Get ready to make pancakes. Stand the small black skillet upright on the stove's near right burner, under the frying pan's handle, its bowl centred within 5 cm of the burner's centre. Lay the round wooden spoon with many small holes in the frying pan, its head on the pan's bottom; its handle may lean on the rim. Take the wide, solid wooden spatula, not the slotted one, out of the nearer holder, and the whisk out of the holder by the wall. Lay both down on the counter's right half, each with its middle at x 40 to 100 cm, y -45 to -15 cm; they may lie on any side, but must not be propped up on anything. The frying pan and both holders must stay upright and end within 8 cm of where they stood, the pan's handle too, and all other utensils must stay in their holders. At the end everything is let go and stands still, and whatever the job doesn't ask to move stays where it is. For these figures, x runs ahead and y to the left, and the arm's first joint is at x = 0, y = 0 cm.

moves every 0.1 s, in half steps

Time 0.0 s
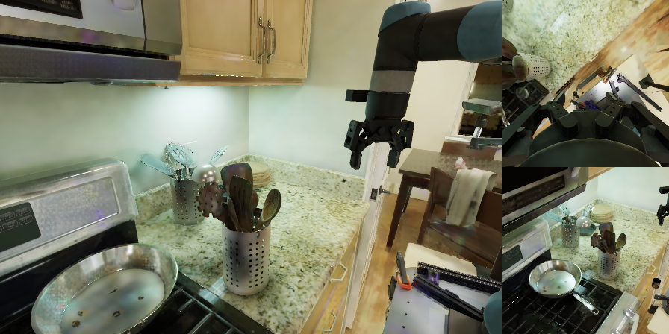C519 R567545379498600500597501523085

R489506514501502502460
R481514527499504502460
R457532559497508505460
R441544582498512507460
R425554601499514511468
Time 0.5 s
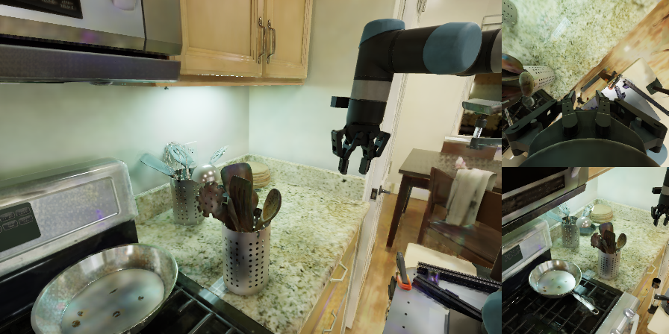C519 R559551390494600500598505518037

R422554604497516511480
R421556607497516511494
R421558607497516511500
R423558606499514511500
R422560604497516511500
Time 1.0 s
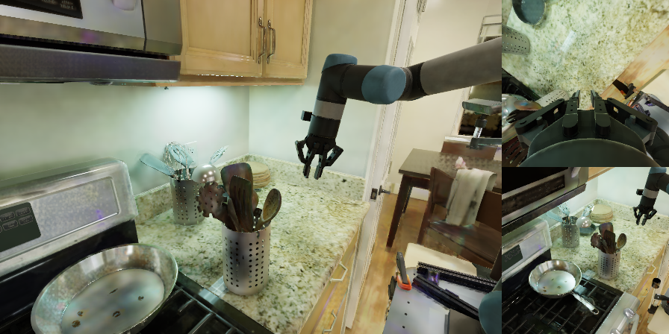C519 R541564415485599501599515506023

R423560606498516513500
R423560606498516513500
R423560606500516513500
R422560604500516513500
R424562604500516515500
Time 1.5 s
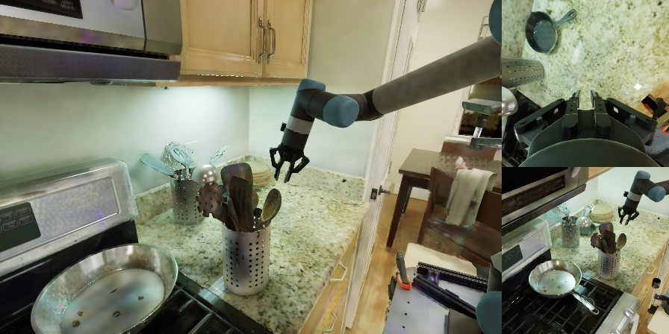C519 R522576439475597503597525494023

R425562605500516515500
R425564605500518515500
R423564606500518515500
R424564604501518516500
R424566604501516516500
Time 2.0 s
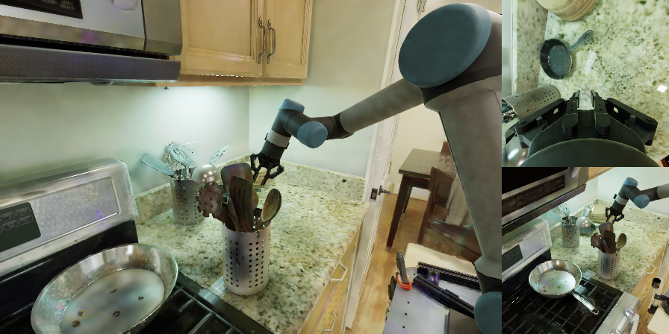C519 R504590464463593509591538482023

R427564600503516516500
R429564598502516514500
R449548573501514510500
R463538551498508507500
R485520519
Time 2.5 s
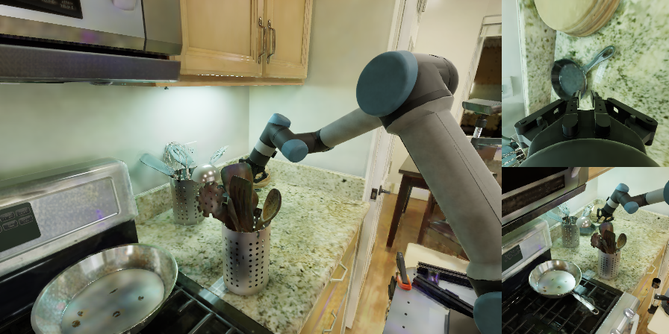C519 R491599482456589514585546474023

R493514506
R501506498
R501504498
R501506498
R501506498
hold
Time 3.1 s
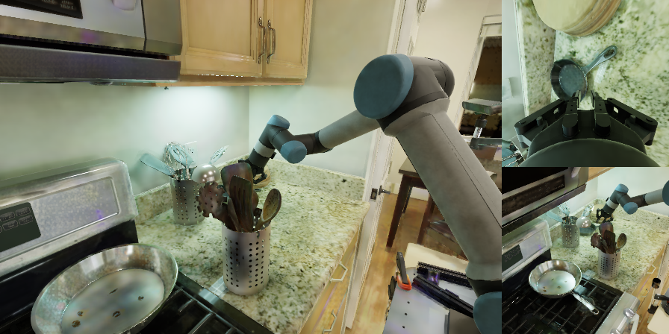C519 R491600482456589513585546474023

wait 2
R496504495500510500500
R495508489500518500500
R488514481500530500500
R483514478500536500500
R476530488502528499500
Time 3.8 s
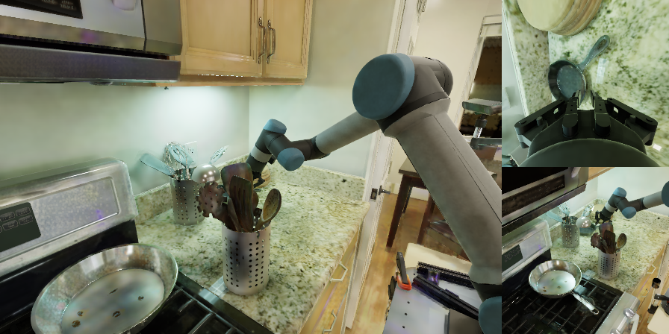C519 R489604479459589521578546458023

R471548502502514499500
R472556510
R474548512
R482536509
R484528509
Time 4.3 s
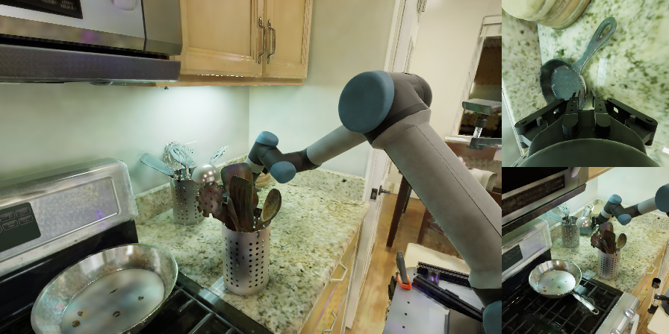C519 R484615481460589523577546455023

R490514503500500500477
R494504502500500500477
R498498499500500500478
R498498501502500499492
R498498501502500499493
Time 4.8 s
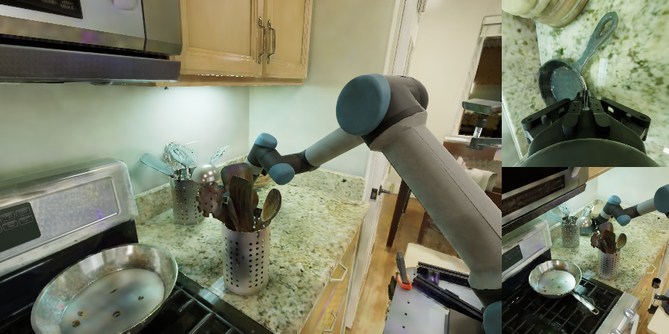C519 R483616481460589523577546455007

R498498499500500500493
hold
R503478489
R509456481
R513438473
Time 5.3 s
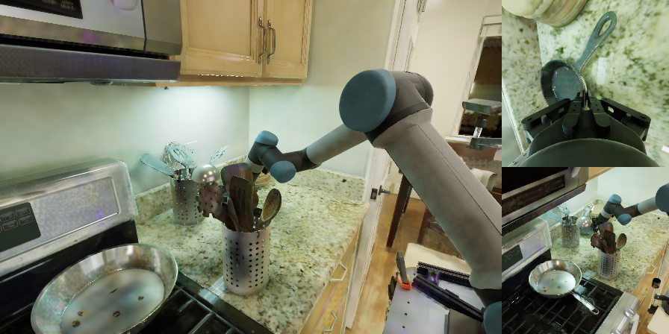C519 R484613479461589522577545455008

R511432474
R506450484
R501470496
R499486502
R499486502
R499486502
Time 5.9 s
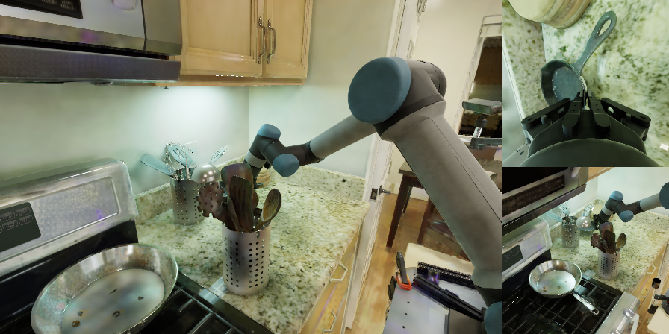C519 R485607476461589522577545454008

R499486502
R499488502
R499490502
R499494502
R499496502
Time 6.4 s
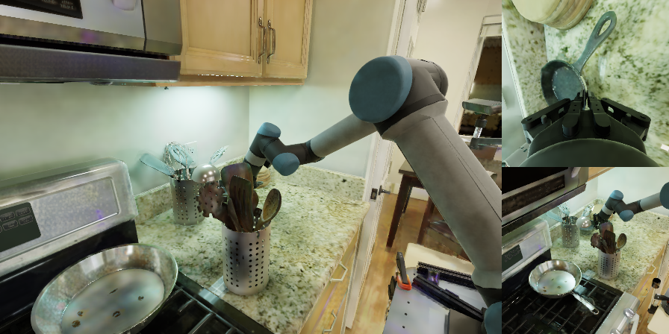C519 R485606476460589523577546455008

R498496501
hold
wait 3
R510498485502502499493
R520496469502506499493
R544492431501512502493
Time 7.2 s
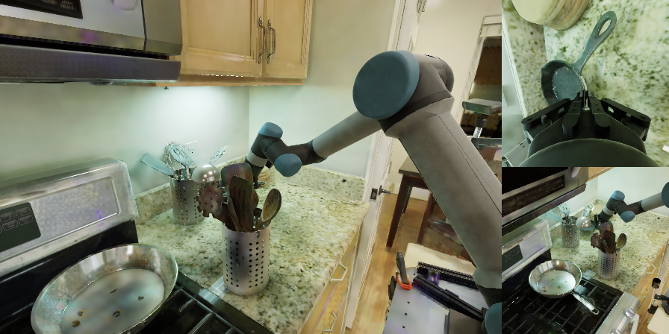C519 R488605472461589525575546453008

R561490403501516502493
R575488380501520502493
R575486378500520500493
R576488376500522500493
R576488376500520500493
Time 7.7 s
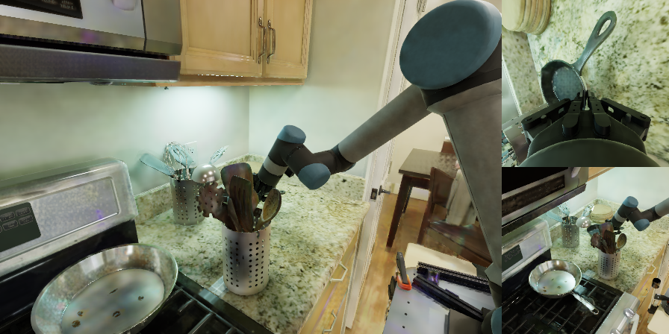C519 R504602446465588531567547442008

R578490375502522499493
R578488375500520500493
R577490373501522502493
R578490375501520502493
R578490375502522499493
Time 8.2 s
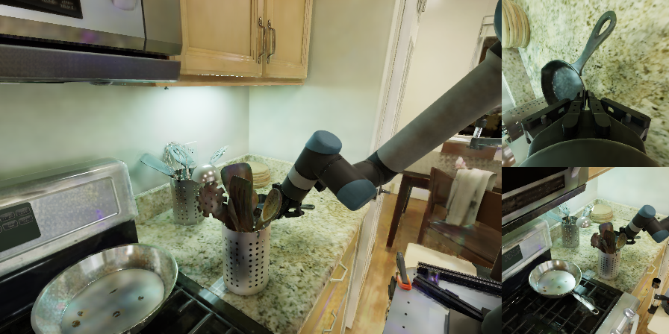C519 R522599417469588537556548432008

R580490374500522500493
R580490374500522500493
R580490374500520500493
R576490374502520499493
R575492372500518500493
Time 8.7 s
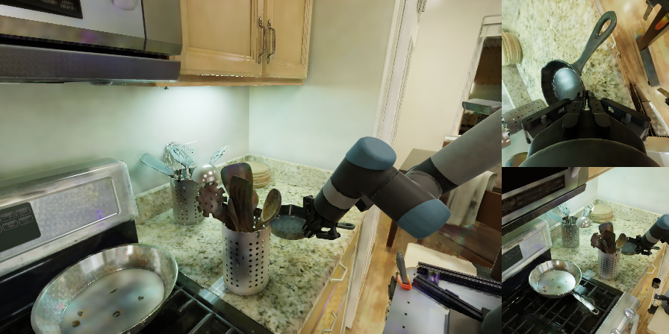C519 R540595389476587543543549424008

R563492367500510500493
R553490361
R529490356499492498493
R515490354499484498493
R491494355499472498493
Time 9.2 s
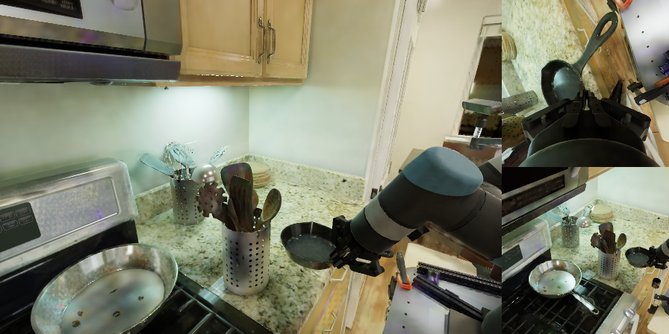C519 R547591356473587542546550426008

R479496356499464498493
R447508370499458498493
R427518380499454498493
R398536407501452498493
R384546426501452498493
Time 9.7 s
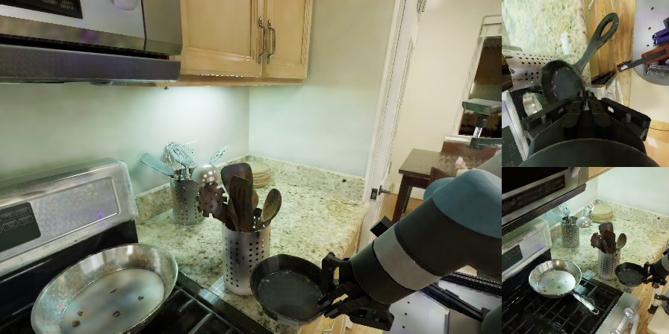C519 R531594329460587530568550446007

R373554443501452498493
R372554448499452498493
R379552456499458498493
R386550460499464498493
R405540474501476496493
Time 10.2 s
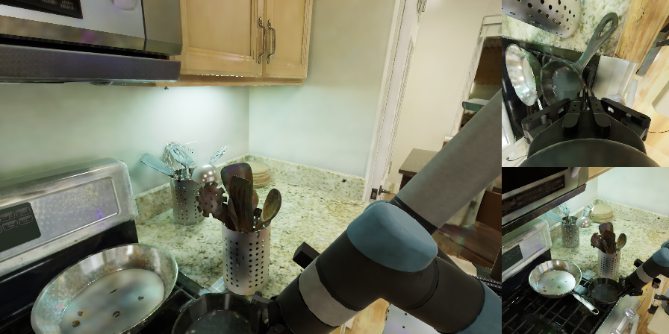C519 R502603318452586516582550471008

R420532482501486498493
R432526489
R436526489
R461528495
R483532499
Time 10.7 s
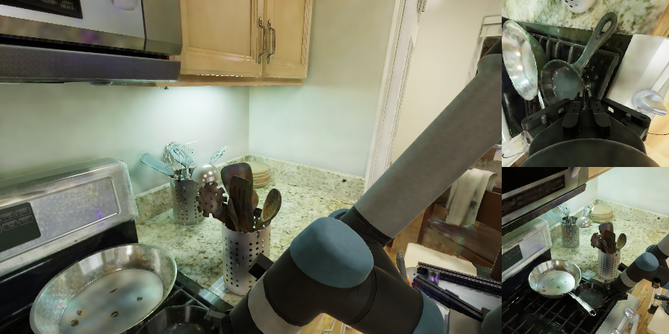C519 R488607316452586514583550475008

R500526500
R502518499
R504510501
R504510501
R504510501
R504510501
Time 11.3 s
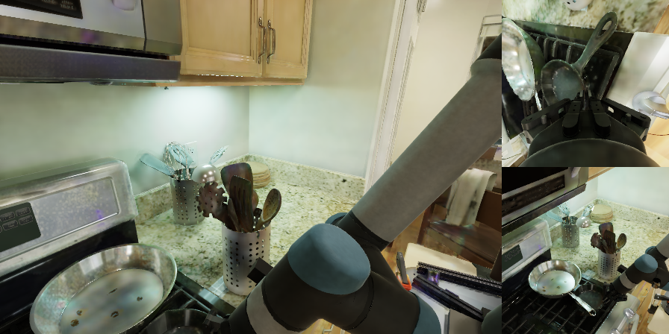C519 R488609316452587514583550475008

R502508501
R502506501
R502504499
hold
hold
hold
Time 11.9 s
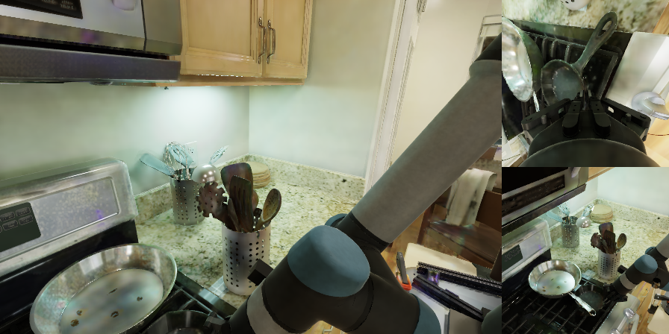C519 R488610316452587514583550475008

R500500500499500498515
R500500500499500498515
R498500501500500500515
R498498501500500500506
hold
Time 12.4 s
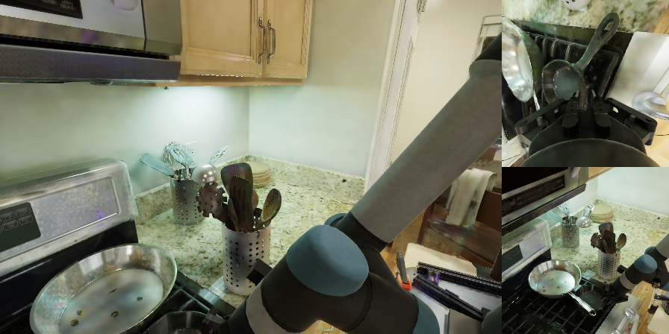C519 R488610316453587514583549475023

hold
hold
hold
R510484497
R517470495
R532442503503490503505
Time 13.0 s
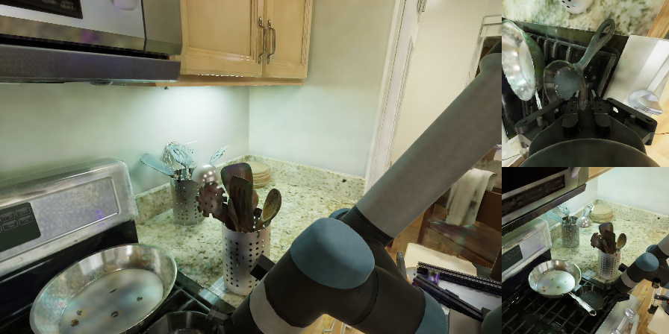C519 R490606316453587514584549476023

R539428512508480506505
R549410533515458510500
R550406550522444512500
R551404566527436515500
R547406569527438515500
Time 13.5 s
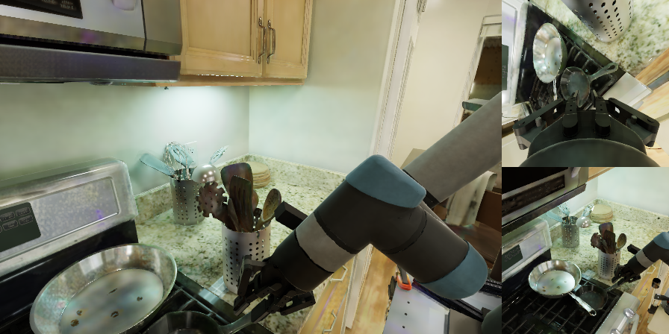C519 R500586326441581507581557515028

R543412577530442516500
R541416584532444516500
R537422589536448517500
R535424592536450515500
R529430593536452517500
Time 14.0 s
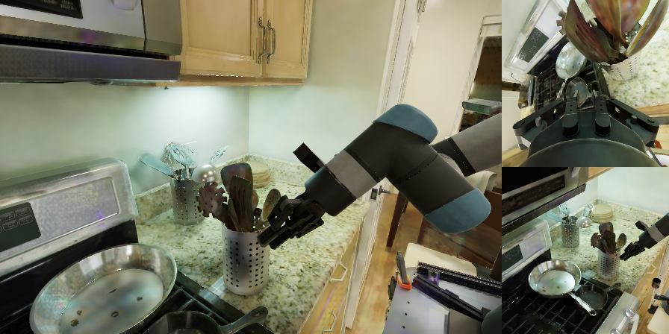C519 R509567346430572499556555561028

R528432594534452517500
R517436595535454519500
R511434595533454520500
R500436598533456521500
R494436602534454523500
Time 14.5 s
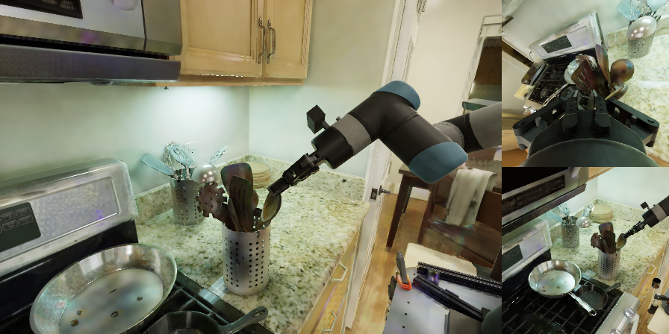C519 R512552368421561490520540589028

R485440604535456525500
R479444606533456526500
R481460583525468520500
R486472558517476516500
R493488525508490506500
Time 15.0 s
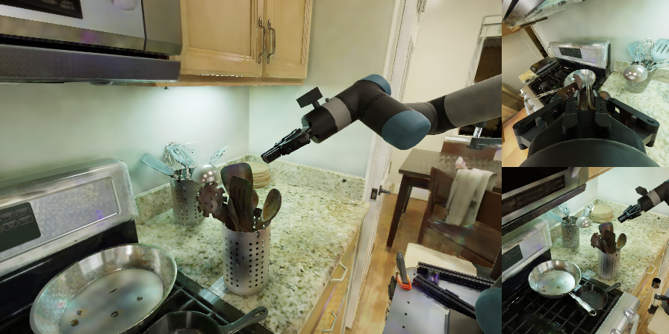C519 R508541386416551480489521597028

R497496511503494503500
hold
hold
hold
hold
R487508498
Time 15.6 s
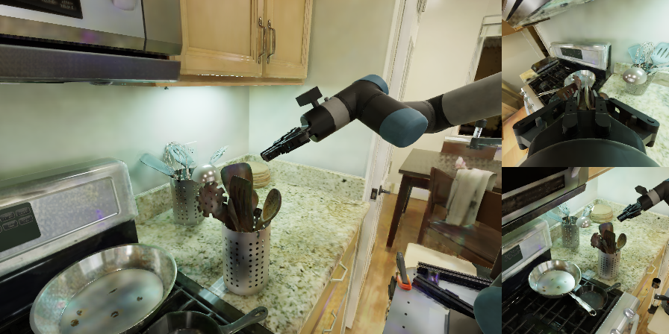C519 R508541387416550479488520597028

R476516495
R457528488500502500500
R446534485
R446534485
R454530486
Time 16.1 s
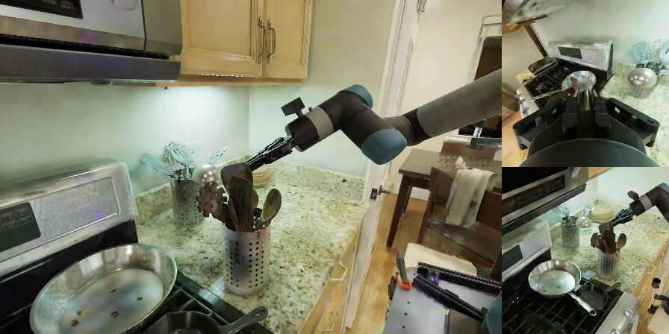C519 R498547385416550480488520597028

R466522491
R472518491
R484510496499500498473
R493504498499500498473
R500500500500500500474
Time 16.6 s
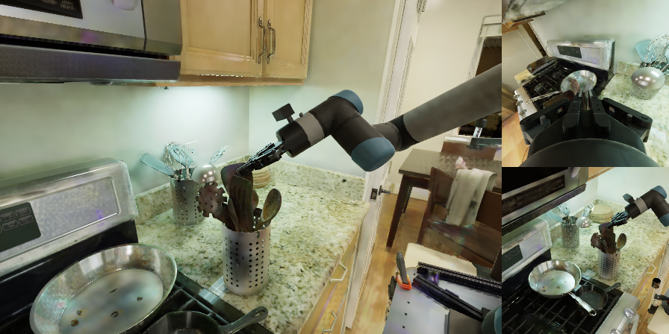C519 R493550384416551479489521597009

R499500498500500500488
R499500498500500500494
R500500500500500500495
R500500500500500500495
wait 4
R498484501
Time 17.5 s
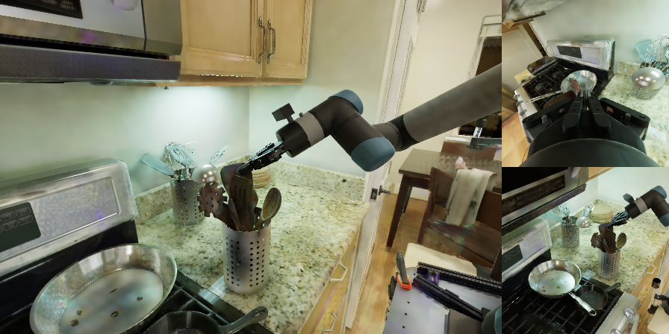C519 R493550383416551479489521597006

R494470500
R487432500
R482406497501500502495
R486380496502500506495
R491376496500500508495
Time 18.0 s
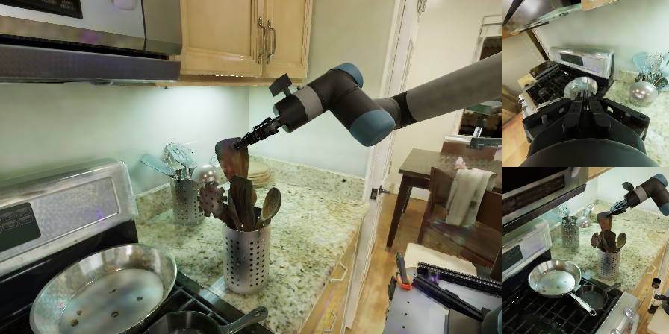C519 R491532383416549479488521597005

R501366498500500513495
R508362498500500515495
R516360497502500514495
R516360497501500512495
R515364496502498508495
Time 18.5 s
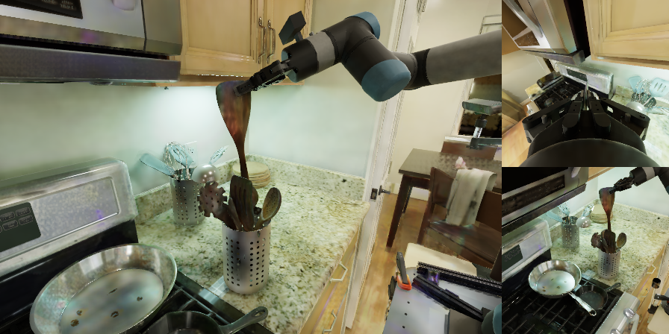C519 R493502383411541479486519597005

R515370496
R512402497504500501495
R510432497
R503470497
R503484497
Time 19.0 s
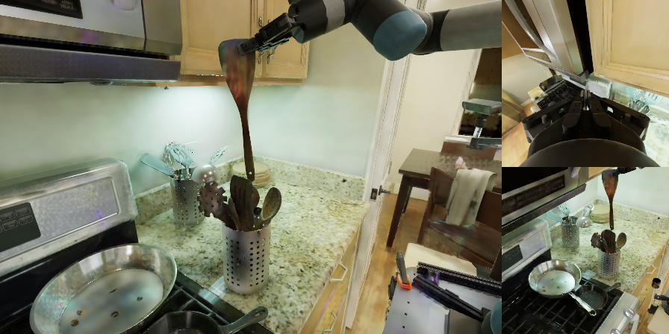C519 R494485383411541480486518597005

R501494498
R501496498
R501496498
R501496498
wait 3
R509514510507502496495
R518530520514504492495
R540568543528510481495
R554594557536514475495
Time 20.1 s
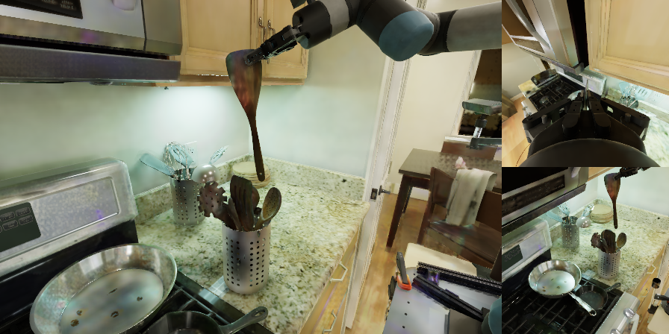C519 R499492387414549489491507599005

R564618569543516471495
R564622569543516469495
R561628567541514469495
R560628564537514468495
R557632560535510469495
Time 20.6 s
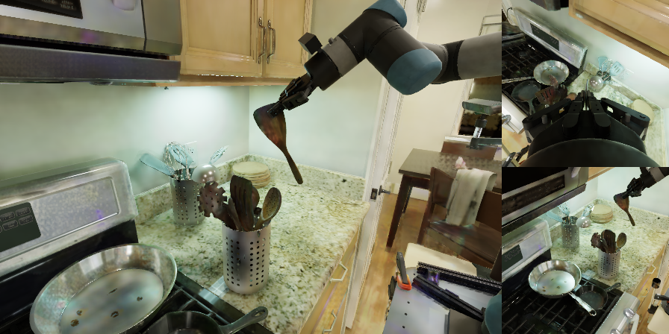C519 R513520402428568517500475597005

R557634558533510470495
R551638554528508469495
R548640550525508470495
R546642549522506469495
R548642549522506469495
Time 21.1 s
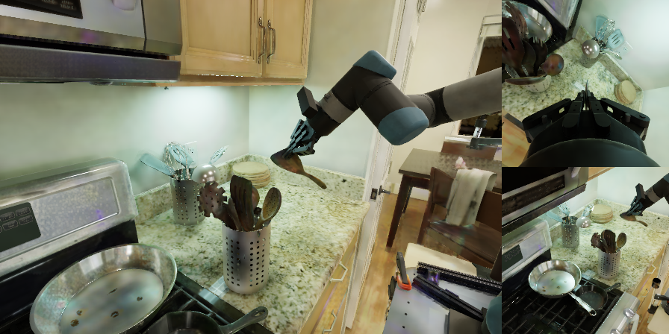C519 R525551415448577537497455589005

R547642547522506469495
R547642547524506468495
R547644547524504468495
R547644547522504469495
R546644545522506469495
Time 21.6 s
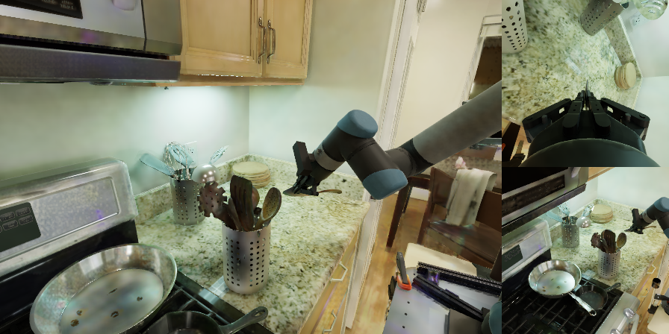C519 R535582426469578554488440579005

R546642545522506469495
R539622534517504474495
R530602525511502482495
R516576512505502490495
R510564505502502493495
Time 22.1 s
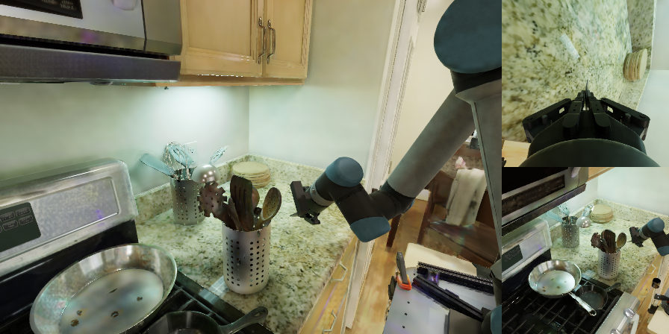C519 R542606433482575564481434572005

R506550500
R504546499
R503528497
R501516498
R501504498
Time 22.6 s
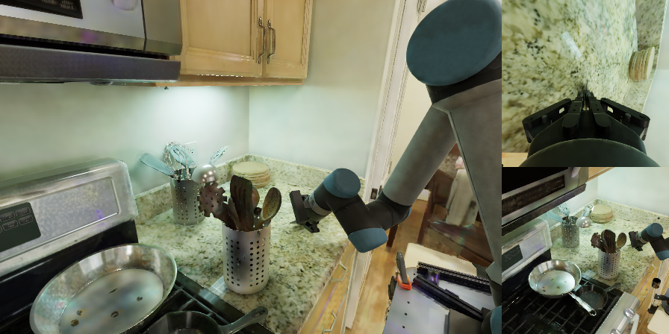C519 R542612433483575564480434572005

R502504499
R504504499
R501504498
R501504498
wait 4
R500500500500500500521
R500500500500500500521
R500500500500500500521
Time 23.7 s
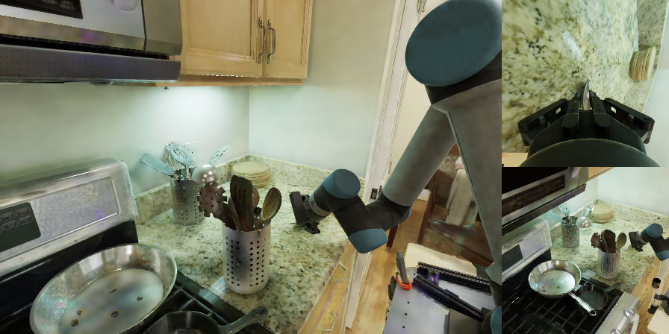C519 R542612433483575564480434572021

R500500500500500500510
hold
hold
R506496484493500498500
R509492468484500496500
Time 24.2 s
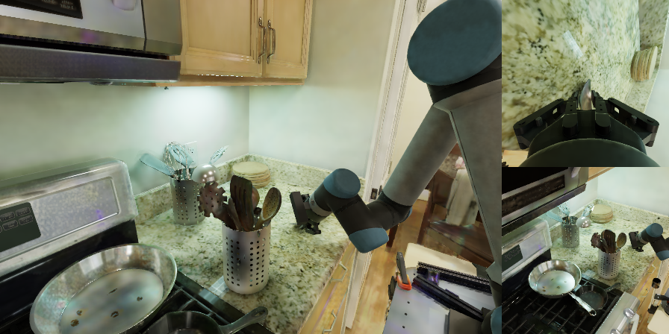C519 R543612431484577562480436574026

R504474449476500503540
R493460442474502512540
R460428455480504533540
R433406476487506550540
R407392502495504554534
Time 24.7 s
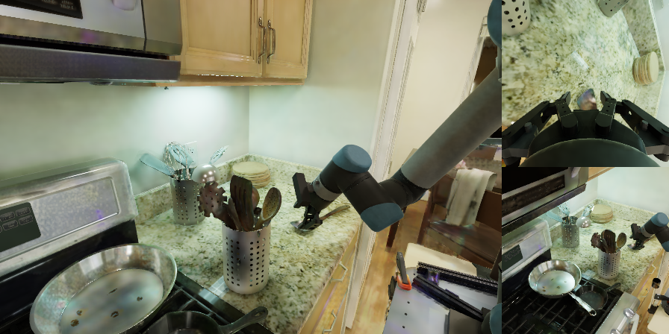C519 R536599422468581550493446584069

R400394515497500547522
R395394525500498542510
R394394523500498542500
R394394521500500542500
R394396521500500542500
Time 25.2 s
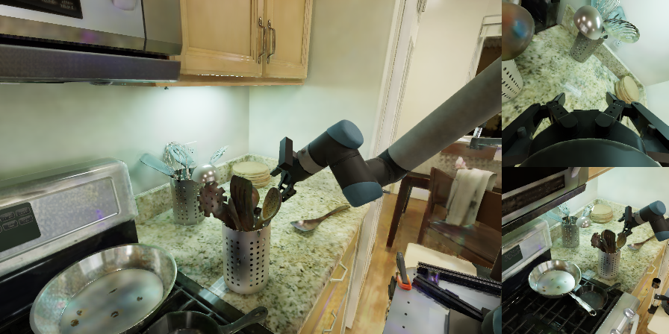C519 R512576427443566549511447584085

R394396521500498542500
R394396521500498542500
R392400521497498540500
R390404522495500541500
R380420525486502537500
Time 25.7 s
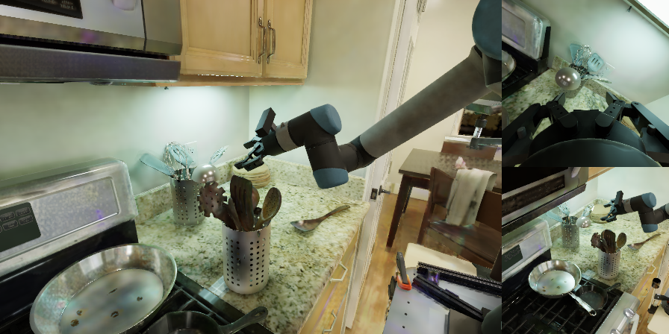C519 R487553433425545548528455585085

R373434529479506535500
R366464533467510529500
R365484536461514522500
R369512536451516512500
R375528535448516507500
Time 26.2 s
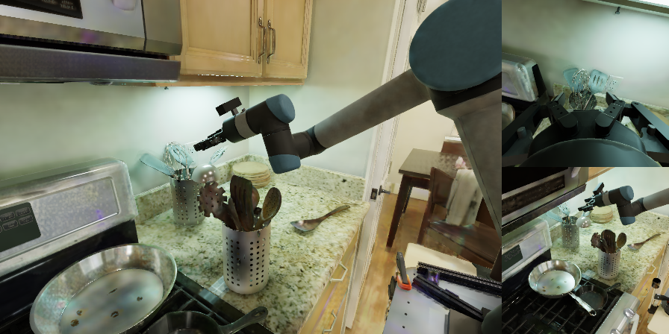C519 R457548441421544543542488590085

R405532526457512504500
R434524517470508503500
R471512507486504502500
R488506501494502500500
R499502496
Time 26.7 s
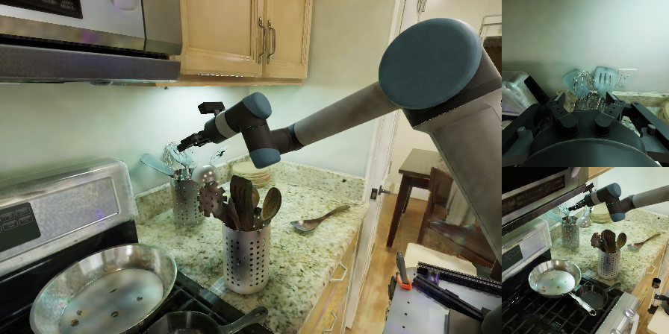C519 R447552445423550539547504588085

hold
R497498497
R497498497
hold
hold
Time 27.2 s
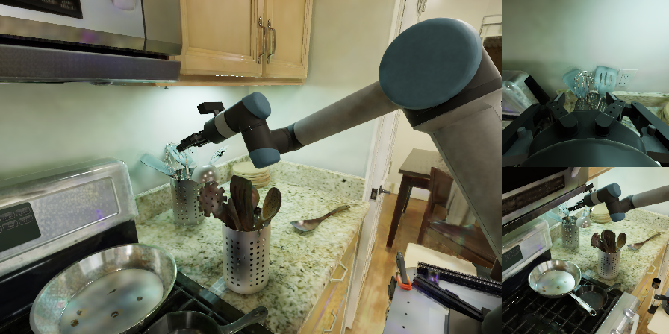C519 R446552444423550539547504588085

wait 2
R489504505
R478510511
R458522521
R446532528
R446532528
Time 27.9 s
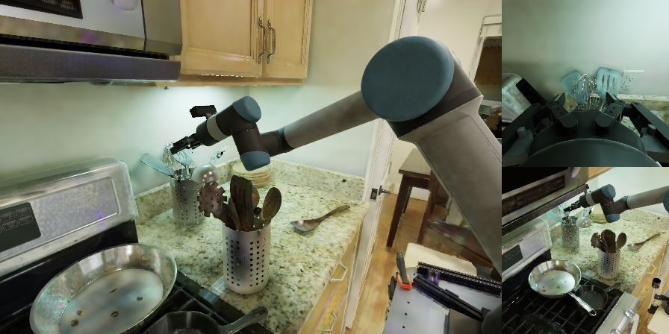C519 R439555448423550539547504588085

R455528524
R467520516
R473518514
R486512508500500500460
R495508504500500500460
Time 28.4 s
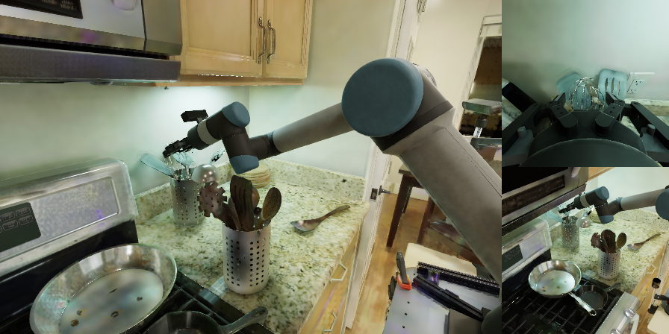C519 R432559451423550539547504588076

R500504500500500500460
R501504502500500500460
R500504500500500500460
R500504500500500500460
R501504502500500500460
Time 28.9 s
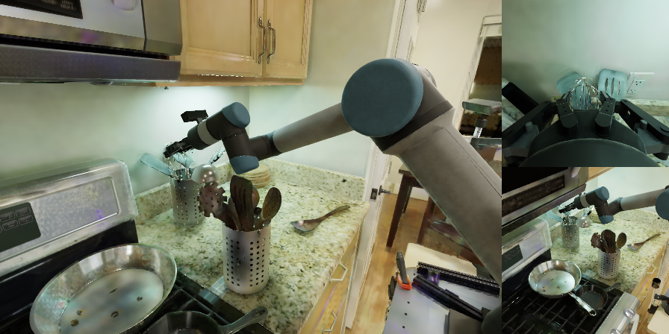C519 R432559451423550539547504588060

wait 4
R505486496501496504490
R508468491502494508490
R523434481509490518490
R538408474516488527490
R564394462524484539490
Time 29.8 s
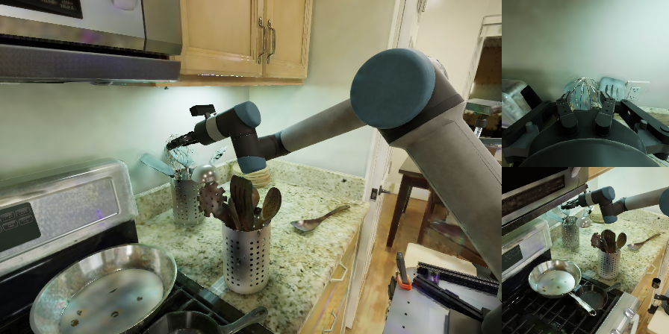C519 R437549448415538536540504591060

R578396454528482546490
R593398454528484552490
R595398460526486555490
R594412502505494553490
R591428540485498548490
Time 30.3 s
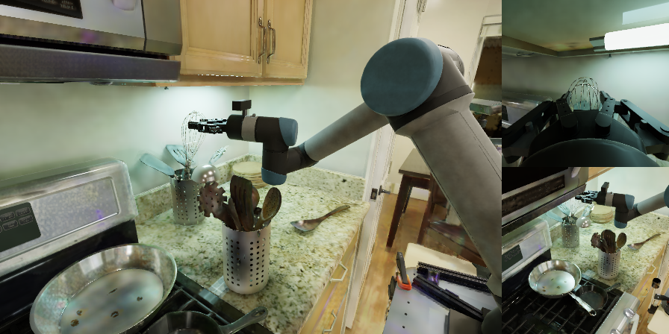C519 R457530442405496530530505595060

R581454591458504541490
R571470615446508537490
R565480631438508531490
R565482631442508530490
R569484630453508524490
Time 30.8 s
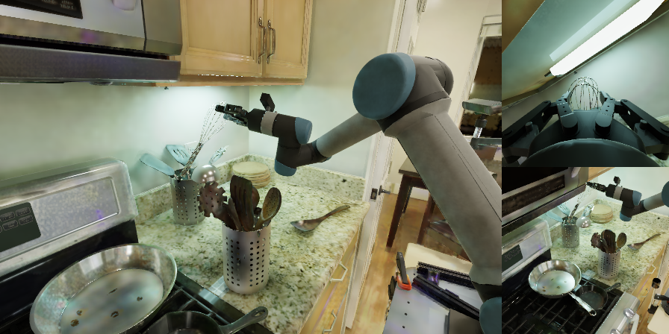C519 R473525469410486540528552581060

R571488627464508519490
R575492622478508509490
R574496616488508503490
R559496587498506501490
R541496561
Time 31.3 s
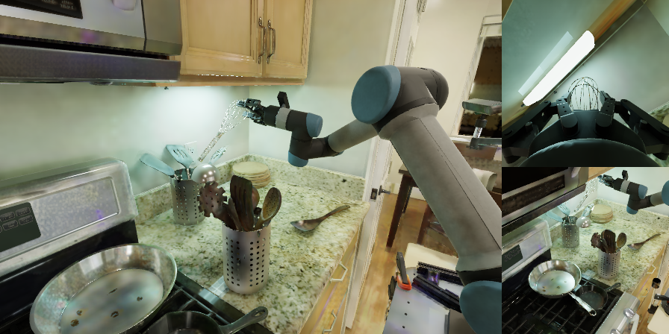C519 R488525494413487547529564571060

R518496526
R507496510
R502494499
R502494499
R502494499
R500494500
R500494500
R500494500
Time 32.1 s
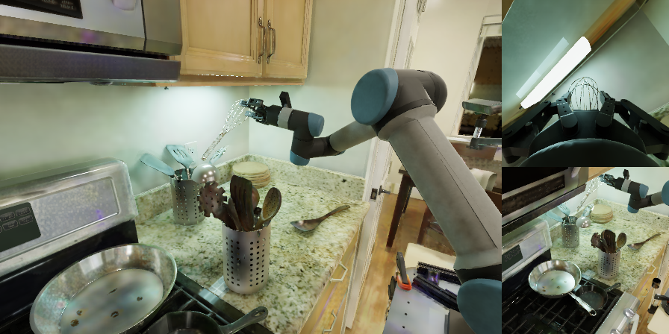C519 R490525496413487547529564571060

hold
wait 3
R510516505492506494490
R520534513485510490490
R543576525465520479490
R558604535452528472490
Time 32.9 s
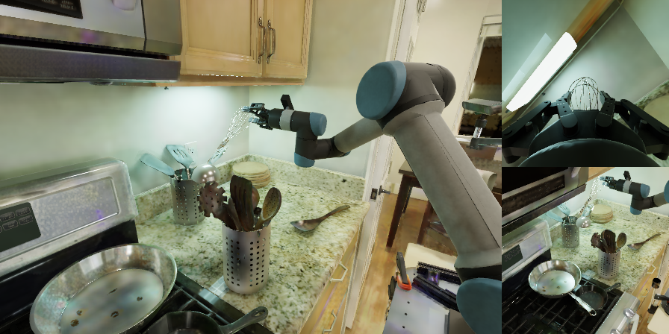C519 R495534499417502555540571558060

R570624532438532466490
R571622527436530467490
R571620515432528468490
R569618507430526468490
R566614499428524469490
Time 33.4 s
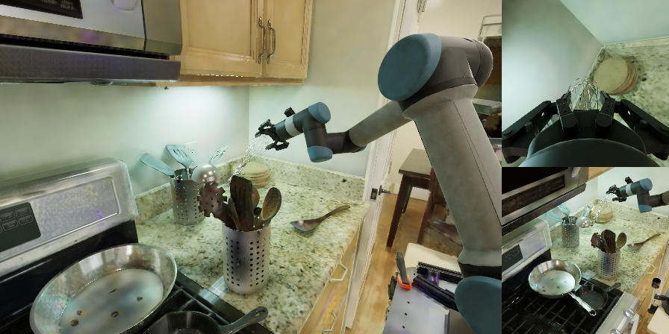C519 R510563504438554557568573505060

R566612499429522471490
R566610499429522471490
R566610499429522471490
R564614498429522471490
R564618498429522471490
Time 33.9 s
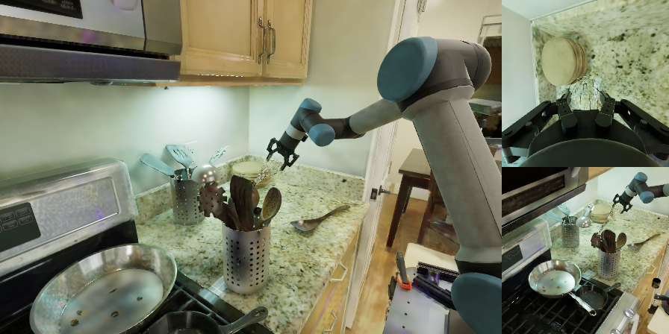C519 R525588503462590523579544457060

R552606499445518476490
R539594499459512481490
R521580500476506490490
R513574500484504494490
R506564500493502498490
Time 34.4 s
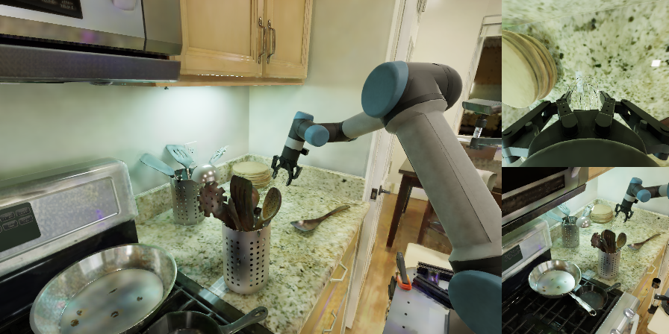C519 R532606503473596501578522442060

R504556499
R502536499
R502522499
R501512498
R501510498
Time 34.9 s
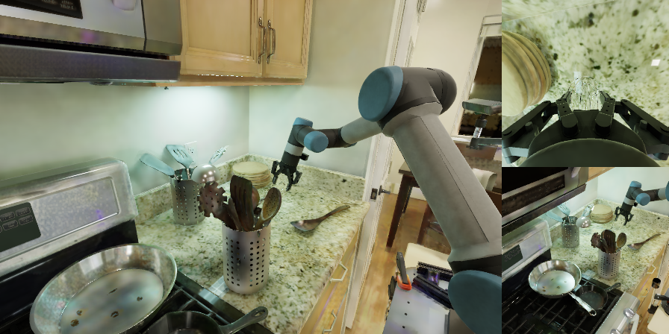C519 R532611503474596500578522442060

R502506499
R502504499
hold
hold
hold
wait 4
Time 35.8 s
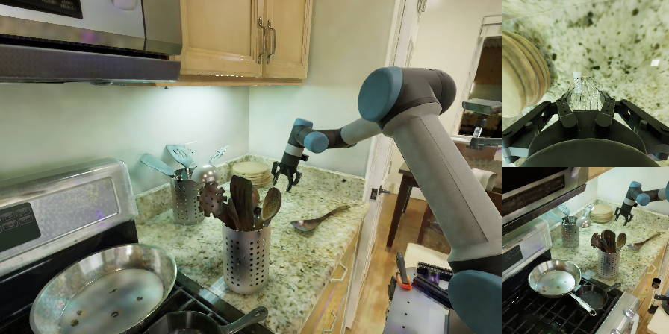C519 R532612503474597500578521441060

R500500500500500500525
R500500500500500500525
R500500500500500500525
R500500500500500500519
R500500500500500500507
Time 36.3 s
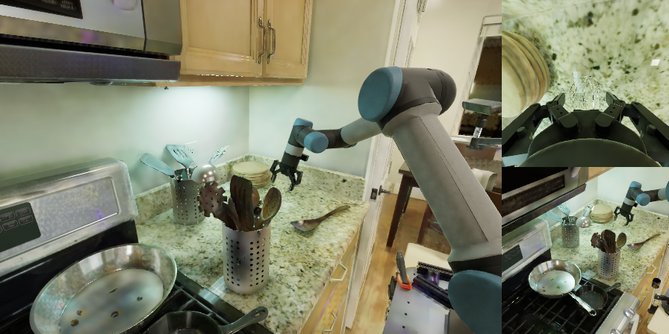C519 R532612503474597500578521441085

hold
hold
R504480501
R510462499
R515434496
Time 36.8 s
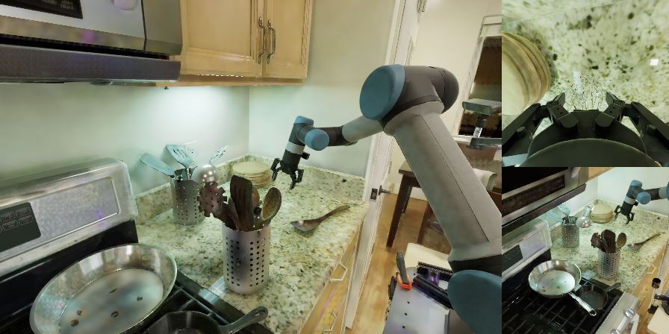C519 R533609503474597500578521441085

R519418492504500499500
R509408458515498494460
R501408425526498488460
R489408393533496486460
R487408385537496485462
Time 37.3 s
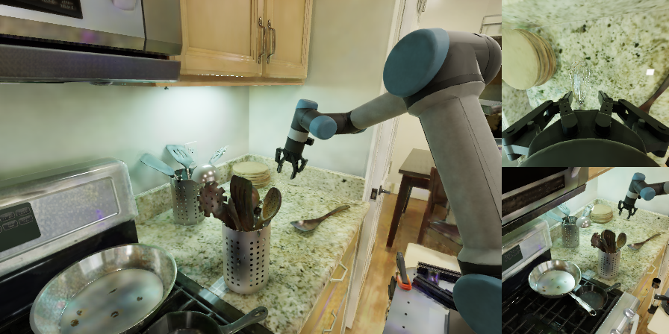C519 R534591488481597514581524446049

R482414376538494487476
R481416372538494487488
R480424368537494491500
R480428366538494493500
R479438364537492498500
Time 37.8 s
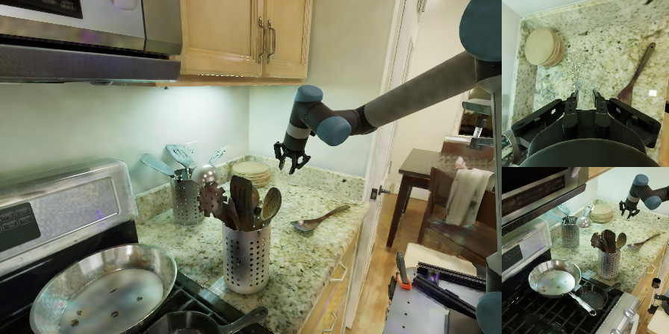C519 R531575459488590542586530458031

R476442361535492500500
R477448359534490503500
R477450359534490503500
R477452359534490503500
R477452357535490504500
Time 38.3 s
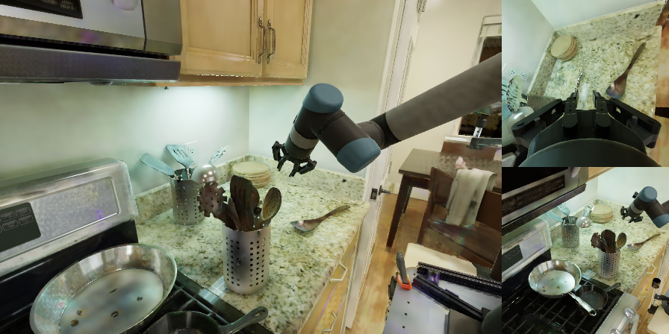C519 R526564426484576563588540475031

R477452359535490504500
R477452359535490504500
R479460356534490503500
R482468353534490501500
R486486352533488499500
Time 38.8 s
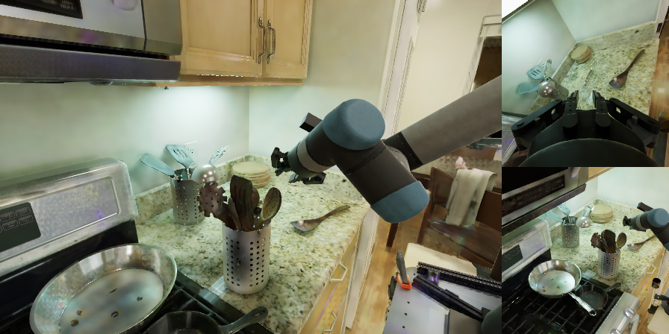C519 R521556394477556580589545494031

R488502351534486494500
R494524358531486491500
R497536363530486489500
R499536398522490491500
R500528429515492494500
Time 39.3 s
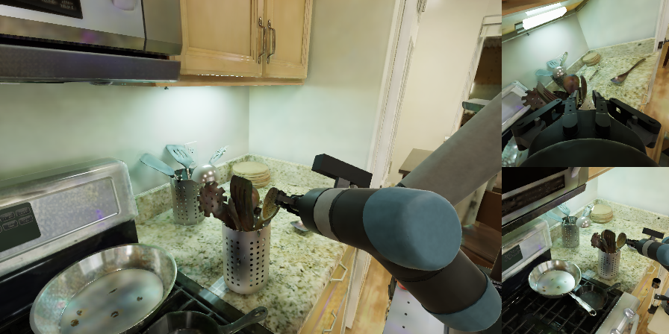C519 R520562365472538588592538512031

R499514469505496496500
R500506485
hold
hold
R496504509
R492510523500502500500
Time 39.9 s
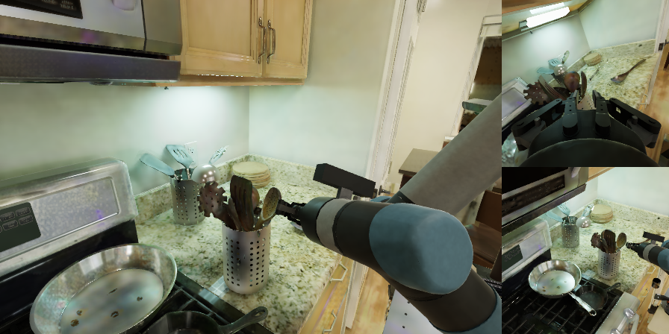C519 R520563363471537588592537514031

R486520546500504500500
R481524558
R481524558
R483520549
R488514537
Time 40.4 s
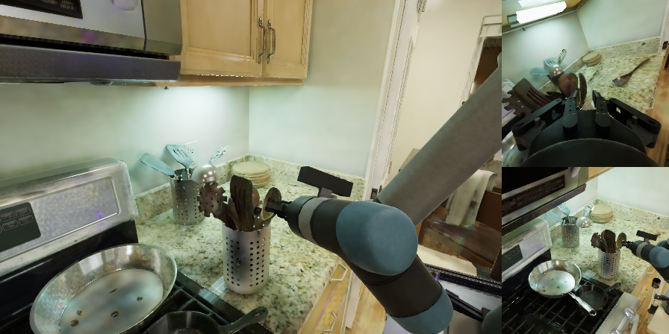C519 R517568374473537589592537513031

R490510530
R496506516500500500470
R502506508500502500470
R504502501500500500471
R502502501500500500485
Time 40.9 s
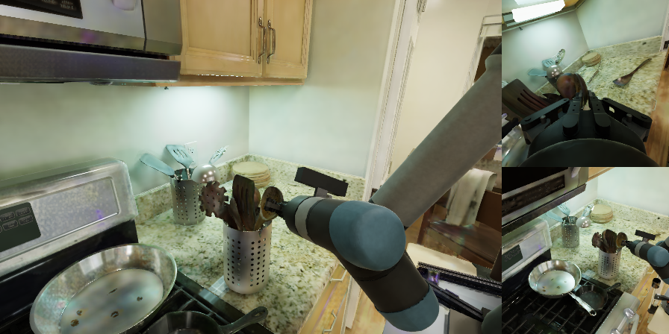C519 R516570377473537589592537512010

R500502500500500500490
R500502500500500500490
R500502500500500500490
R508484500
R516466499
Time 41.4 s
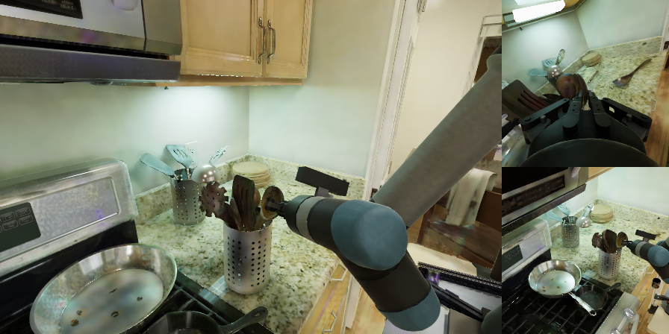C519 R517568377473537589592537512010

R537428498
R549404498
R560382497
R562380497
R565372495
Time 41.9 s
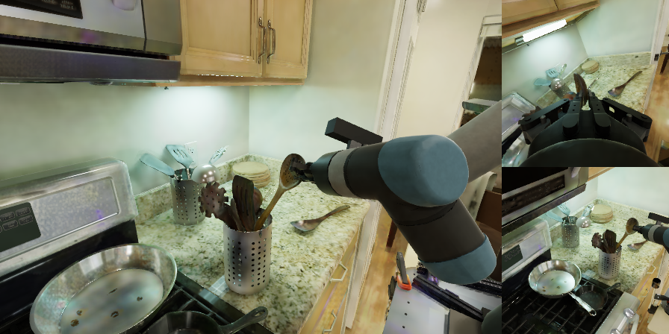C519 R529546377473537589592536512010

R569368494
R567366495
R565368495
R551398497
R537428498
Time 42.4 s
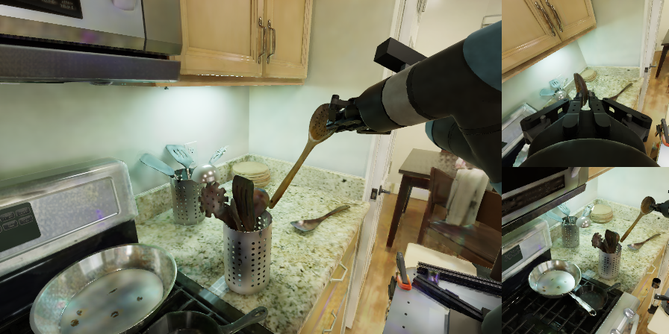C519 R543520376473537589592536512010

R516466499
R506482500
R501494502
R502494501
R502494499
R502494499
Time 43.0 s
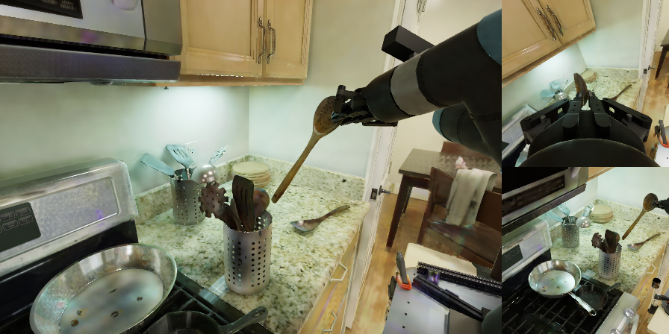C519 R544517376473537589592537512010

hold
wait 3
R499506490490504501490
R498514480482506503490
R498524463466512506490
R499532452458514506490
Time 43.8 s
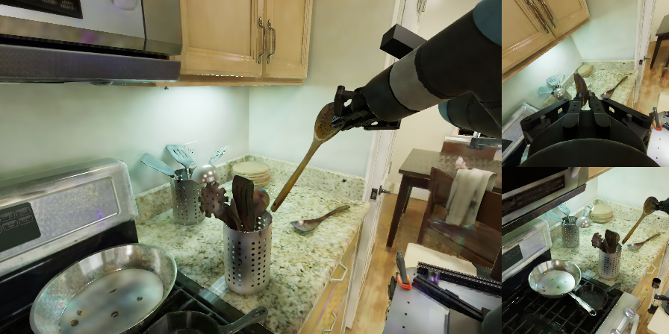C519 R544520371477549584592539502010

R495540439444520508490
R490548432438524510490
R481556428433530513490
R473560429434534515490
R458564433437540520490
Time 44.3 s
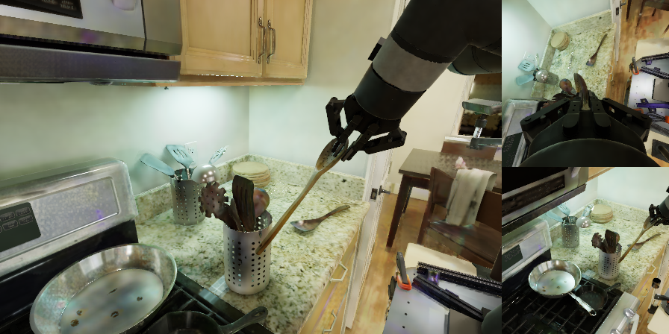C519 R540531356485583554584540462010

R448566438440544524490
R432570447448550528490
R422570454452554529490
R404570465461558530490
R397568474467562530490
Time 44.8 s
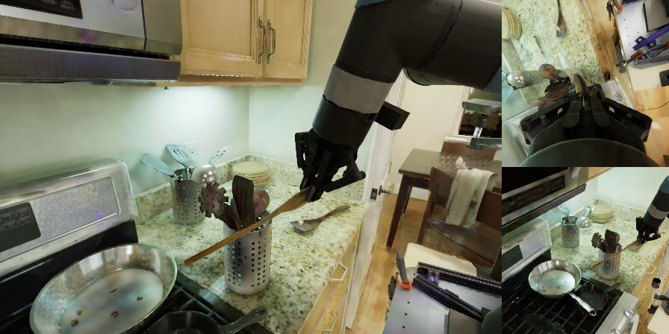C519 R523547345480594526549533419010

R385568484477566530490
R382566489483570528490
R375564499491572528490
R372562504495572526490
R367562510501572525490
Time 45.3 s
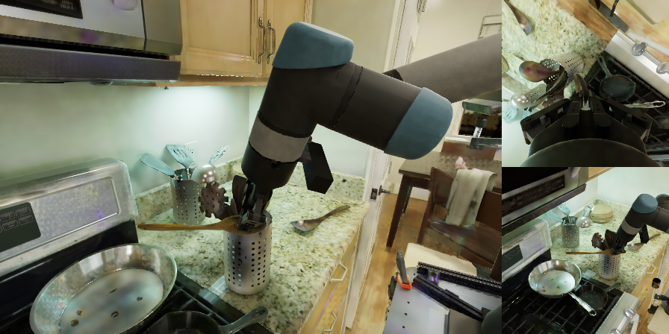C519 R494561344473591530490529405010

R367562510500572523490
R368562512502574522490
R369562509500574523490
R369564509501574525490
R369564509501572525490
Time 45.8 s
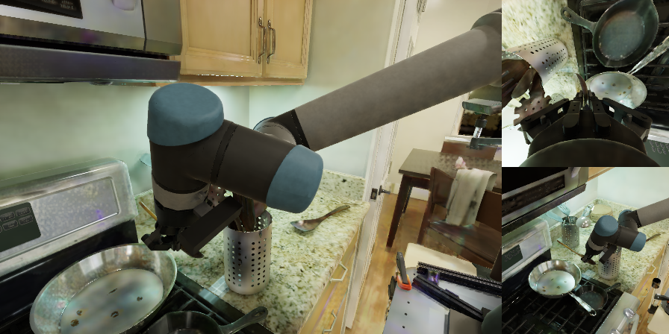C519 R464573347478586546434522428010

R370566511502572522490
R370564511502574522490
R384566509502566520490
R397566505501560518490
R434562503501538510490
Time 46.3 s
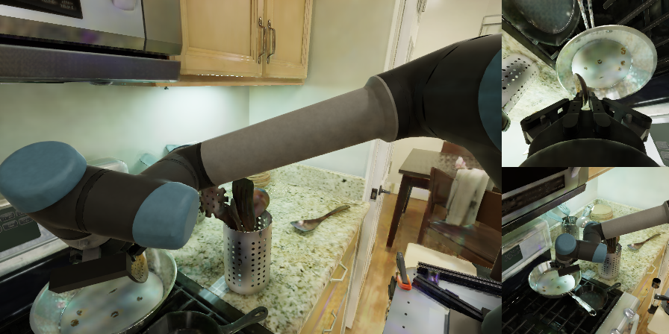C519 R436586349491583555404508472010

R459556502500524506490
R484552501501510502490
R487554500501508502490
R495550497
R499548498
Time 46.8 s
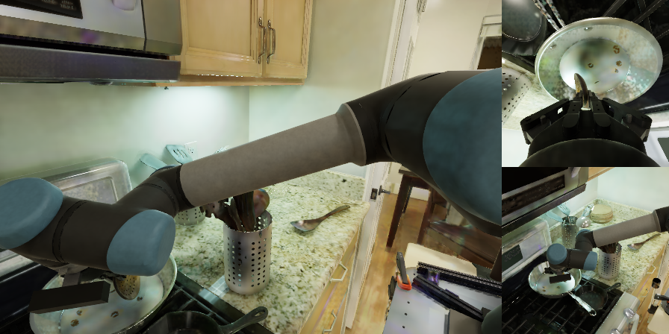C519 R432596349493583556402505481010

R501532498
R501520498
R501510498
R501510498
R502510499
R502510499
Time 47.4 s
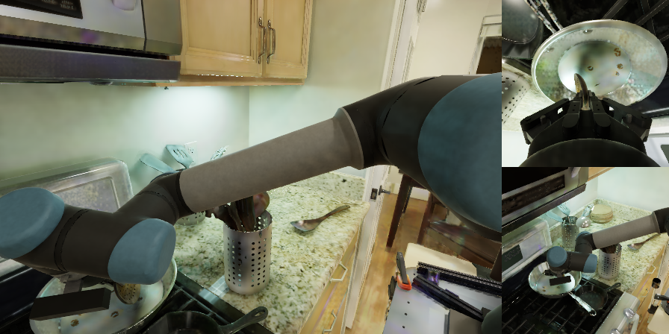C519 R432599349493583556402505481010

R502508499
R502506499
R502504499
hold
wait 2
R500502500500500500520
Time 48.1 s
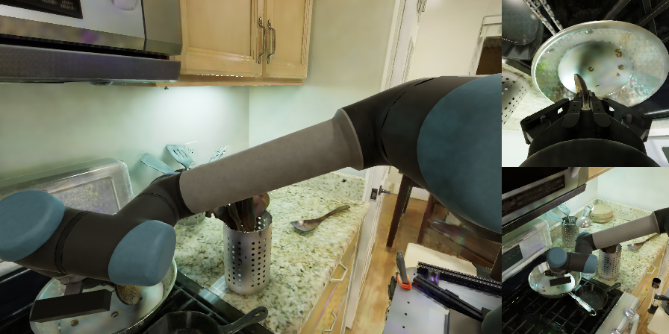C519 R432599349494583556402505481010

R500500500500500500520
R499500498500500500520
R499498498500500500511
R502488491
R502476485
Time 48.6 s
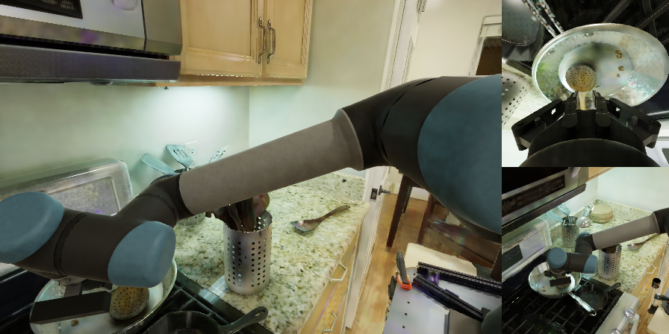C519 R433599348494583556402506481030

R503452476
R504432472
R514414492501500502540
R520406513501500502540
R520420525501500502540
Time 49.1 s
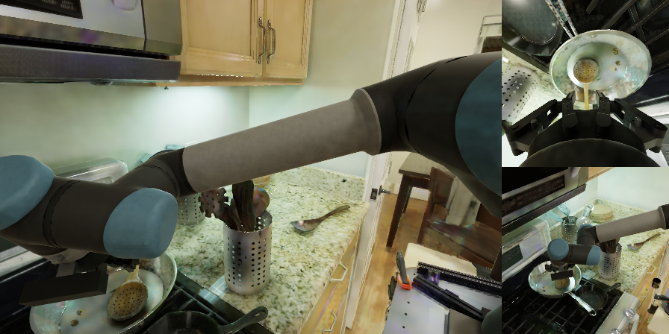C519 R436586346494583556402507481049

R515440523501500502540
R506466515501500502530
R502478508499500502518
R501484502499500502506
R501486504
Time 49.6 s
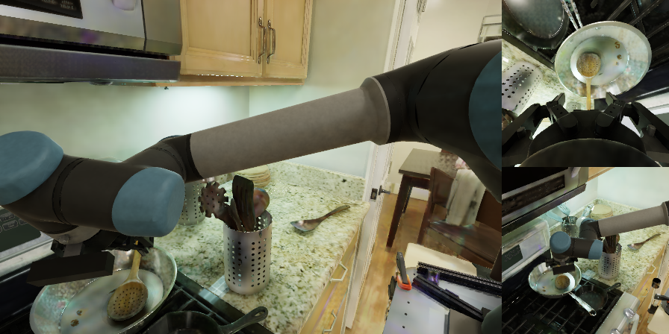C519 R437582348494583556402506481085

R499484504
R499486504
R501490502
R501494502
R500496500
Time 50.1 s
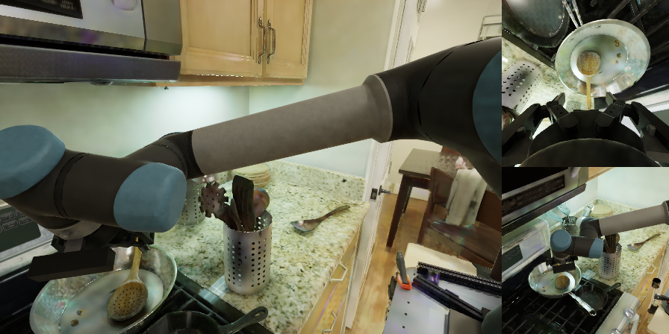C519 R437580349494583556402505481085

hold
hold
hold
hold
hold
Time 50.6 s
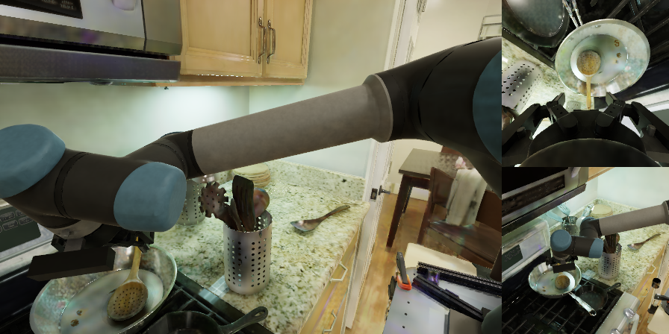C519 R437580349493583556402505481085

hold
hold
hold
hold
hold
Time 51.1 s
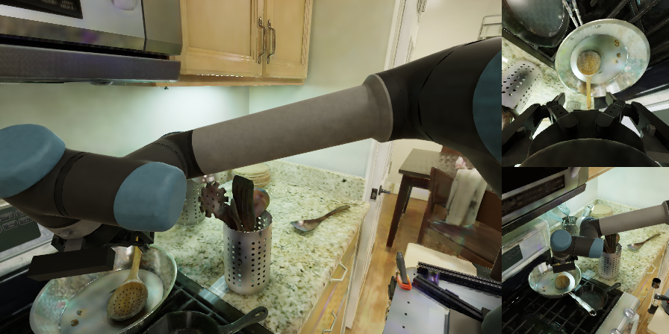C519 R437580349493583556402505481085

hold
hold
hold
hold
hold
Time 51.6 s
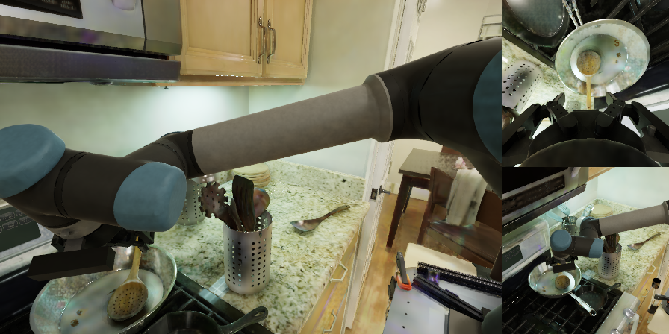C519 R437580349493583556402505481085

done
